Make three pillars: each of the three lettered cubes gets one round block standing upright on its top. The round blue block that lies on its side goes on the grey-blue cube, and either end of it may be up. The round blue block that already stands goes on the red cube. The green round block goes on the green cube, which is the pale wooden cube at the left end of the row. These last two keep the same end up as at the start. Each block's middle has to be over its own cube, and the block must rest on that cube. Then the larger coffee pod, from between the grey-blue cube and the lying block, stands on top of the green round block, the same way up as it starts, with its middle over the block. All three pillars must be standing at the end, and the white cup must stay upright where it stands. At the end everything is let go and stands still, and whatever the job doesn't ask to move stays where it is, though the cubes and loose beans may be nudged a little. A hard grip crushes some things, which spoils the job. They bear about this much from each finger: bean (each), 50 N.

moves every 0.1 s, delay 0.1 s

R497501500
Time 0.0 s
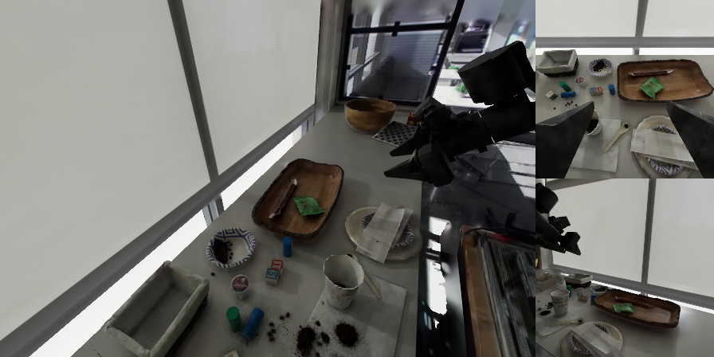C533 R562558353434563541553501584086

R488502500500498500500
R475505500499496499500
R462508499499494499500
R450513496499493498500
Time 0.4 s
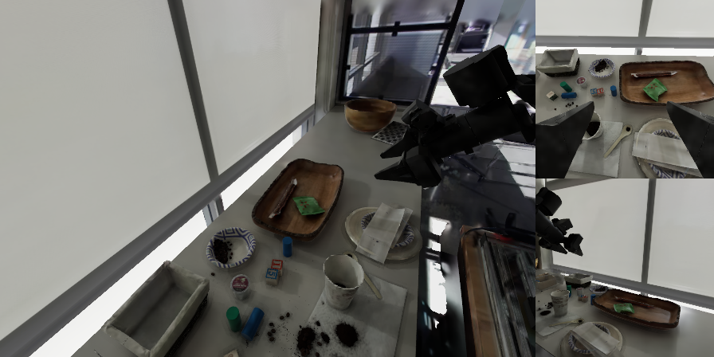C533 R556560353433564538551501586086

R441519492499491498500
R434526488499490498500
R430532482499489498500
R428539475499489498500
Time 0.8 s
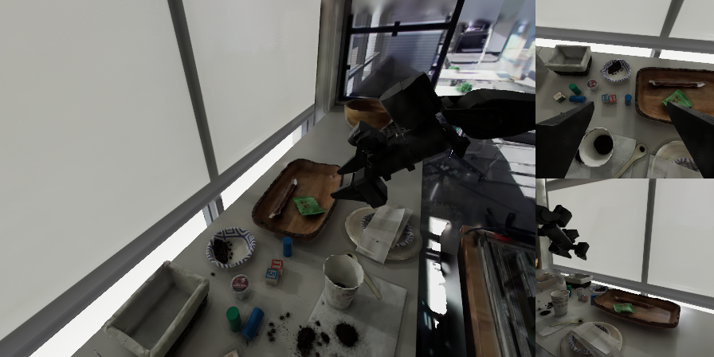C533 R535567351432566530541501591086

R429546469499489498500
R433551463499489498500
R440555459500489497500
R447556457500490497500
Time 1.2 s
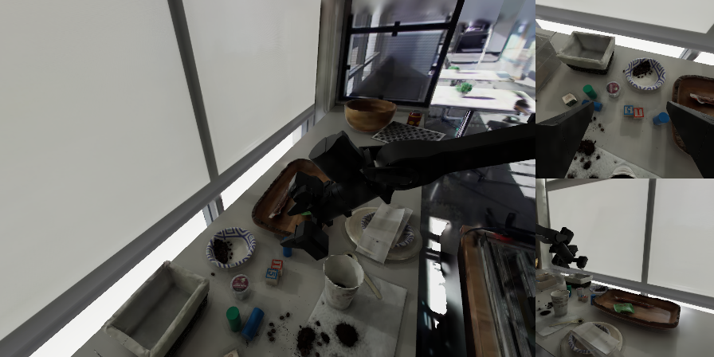C533 R507586339430570518526501596086

R456553458500491498500
R465549461500492499500
R474542467500493499500
R482531476500495499500
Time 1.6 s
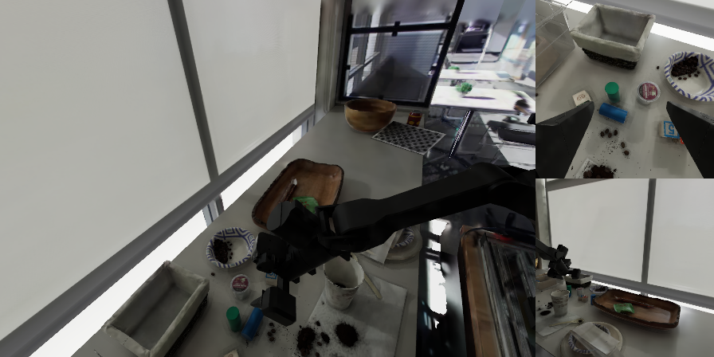C533 R488611320431572508512500599086

R489518484500497499500
R496507494
hold
hold
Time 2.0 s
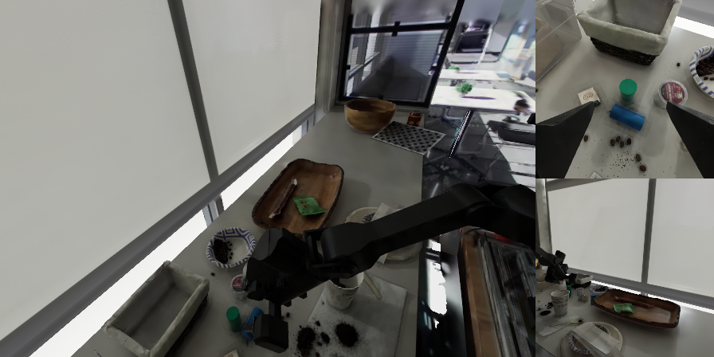C533 R485618315432573505508500600086

hold
hold
R499498500
hold
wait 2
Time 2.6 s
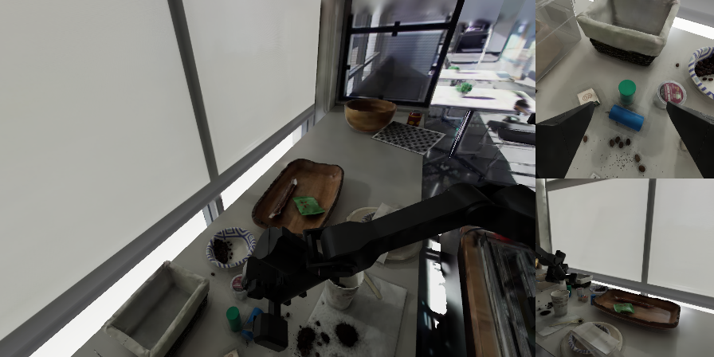C533 R484618315432573505508500600086

hold
R496504499500501503461
R492507499500502504461
R491511500500503504476
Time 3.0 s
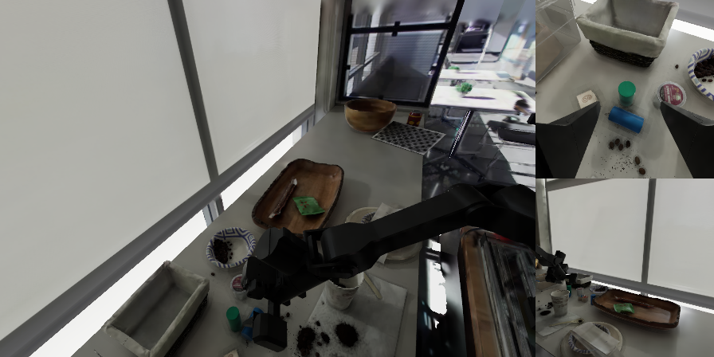C533 R483619315430572506509500600060

R491512500500503504500
R491511500500503505507
R491511500500503504500
R492512501500502502500
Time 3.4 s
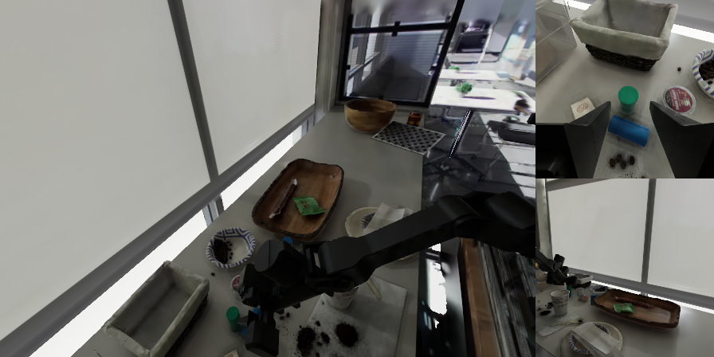C533 R480622315427567509513501599046

R491511501500501502500
R494507500
R495507500
R495508501
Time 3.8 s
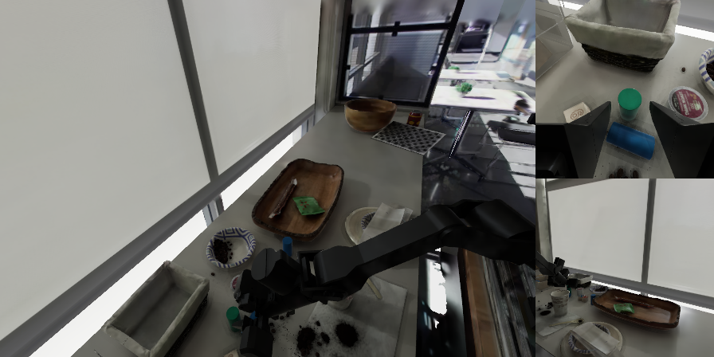C533 R477626314425565510514501599045

R495508500
R495507500
R495507500
R496505501
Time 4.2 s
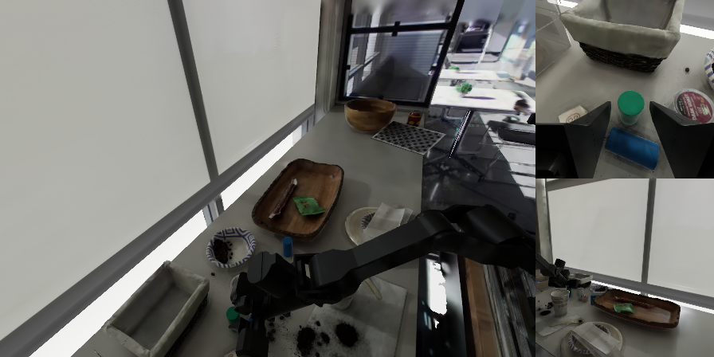C533 R475628314425565510514501599045

R497505500
R498504500
R499504500500501499492
R499503501500501500492
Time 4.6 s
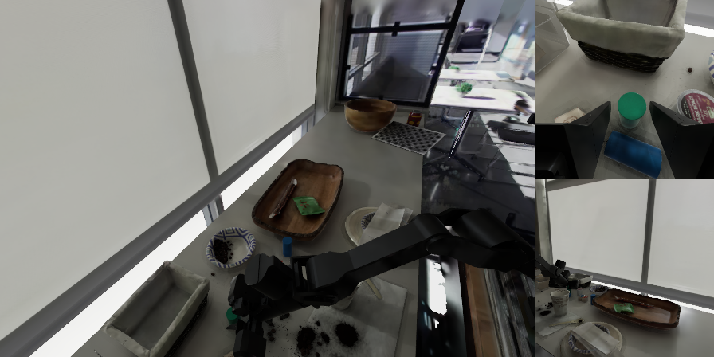C533 R474630315425565510514501599043

R499502501500500500460
R500502500500499500465
R501502500500500499475
R501503500500500499477
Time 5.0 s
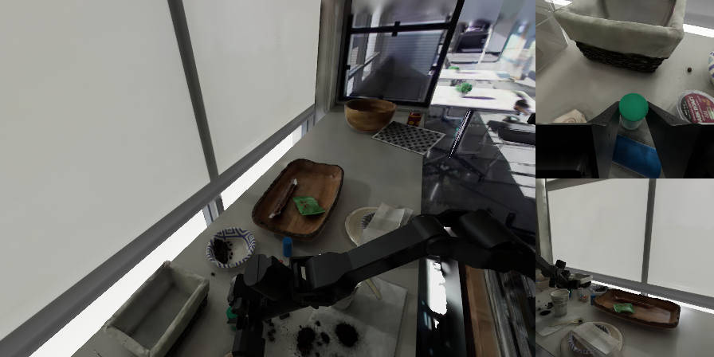C533 R473630315425565510515501599024

R500501501500500500477
R500501500500500500477
R499497500
R499495500
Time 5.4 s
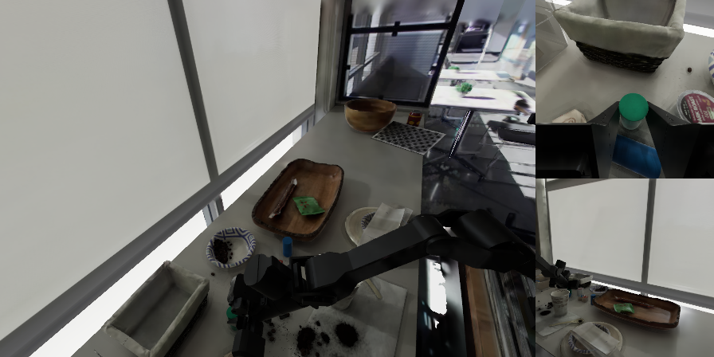C533 R473630315425565510515501599024

R497492500
R497490500
R497490500
R497491500
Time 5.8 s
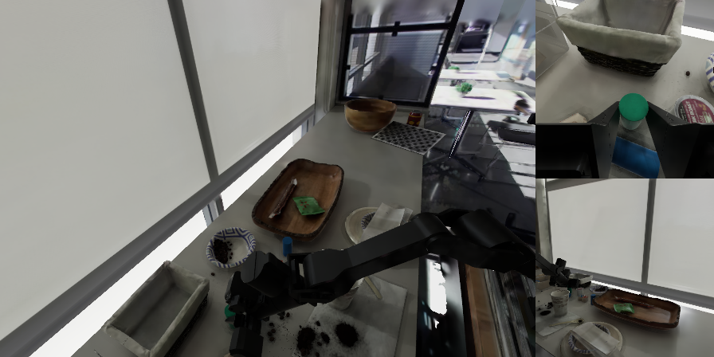C533 R473628315425565510515501599024

R497493500
R498496500
R500499500
hold
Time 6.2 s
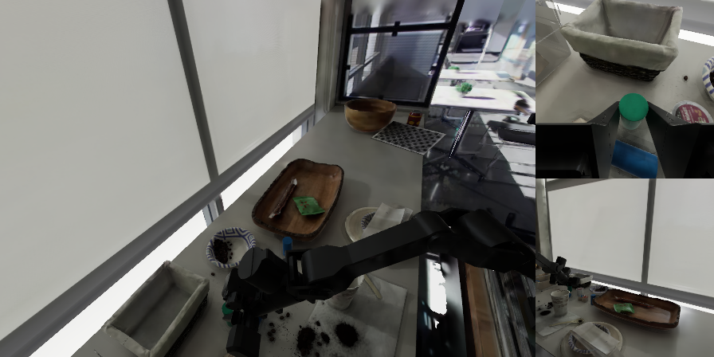C533 R472626315425565510515501599024

hold
R499498500
hold
hold
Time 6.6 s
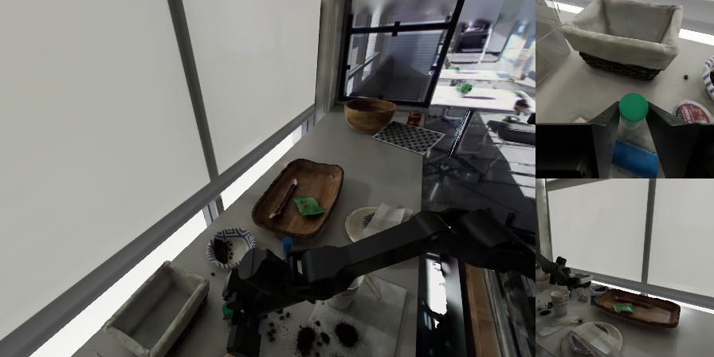C533 R472626315425565510515501599024

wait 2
R501494489499502499490
R504478464499506499490
R509465442499508500490
R510468447500507501490
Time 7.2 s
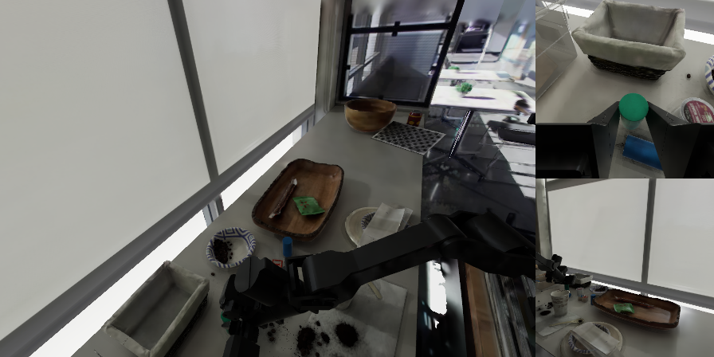C533 R473621306426566514520501598024

R506485476500504500490
R501498498
R500501503
hold
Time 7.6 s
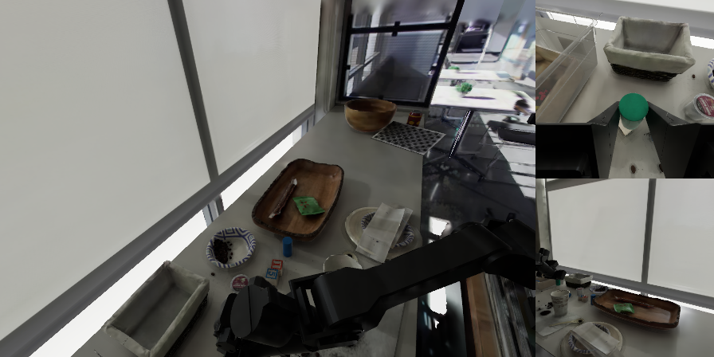C533 R475614297427566518525501597024

hold
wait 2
R499506499
R498513498
R499511497
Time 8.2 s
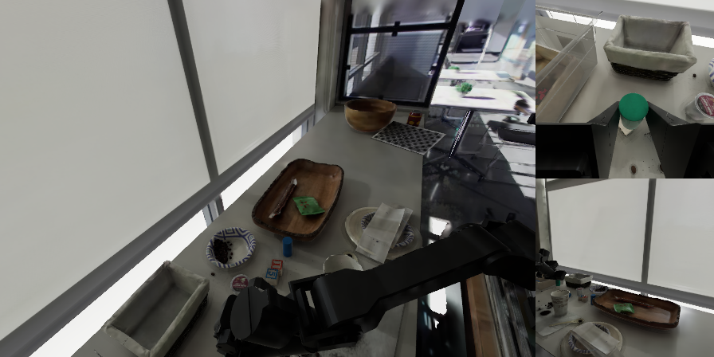C533 R475615296427566518525501597024

R499510498
R499511499
R499509500
R500507501
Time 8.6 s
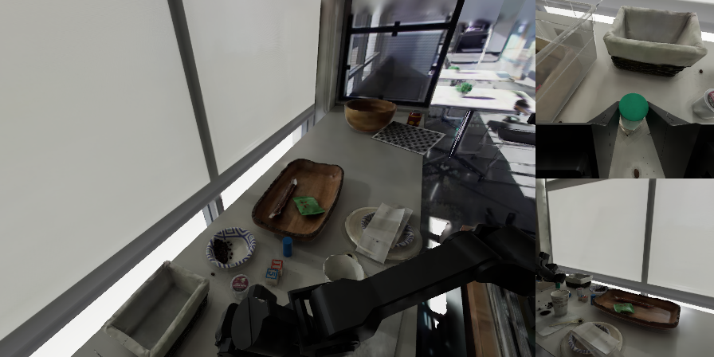C533 R474620296427566518525501597024

R500506500
R500506500
R500505500
R500504501
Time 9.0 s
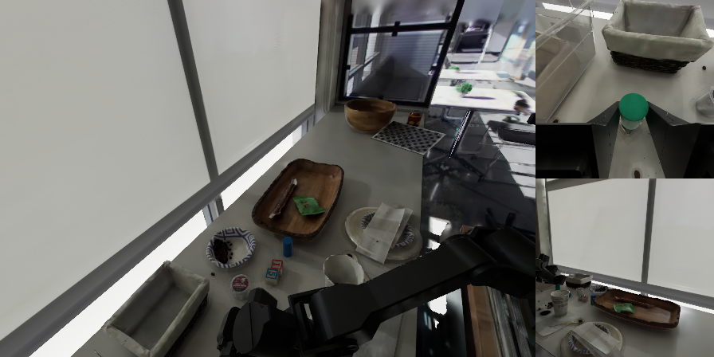C533 R475623296427566518525501597024

hold
R500502501
R500502500
R500501500500499501522
R500502500500499500522
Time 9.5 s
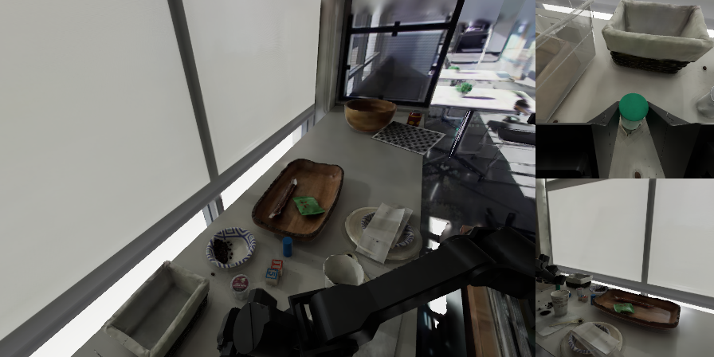C533 R474623296426565518525501597024

R500502499500500500520
hold
R499497501
hold
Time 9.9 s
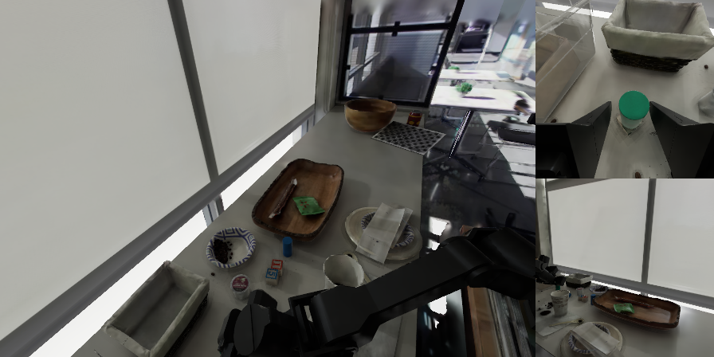C533 R474624296426565518524501597044

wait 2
R500497500
R500493500
R500488500
R500485499
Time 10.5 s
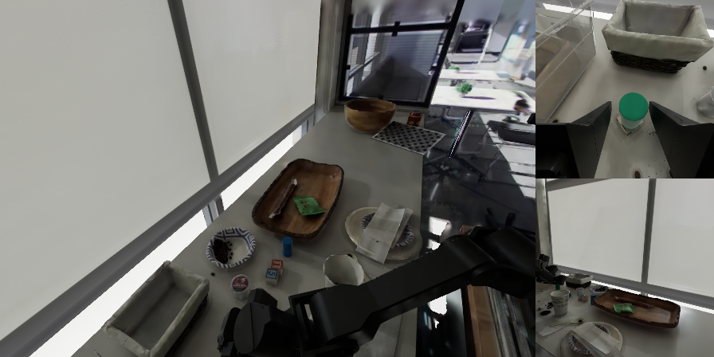C533 R475623296426565518524501597044

R500483500
R501484500
R500484500
R500484500
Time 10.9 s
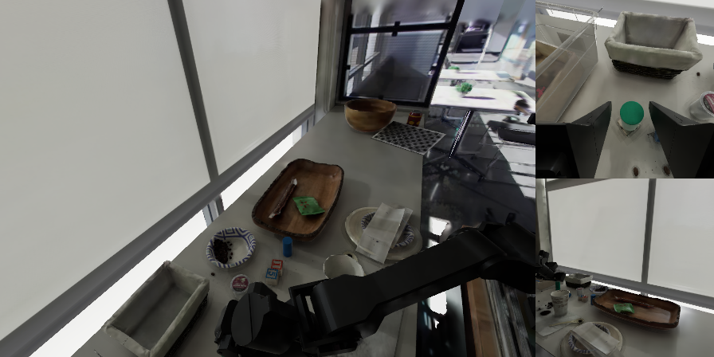C533 R475617296426565518524501597044

R500484500500500500522
R500485501500500500522
R500491500500500500510
R500496500
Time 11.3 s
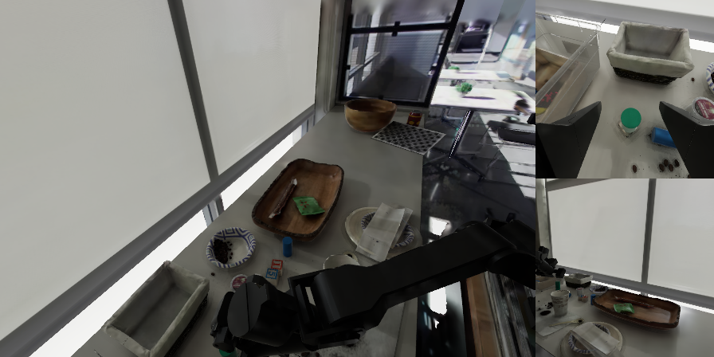C533 R474611296426565518524501597068

hold
hold
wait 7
R497508525499505499500
R494527579499517497500
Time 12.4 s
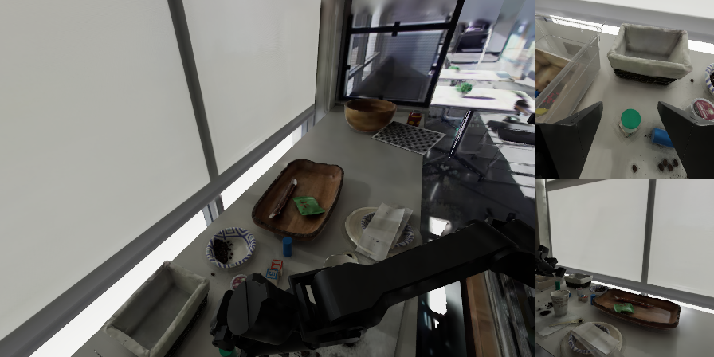C533 R474610296426565518525501597065

R497544625498527496500
R504541611498524496500
R505519552499512498500
R500503506
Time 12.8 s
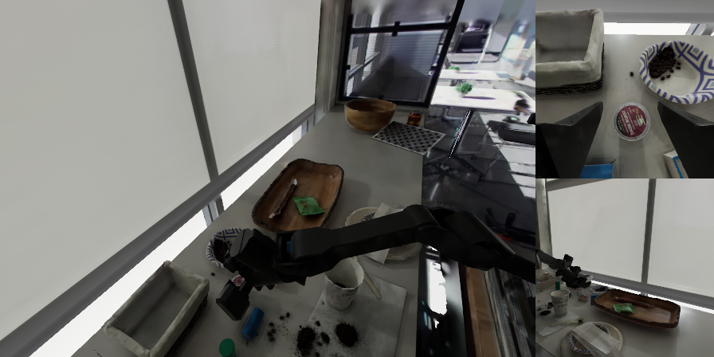C533 R475623334437569537551501586065

R498500493
hold
R501502501
hold
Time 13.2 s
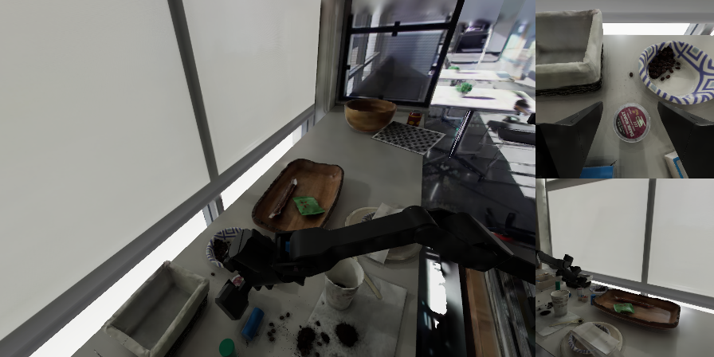C533 R474623334438569537552501585065

hold
hold
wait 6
R500505499500497500500
R500510500500495500500
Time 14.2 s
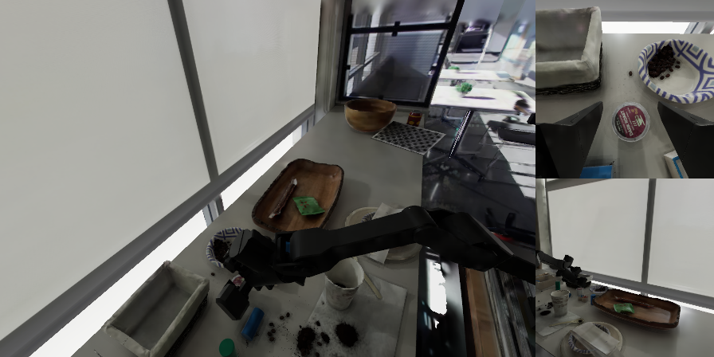C533 R475624334438569537552501585065

R499509500500496500500
R499508500500497500500
R499507500500497500500
R501510500
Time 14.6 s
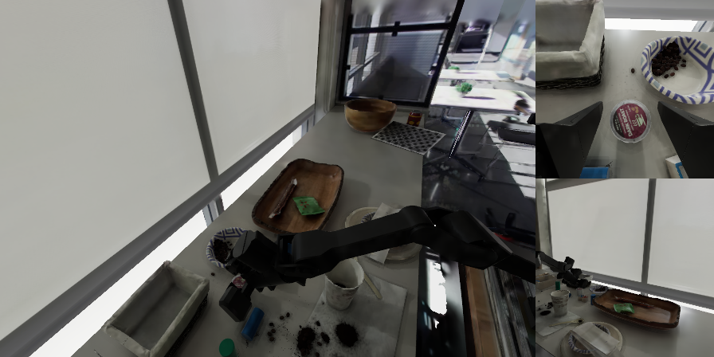C533 R475627335436569533548502588065

R501510500
R500509500
R500506500
R500504500
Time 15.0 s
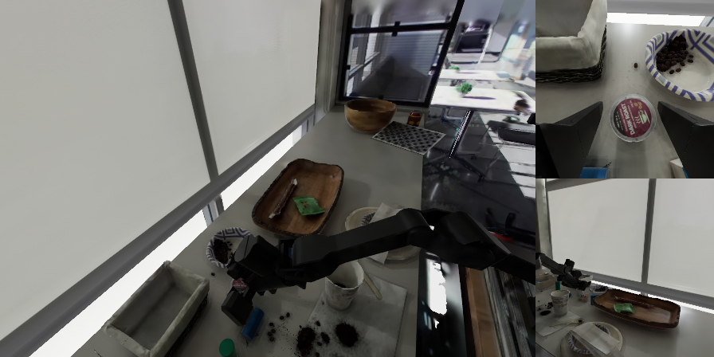C533 R475630334435569532546502589065

R500505500
R500504500500500500495
R500502501500500500495
R500502500500500500492
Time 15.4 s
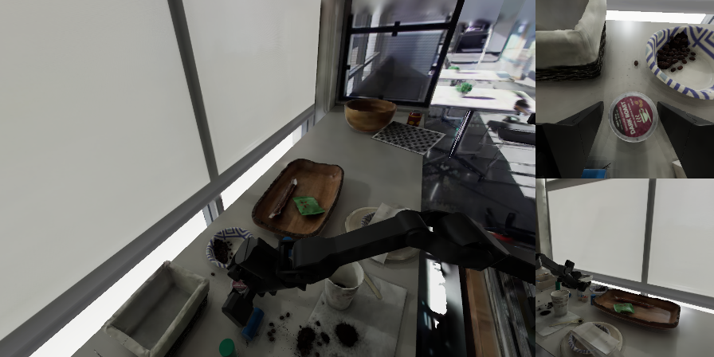C533 R475632334435569532546502589063

R500501500501500500492
R500501500500500500492
R500501501500500500492
R500501500500500500495
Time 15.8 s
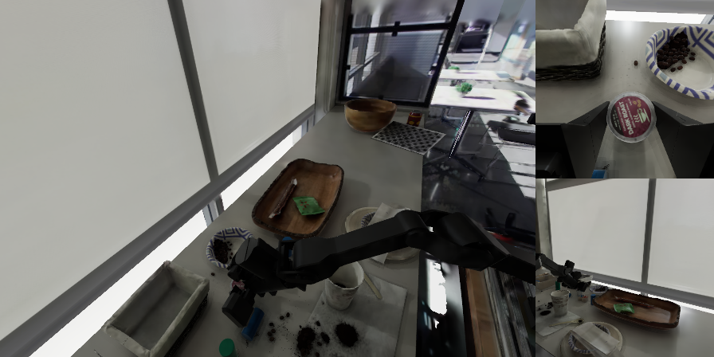C533 R475632334435569532546502589047

R500501500500500500492
R500499500500500500492
R500500500500500500495
R500501500500500500492
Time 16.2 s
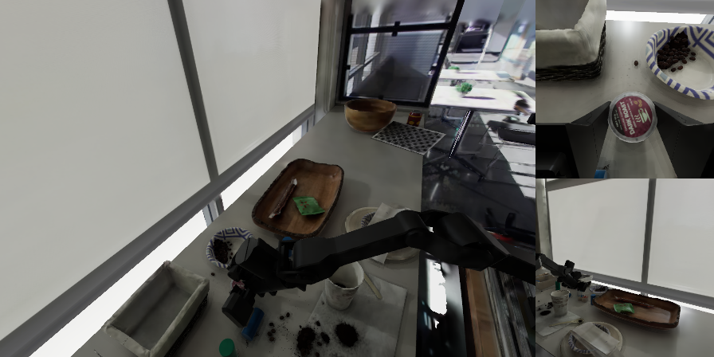C533 R475632334435569532546502589044

R500500500500500500495
R500500500500500500495
R502498500500500500506
R502493499
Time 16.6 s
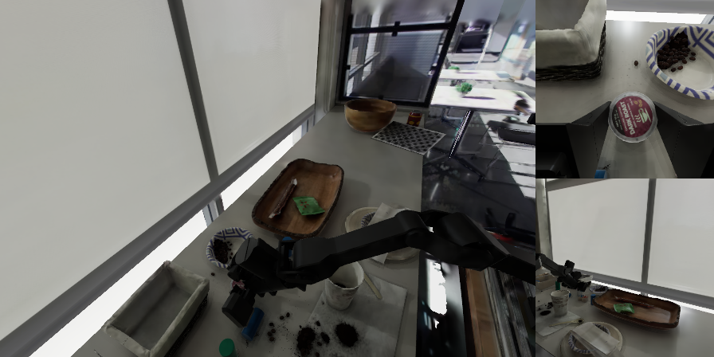C533 R475632334435569532546502589044

R503491499
R503490499
R503489500
R503489500
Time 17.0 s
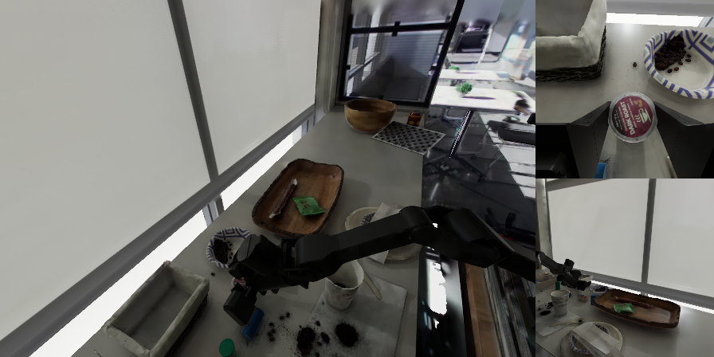C533 R476629334435569532546502589044

R502494500
R501497500
hold
hold
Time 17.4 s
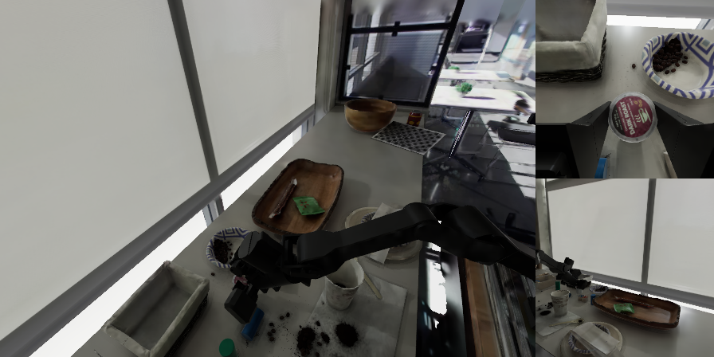C533 R477628334435569532546502589044

R499497500
R499498500
hold
hold
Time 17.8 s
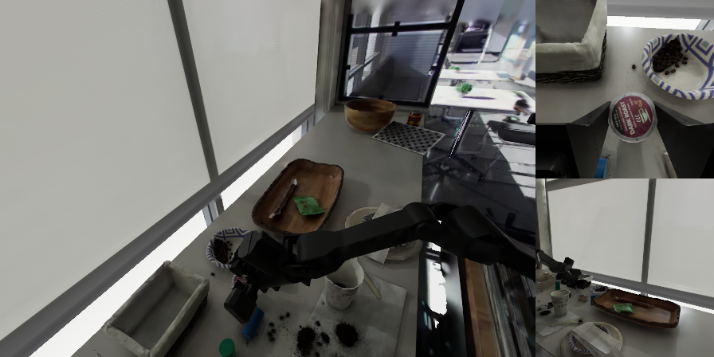C533 R477627334435569532546502589044

hold
R501492488500497500500
R505477457500489500500
R514460422500480500500
R524451405500475500500
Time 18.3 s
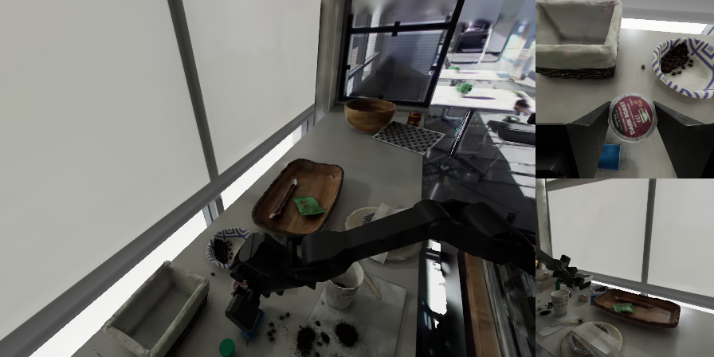C533 R478621324433569526538501593044

R530456414501477500500
R524471443500485500500
R511489477500494500500
R503499497
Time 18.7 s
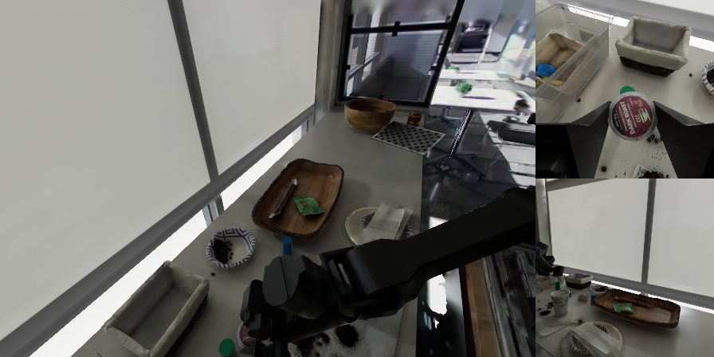C533 R486606296428569507512501599044

R500501502
hold
hold
hold
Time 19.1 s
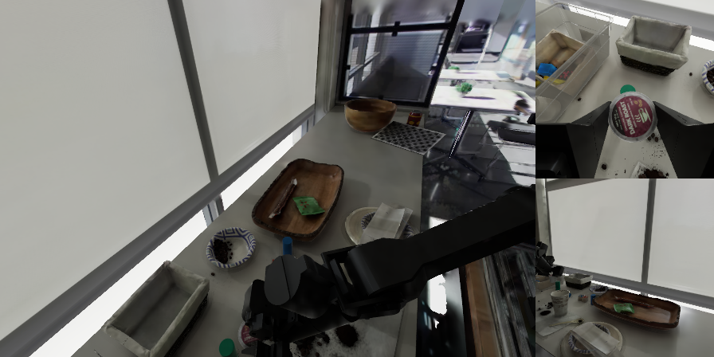C533 R487606295428569507511502599044

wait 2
R495500500
R490500500
R488501500
R488502501
R488502500
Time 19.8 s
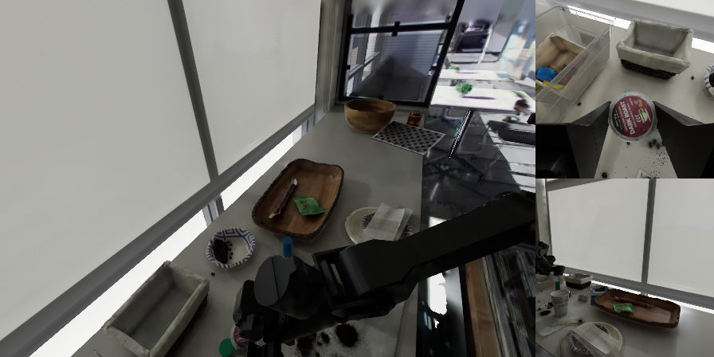C533 R483606295428569507512502599044

R488501501
R488502501
R488502500
R488503501
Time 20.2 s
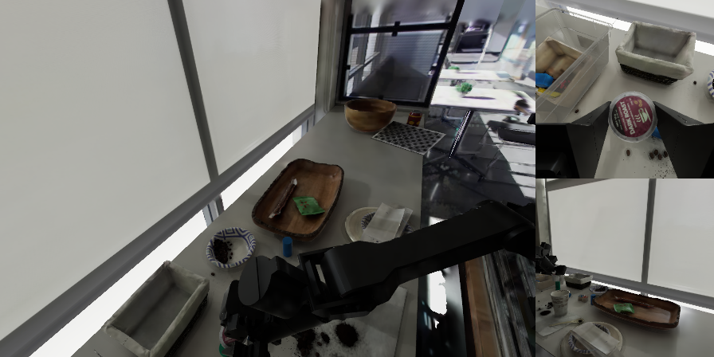C533 R478606296428569507512502599044

R488504500
R491504501
R493504500
R496505500
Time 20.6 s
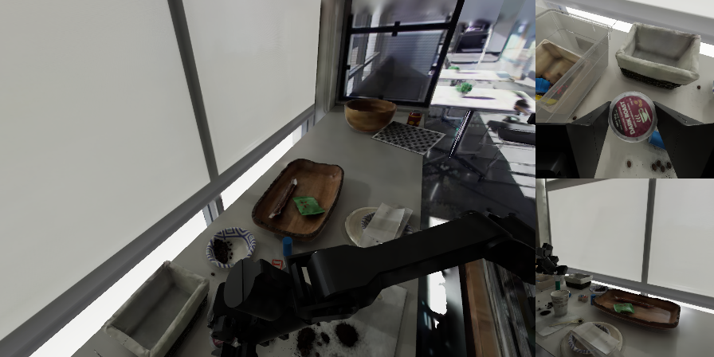C533 R474608296428569507512502599044

R497505500
R499505501
R500503499
R500502500
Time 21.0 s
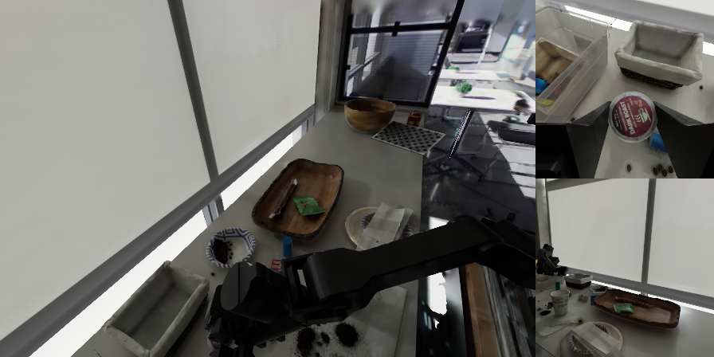C533 R473609296428569507512502599044

hold
R501501500500499499522
R501501500500499499522
R500500499500500500513
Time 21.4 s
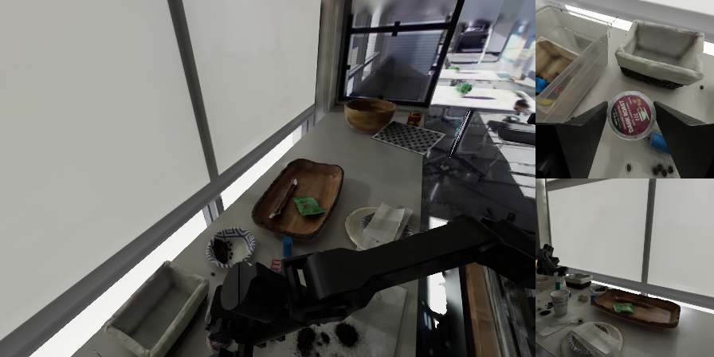C533 R473610296428569507511502599053

hold
hold
hold
hold
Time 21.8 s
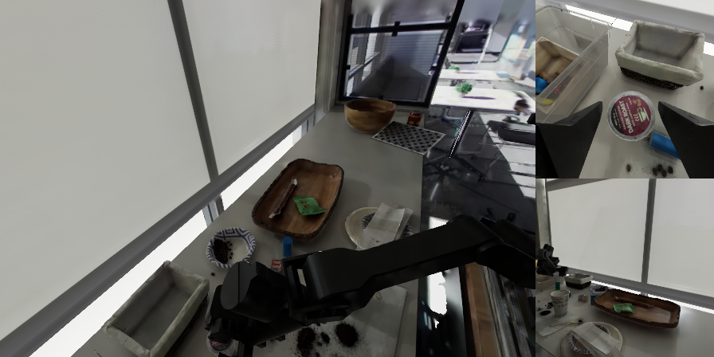C533 R473610296428569507511502599066

hold
R501496500
R503495500
R505489500
R506485499
R506486499
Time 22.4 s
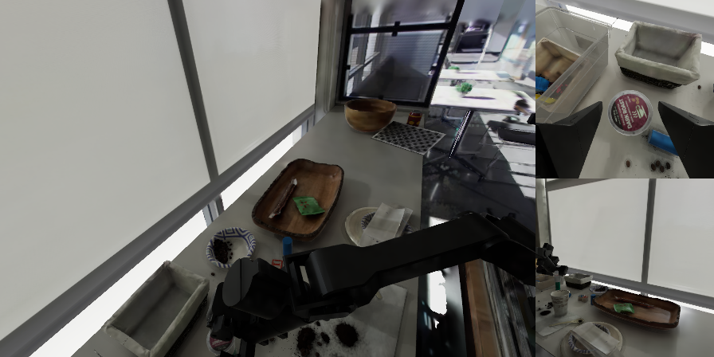C533 R474608296428569507511502599066

R506486500
R506486500
R506486500
R506486499
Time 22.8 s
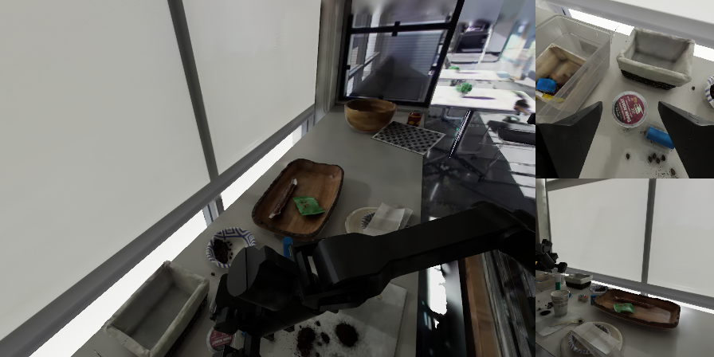C533 R476602296428569507511502599066

R506486500
R506487500
R506485500
R506486500
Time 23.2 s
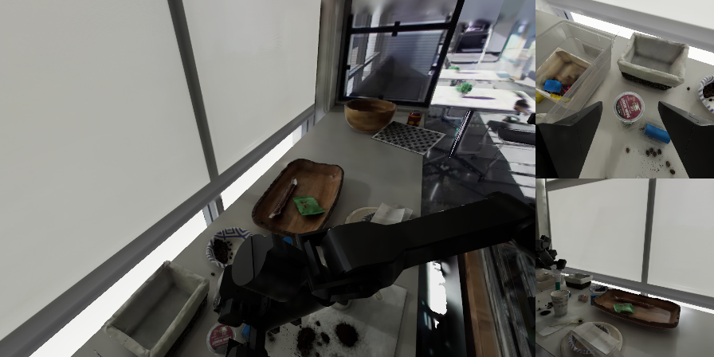C533 R478596296428569507511502599066

R506486500
R506486499
R506485499
R506484500
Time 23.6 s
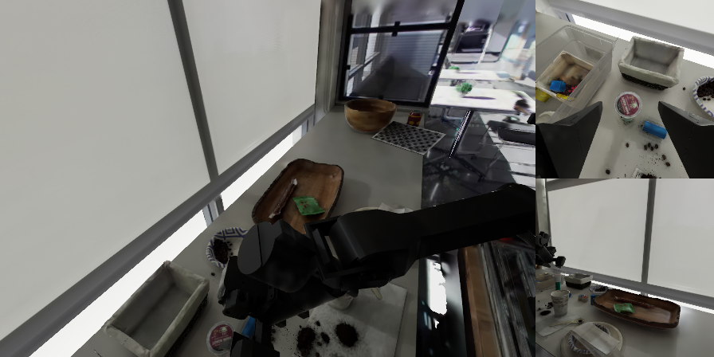C533 R481591295428569507511502599066

R506484500
R504491500484515501500
R501496500467529502500
R500498500458537503500
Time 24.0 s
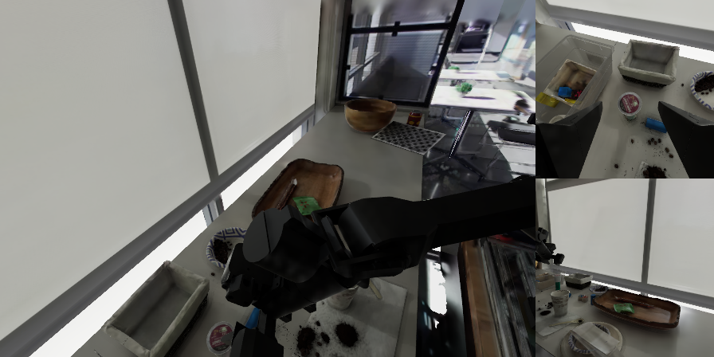C533 R483587295428570507524515596066

R500499500458536503500
R500500500459536503500
R500501500459536503500
R499498501475522502500
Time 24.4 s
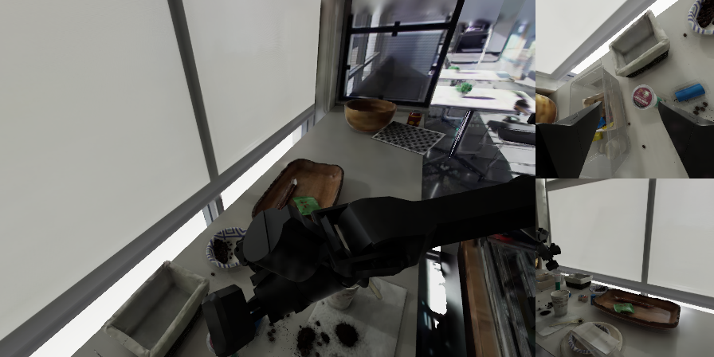C533 R483588293429570505563560550066

R500498501492508501500
hold
hold
hold
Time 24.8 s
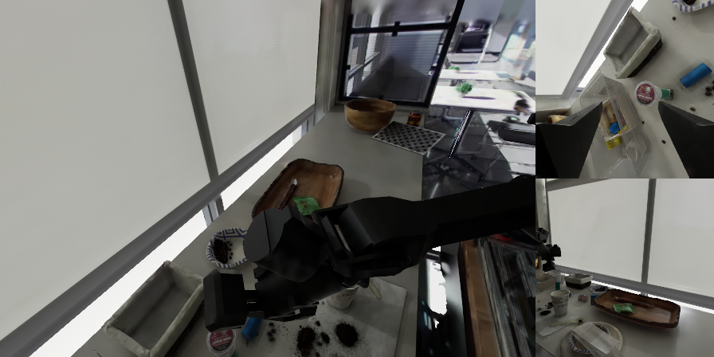C533 R483588293429570505568566532066

hold
R499506502497501499500
R497524510489504495500
R497547521478508489500
R500566530470512484500
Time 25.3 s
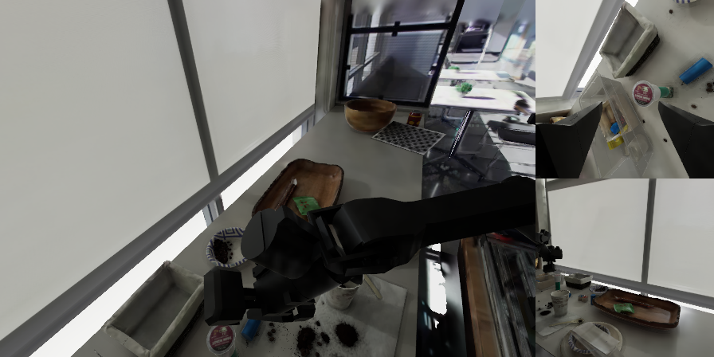C533 R483593295432573501571566523066

R506571534465516482500
R510568533463519481500
R514560529465519481500
R513545524471516485500
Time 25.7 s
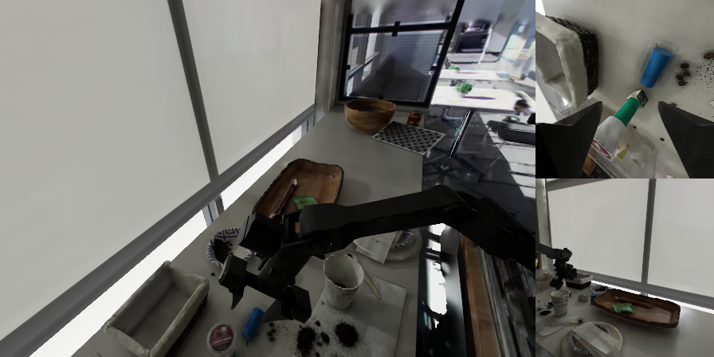C533 R486619307449583478586545475066

R509527515482510491500
R504511505493504496500
R501502499
hold
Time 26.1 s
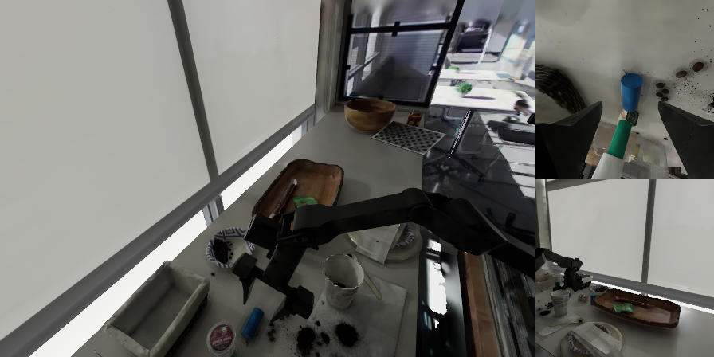C533 R489628312455583466585528455066

hold
hold
hold
R499505501500500500473
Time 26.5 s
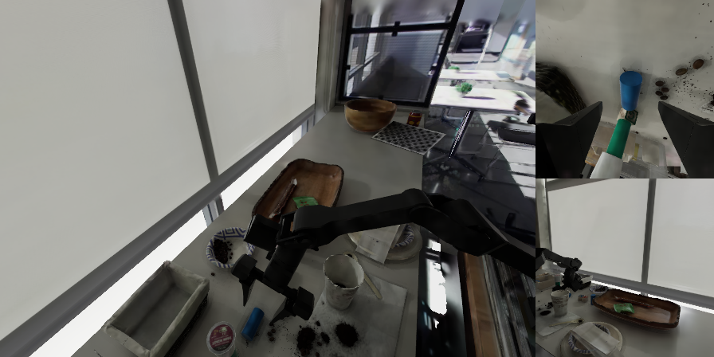C533 R489628312456583466585528456066

R497509502500499500473
R496513501499499500486
R496513502500500500508
R497511502
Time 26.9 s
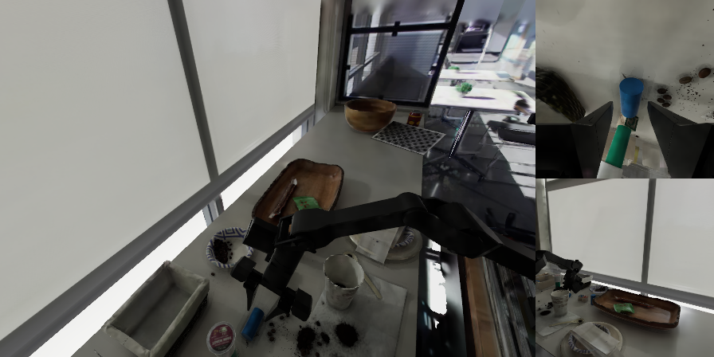C533 R488632312456583466586528456040

R497509501
R498506501
R498506500
R499504500
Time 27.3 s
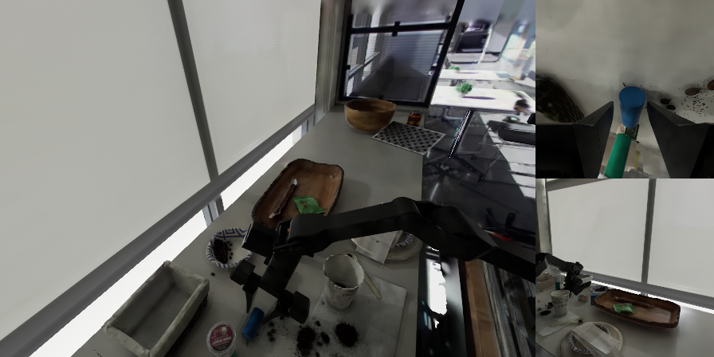C533 R487635313456583466585528456039

R499502500
R499501500500500500461
R500501499500500500461
R501501500500500500475
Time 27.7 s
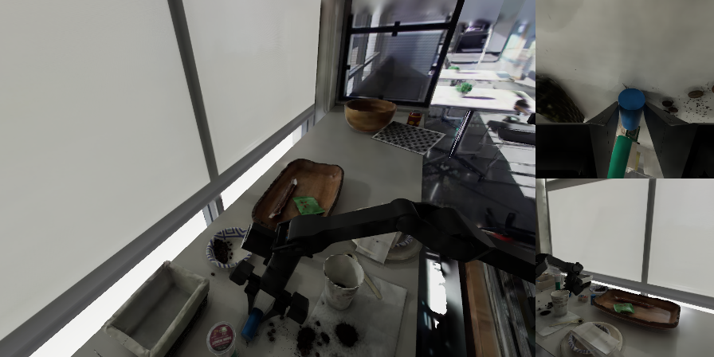C533 R487635313455583466585528456025

R501501501500500500477
R500502500499500500477
R500501500499500500477
R500500500500505500490
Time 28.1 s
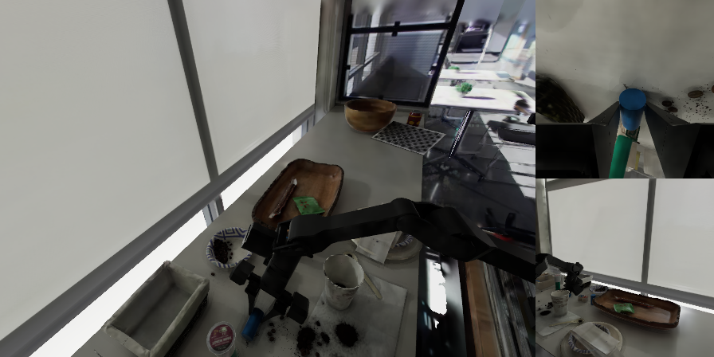C533 R487635313455582466585528456024

R500500500500510500490
R500500501499514500490
R500500501499515499490
R500500500499515500490
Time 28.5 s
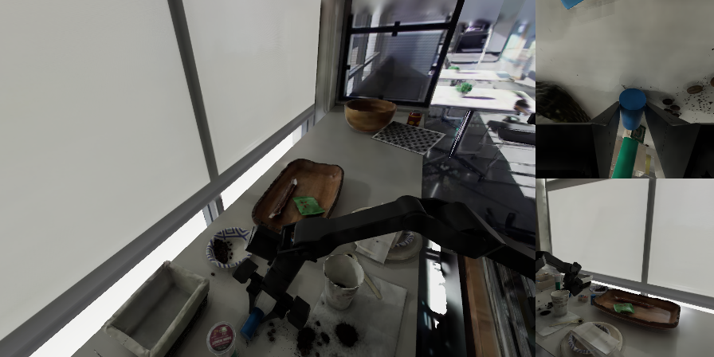C533 R487635313451582472578528444024

R500499501500515500490
R499499501499516500490
R500500501499516500490
R499500500499516500490
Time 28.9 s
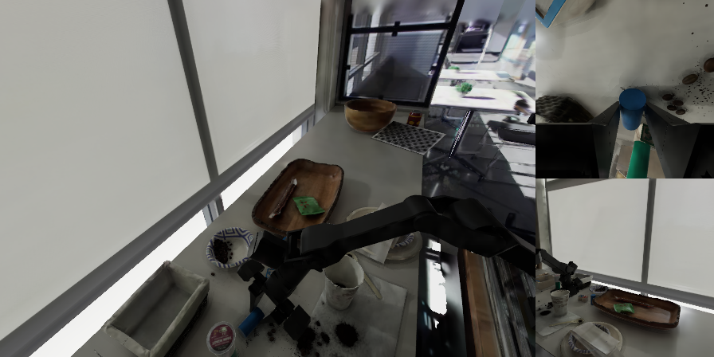C533 R486635313446583483565527429024

R500501500499515500490
R499501500500513500490
R500501500500511500490
R500500500499507500490
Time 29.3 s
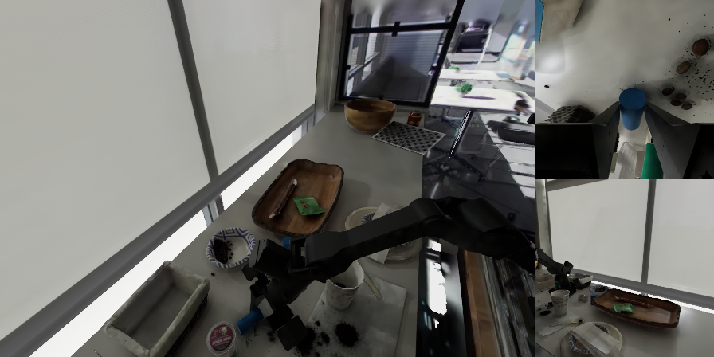C533 R485635313444583495549528418024

R500501500499504500490
R500501500500502500514
R500501499500501500513
R501501500500500500512
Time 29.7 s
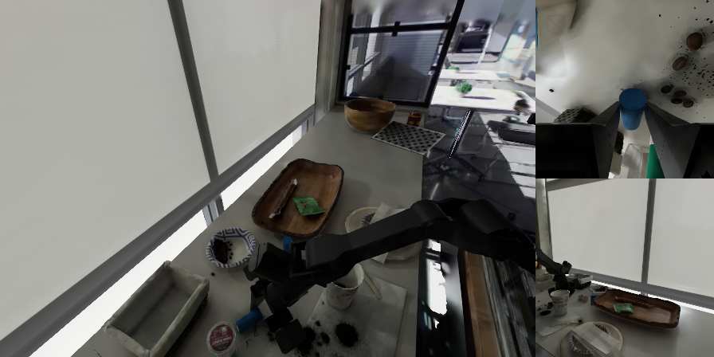C533 R485636313444583497545528415031

hold
hold
hold
R499498500
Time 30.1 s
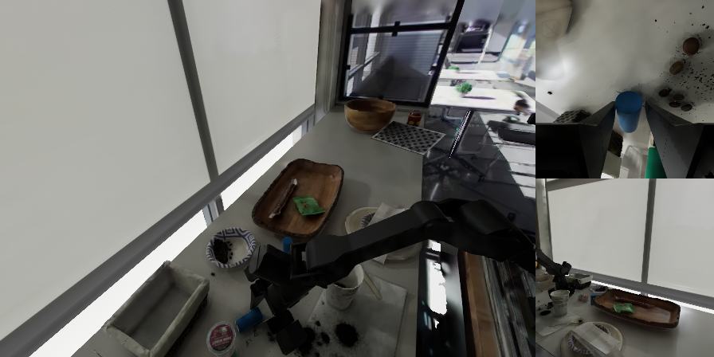C533 R485636312444583498545528415035

hold
R498500499495499502500
R497500498489498503500
R498502498487498503500
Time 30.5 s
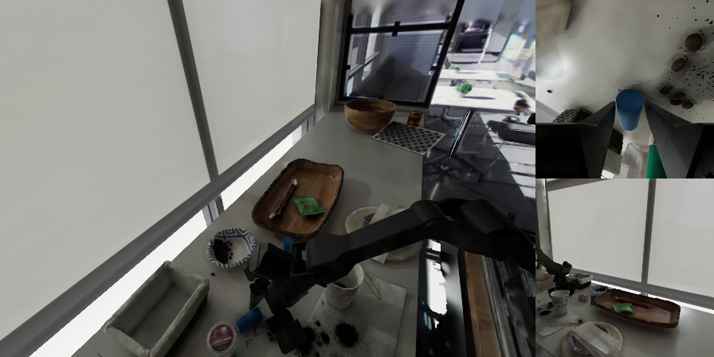C533 R485636312443582494545525414035

R498502498487498503500
R498502498488498503500
R498502497489497502500
R499501498493498502500
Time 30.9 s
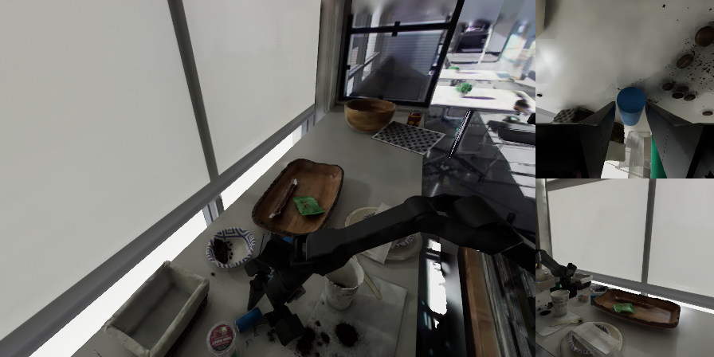C533 R484635312439577479546512412035

R499501498495499501500
R500502499
R499500499
R500501499499500500465
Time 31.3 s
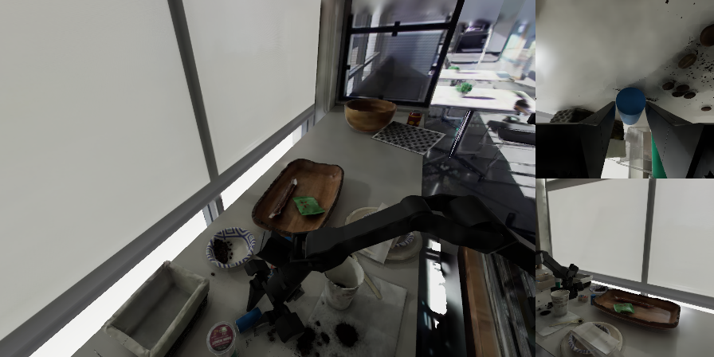C533 R483635312439574473547507412035

R500501499500500500465
R500501499500500500476
R500501500500500500477
R501501500500500500477
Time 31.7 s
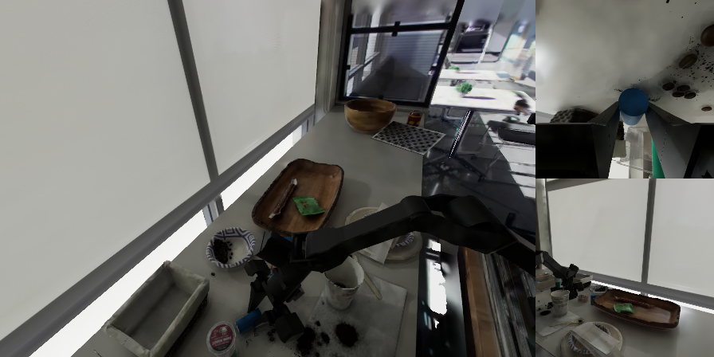C533 R483636312438574473547507412024

R501500499500500500477
R501497499
R501493498
R502490498
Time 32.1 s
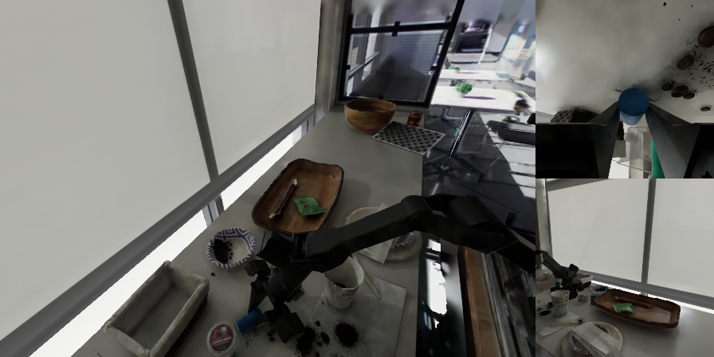C533 R484635312439574473547507412024

R501485495
R501490497
R502491496
R502488496
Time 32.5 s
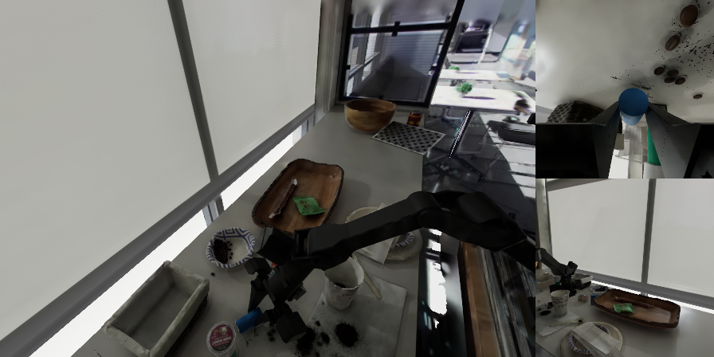C533 R484631310439574473547507412024

R501489497
R501489497
R502487496
R501490497
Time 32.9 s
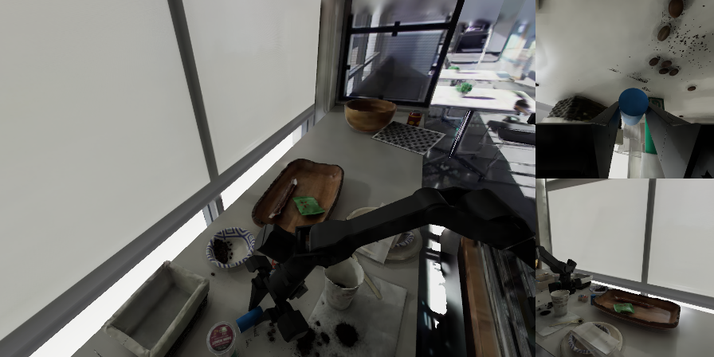C533 R485628309439574473547507412024

R500495498514484506490
R500499500528468511490
R500499500536460514490
R500499500535461514490
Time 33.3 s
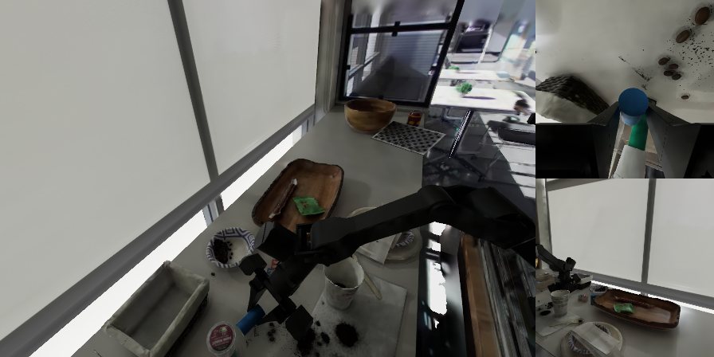C533 R486626308439575473563525427024

R499499500535461515490
R500500499535460514490
R500500500535460514490
R500499500535461514490
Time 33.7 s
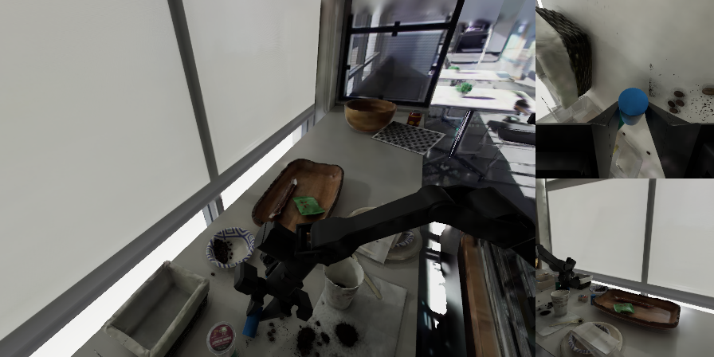C533 R487628310440575474579560490024

R500500500535461514490
R500499499535461514490
R499498499535460515490
R499499500535461514490
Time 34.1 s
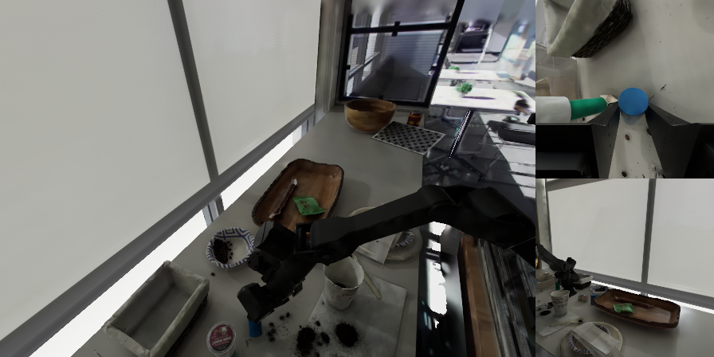C533 R487628312440576475546559566024

R499499500521477509490
R499498500507492503490
hold
hold
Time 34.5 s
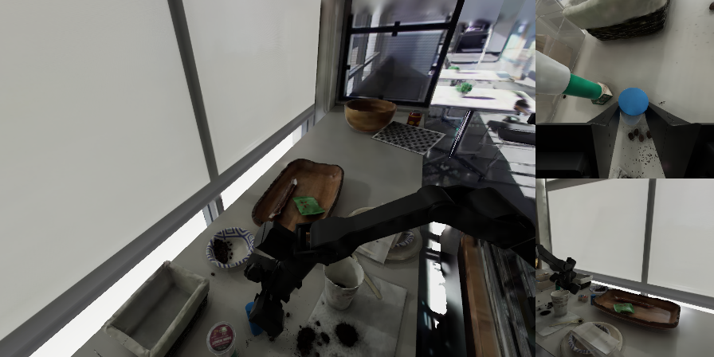C533 R486628313439576476519544588024

hold
hold
R501496509504501502490
R506489530514502507490
R513478554525503511490
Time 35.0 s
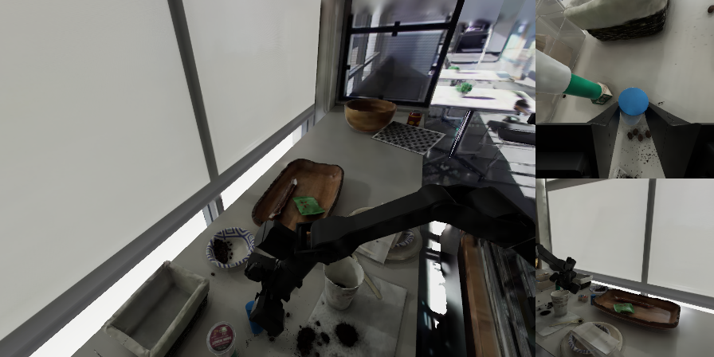C533 R486628313439575476518543589024

R520470568531505511490
R524471562530506508490
R520480543521505504490
R510491517509502502490
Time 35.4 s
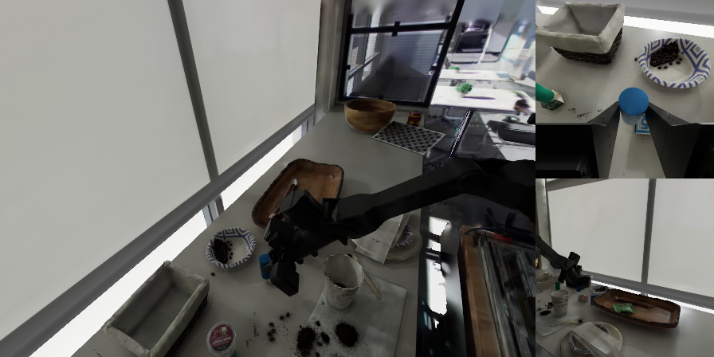C533 R494616340428569510520506598024

R502497502
hold
hold
hold
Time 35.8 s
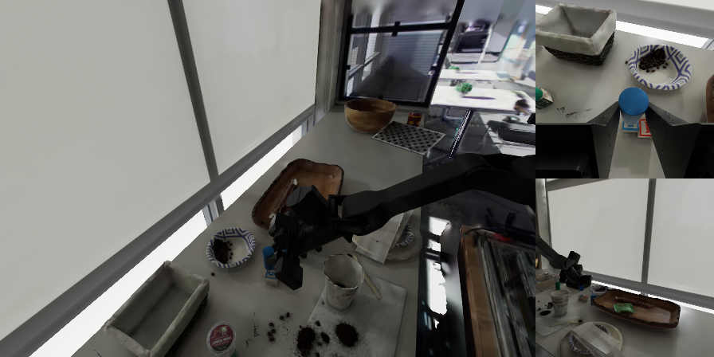C533 R496615342427567514520502598024

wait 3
R500504500
R500509499
R501513500
R501513500
R500512500
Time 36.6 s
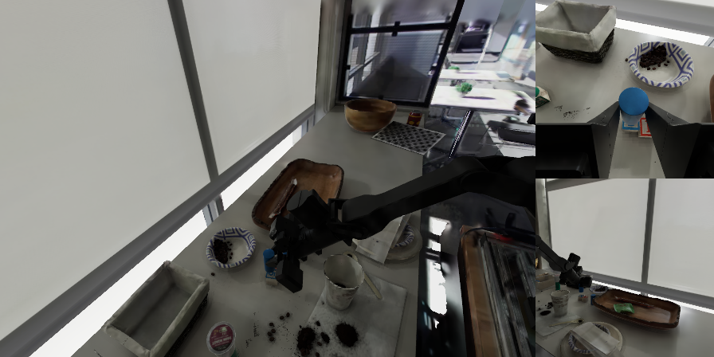C533 R496617342427567514520502598024

R500512500
R500512500
R500510500
R500509500
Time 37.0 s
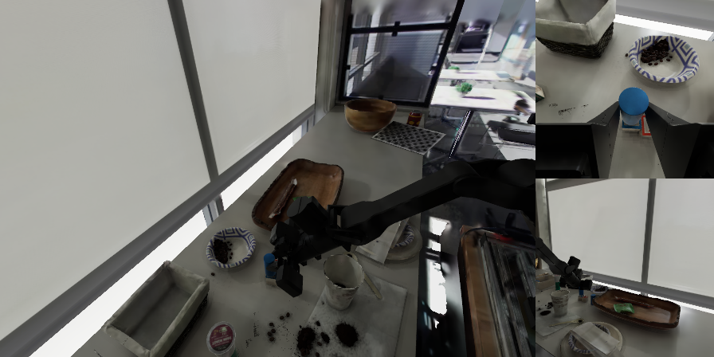C533 R496622342427567514520502598024

R500506499
R500504500
R501505499
R501503500
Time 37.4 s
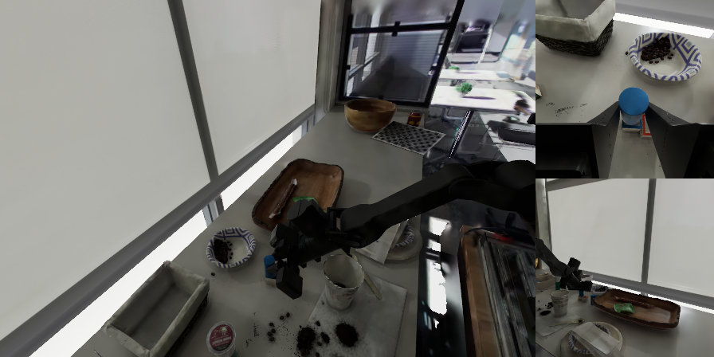C533 R496624342427567514520502598024

R501503499
R500502500500500499522
R500503500500500499522
R500501499500500499520
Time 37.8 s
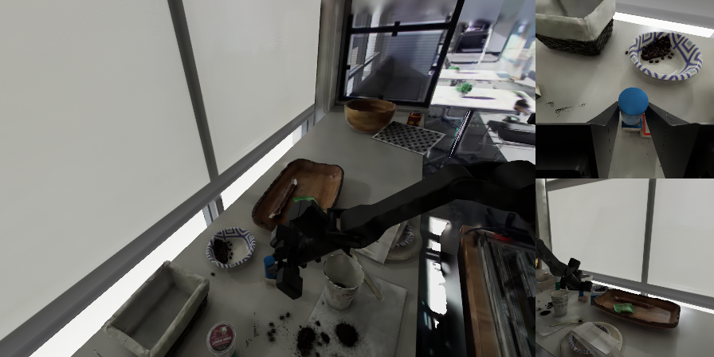C533 R496624342427567514520502598024

hold
hold
hold
hold
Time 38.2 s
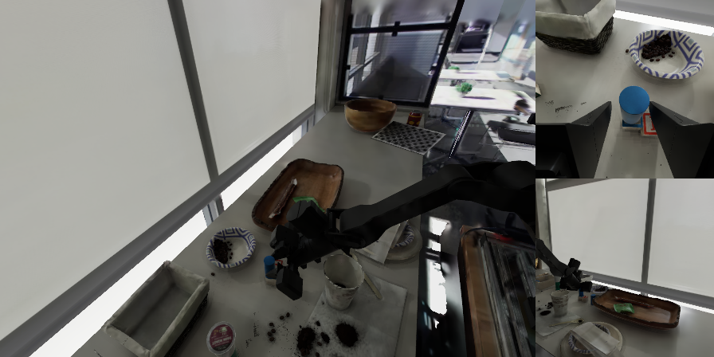C533 R496624342428568514520502598044

hold
R501496501
R500493500
R501489501
R500485500
R500490500
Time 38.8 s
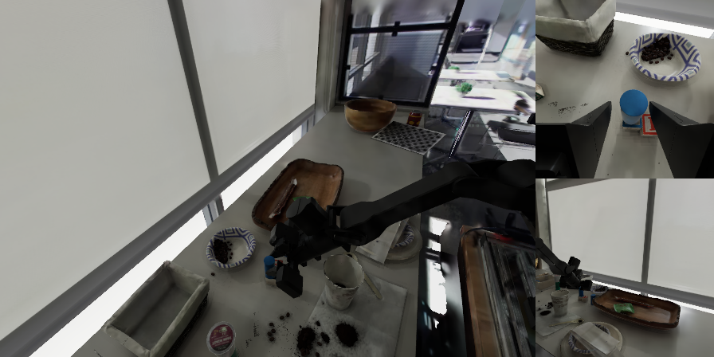C533 R496621341428568514520502598044

R500490501
R501488500
R501491500
R500490500
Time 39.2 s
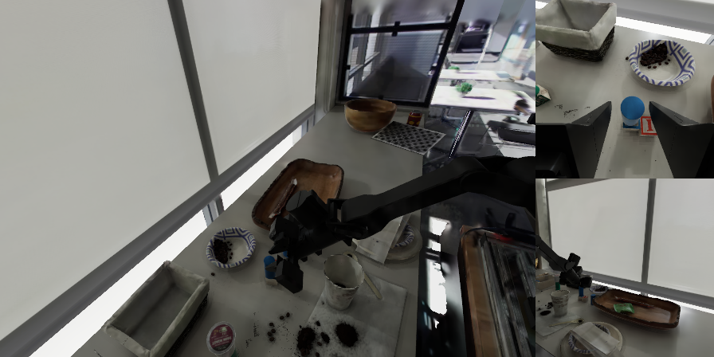C533 R496618341428568514520502598044

R500489500
R500491500
R500490500
R501488500
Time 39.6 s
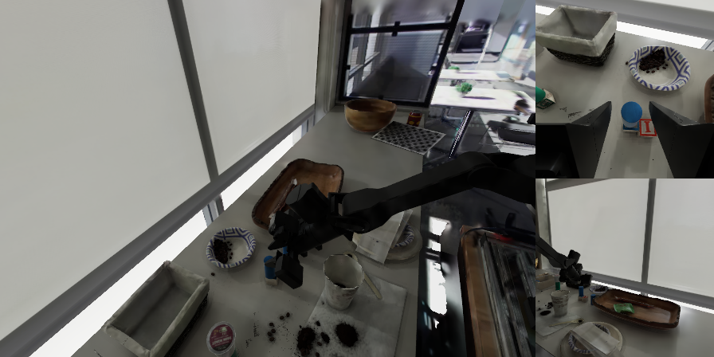C533 R496613342428568514520502598044

R500489500
R500489500
R500489500
R501491500
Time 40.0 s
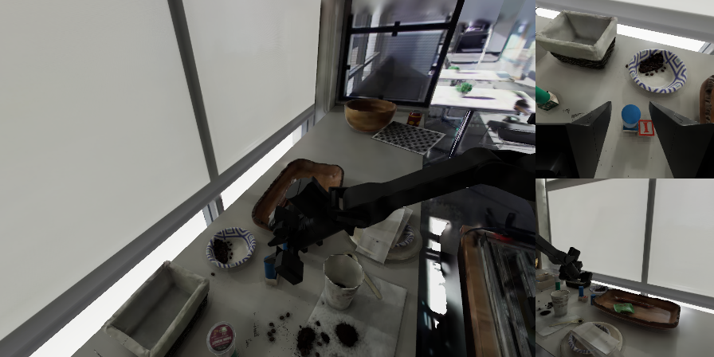C533 R496609342428568514520502598044

R500497500
hold
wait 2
R501501502501499499500
R501504506503496497500
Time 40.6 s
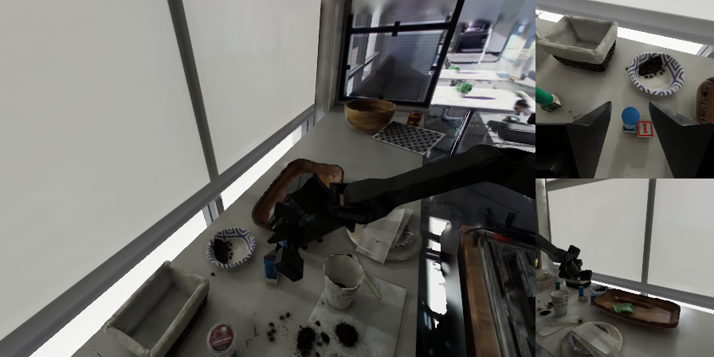C533 R496607342428568514520502598044

R502508513505493493500
R505512519507490490500
R508514523507487488500
R510515524507484486500
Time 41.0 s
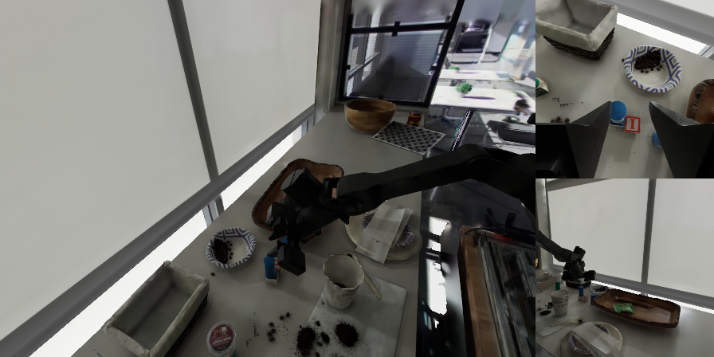C533 R497611347434574511509493599044

R513515525507482486500
R515513524506482488500
R517513523504483489500
R517511519502484490500
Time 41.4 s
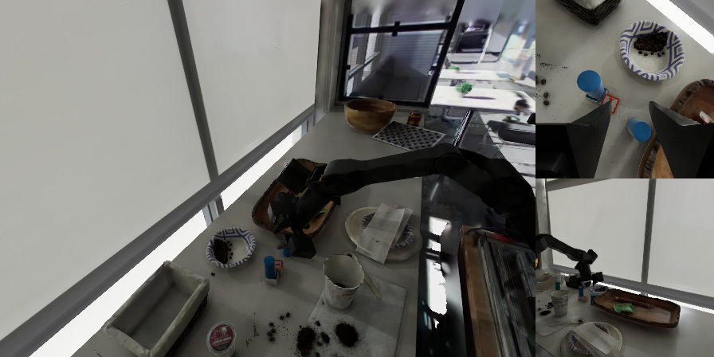C533 R501615357445583504486486598044

R515508515501486492500
R512506511501489495500
R508504507501493497500
R503501502500497499500
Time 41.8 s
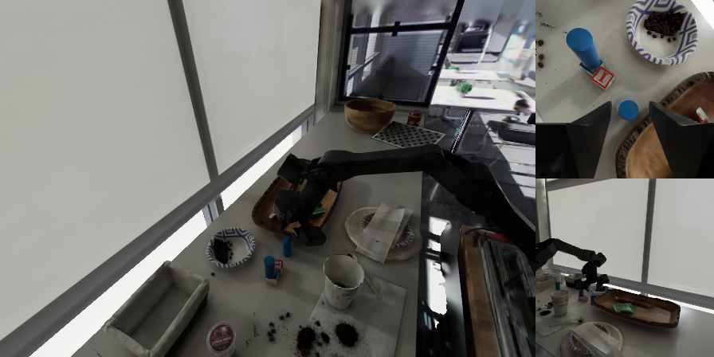C533 R506619364455589495465487593044

hold
hold
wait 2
R499504501498497500494
R499508502496494501494
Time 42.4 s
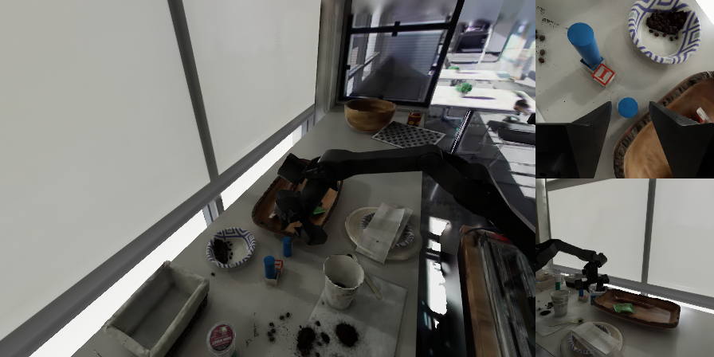C533 R507619364455589493462488592042

R500512500496494501500
R500513501496495500500
R500511500498497500500
R500510500
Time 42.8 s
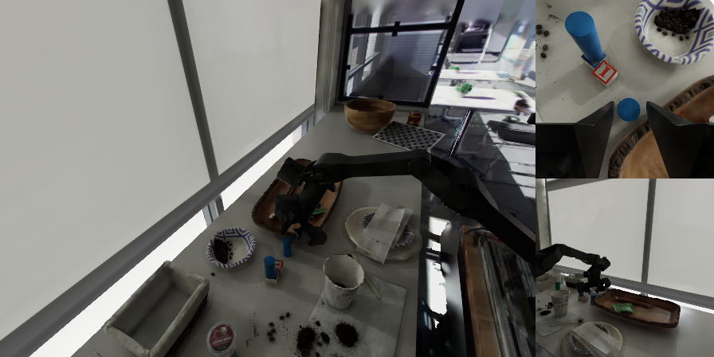C533 R507624364456588485456493590038

R500507501
R500505501
R500504500
R500503500
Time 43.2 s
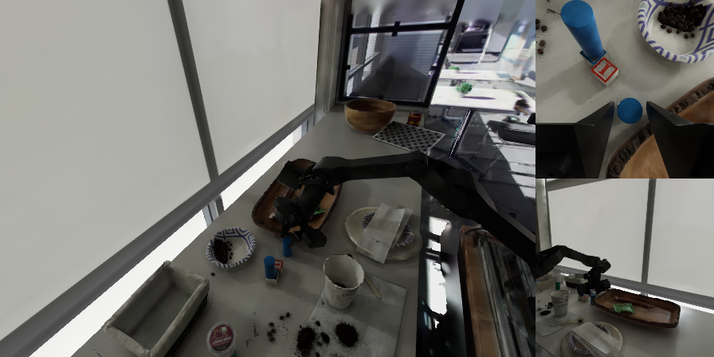C533 R506626364455588485455493589038

R500502500500500500462
R501501501500500500462
R501502500500501499475
R500500500500501500476
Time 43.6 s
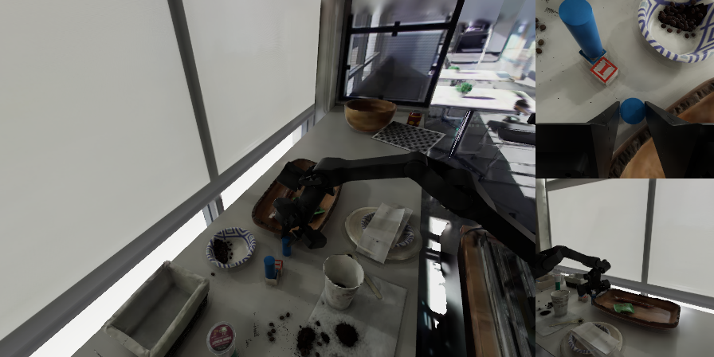C533 R506626364455588485455492589024

R500500500500500500476
R501501500500500500477
R500497498
R501494497
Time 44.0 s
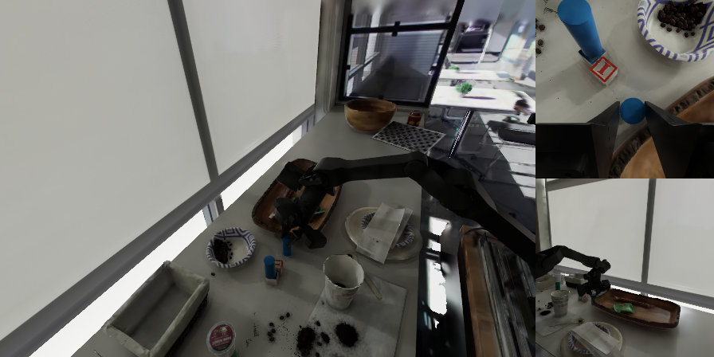C533 R506626365455588485456493589024

R501489497
R501486496
R500490497
R500490497
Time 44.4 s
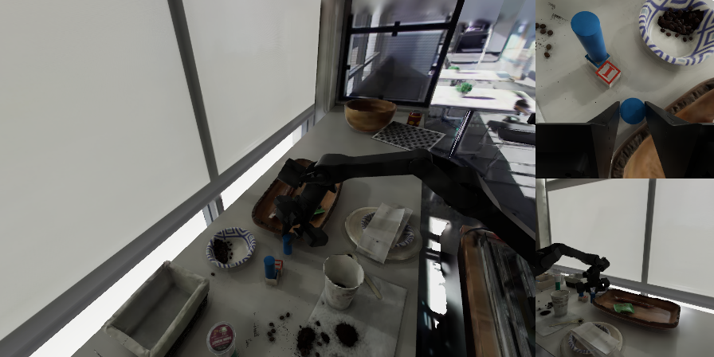C533 R507623363455588485456493589024

R500487496
R501491497
R500489497
R501488495
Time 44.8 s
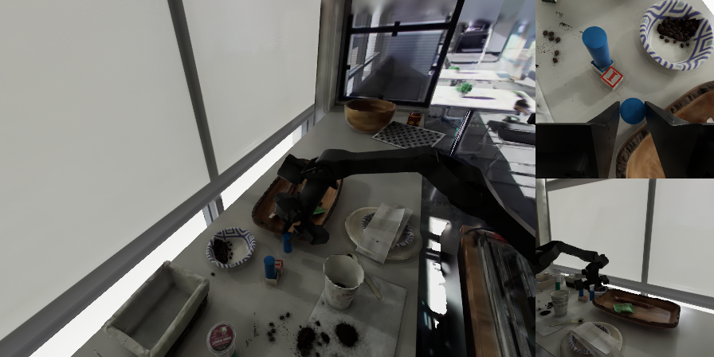C533 R507619362455588485456492589024

R501490497
R500490497
R500488495
R500490497
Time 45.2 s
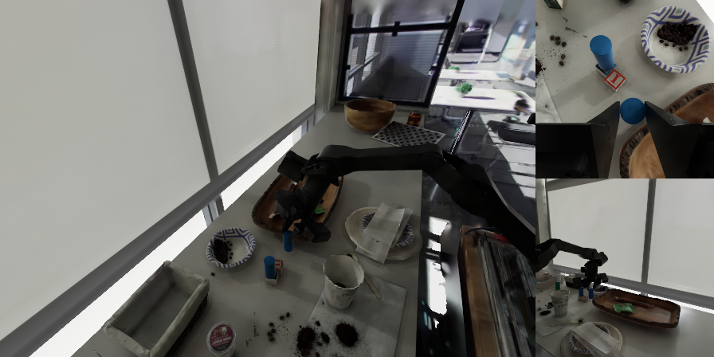C533 R507616361456588485456493589024

R500495499
hold
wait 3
R496501496
R492502491499501500490
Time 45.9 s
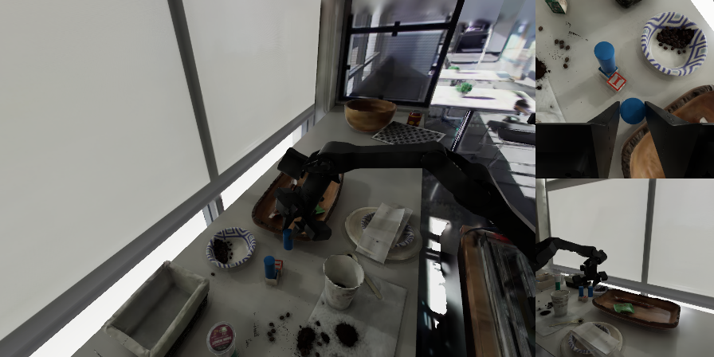C533 R507614360455588485456492589024

R493501493
R493501494500502499490
R492501492500503500490
R494502494
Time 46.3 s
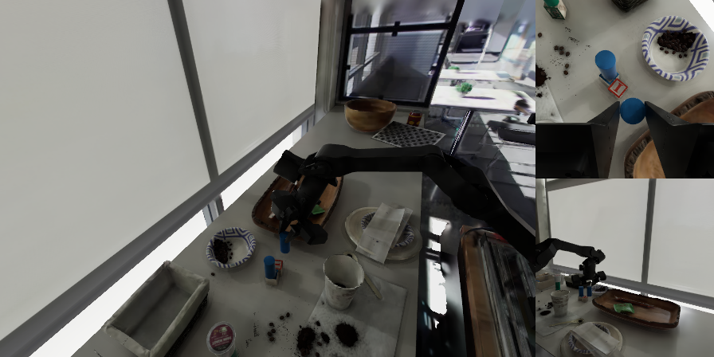C533 R504614357455588486458493590024

R494504493499502500490
R492503493500503500490
R493501495
R493504493500502500490
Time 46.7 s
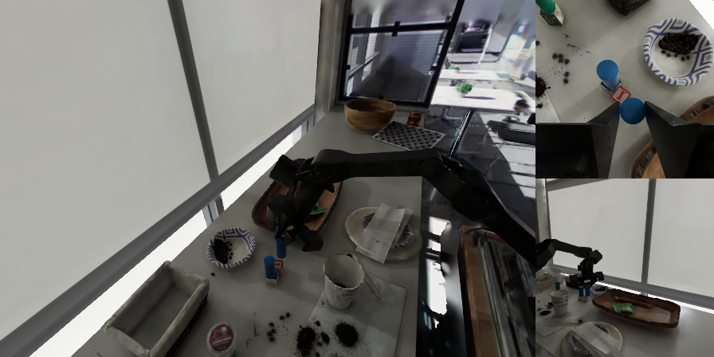C533 R502615354455588487461493592024

R493506494500502500490
R496506495
R497504497
R498505498
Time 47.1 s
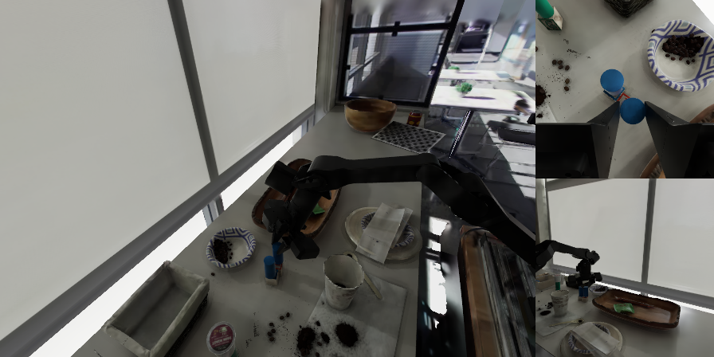C533 R500617351455588488463493593024

R497505499
R498505499
R500504500
R500502500
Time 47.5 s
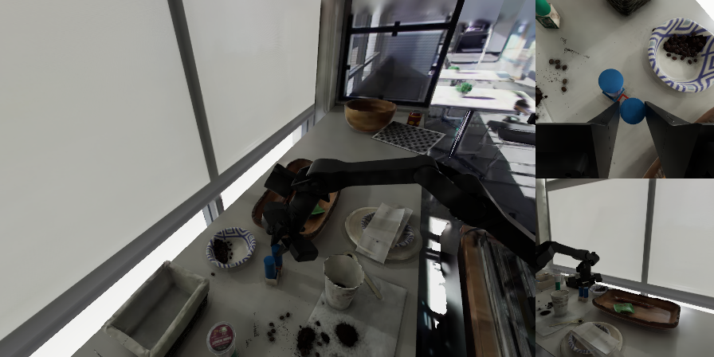C533 R499619351455588488463493593024

hold
R500501500
R500501500500500500521
R500501500500500500521
R500501500500500500520
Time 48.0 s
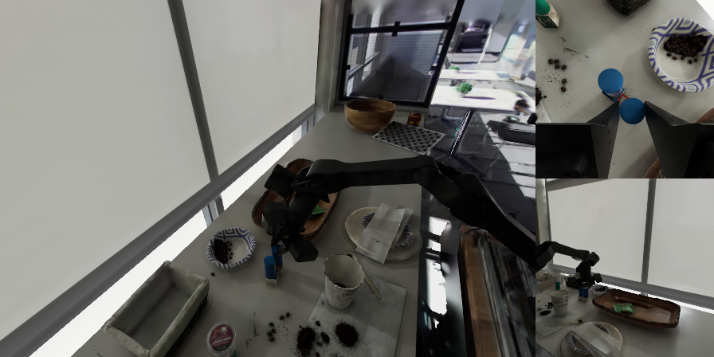C533 R499619351455588488463493593034

hold
hold
hold
hold
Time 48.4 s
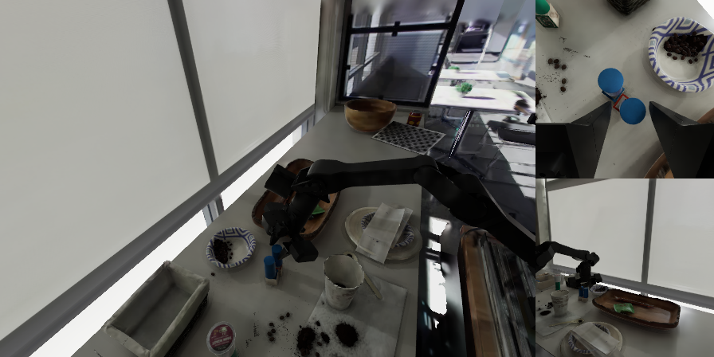C533 R499619351455588488463493593044

hold
R502498500
R503494501
R505490502
R506487502
R507488502
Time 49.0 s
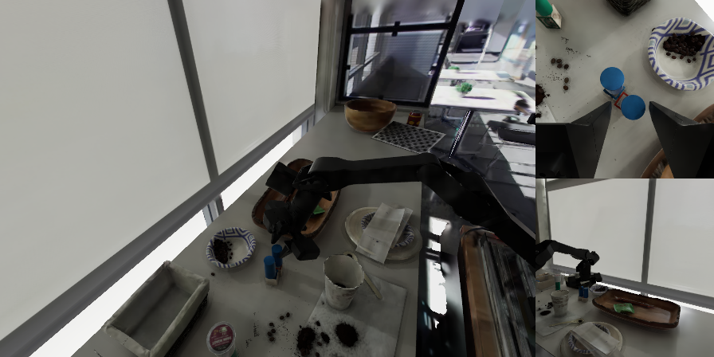C533 R500617351455589489463493593044

R506489502
R507489502
R506487501500499500500
R506487501
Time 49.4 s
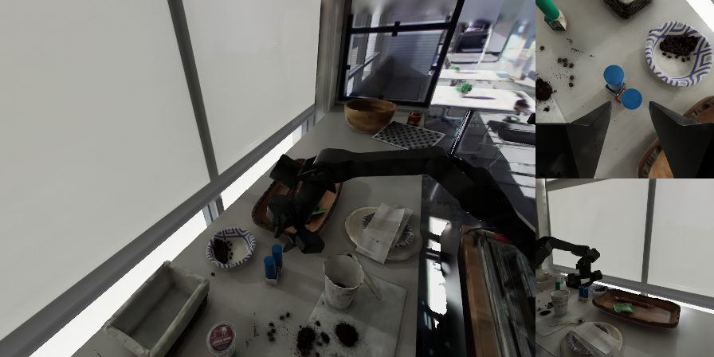C533 R503613352455589488463493593044

R506487501
R506488501500499500530
R506487502500500501530
R506487502500500501517
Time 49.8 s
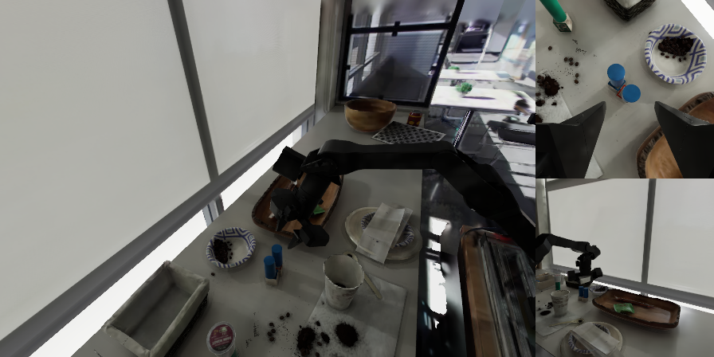C533 R505608353455589488462494592067

R507487502
R504493501
R501497500
hold
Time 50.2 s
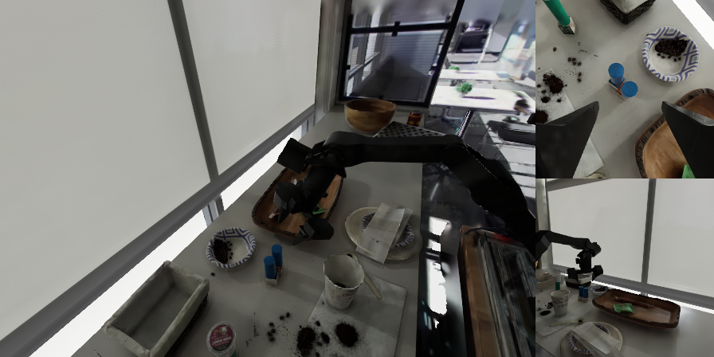C533 R507604353455588488463493592074

hold
hold
hold
hold
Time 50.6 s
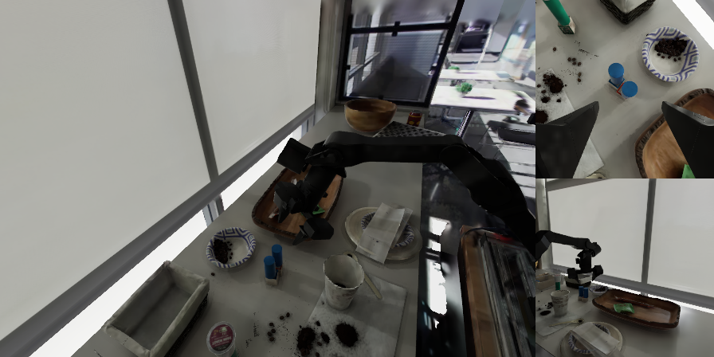C533 R507604353455588488463493592074

hold
hold
hold
hold
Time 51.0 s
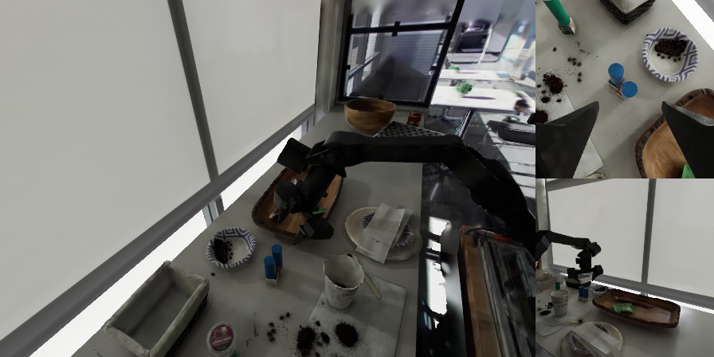C533 R507604353455588488463493592074

hold
hold
hold
hold
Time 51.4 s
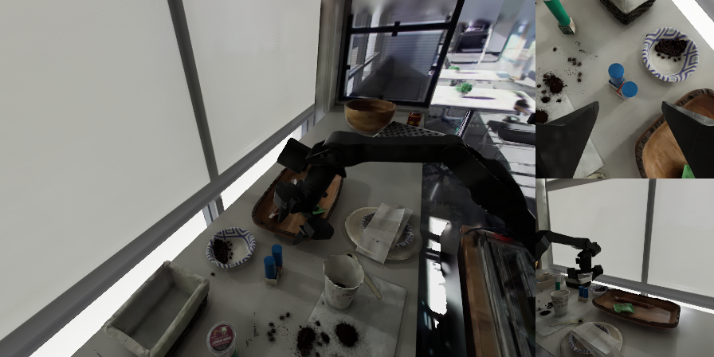C533 R507604353455588488462493592074

done
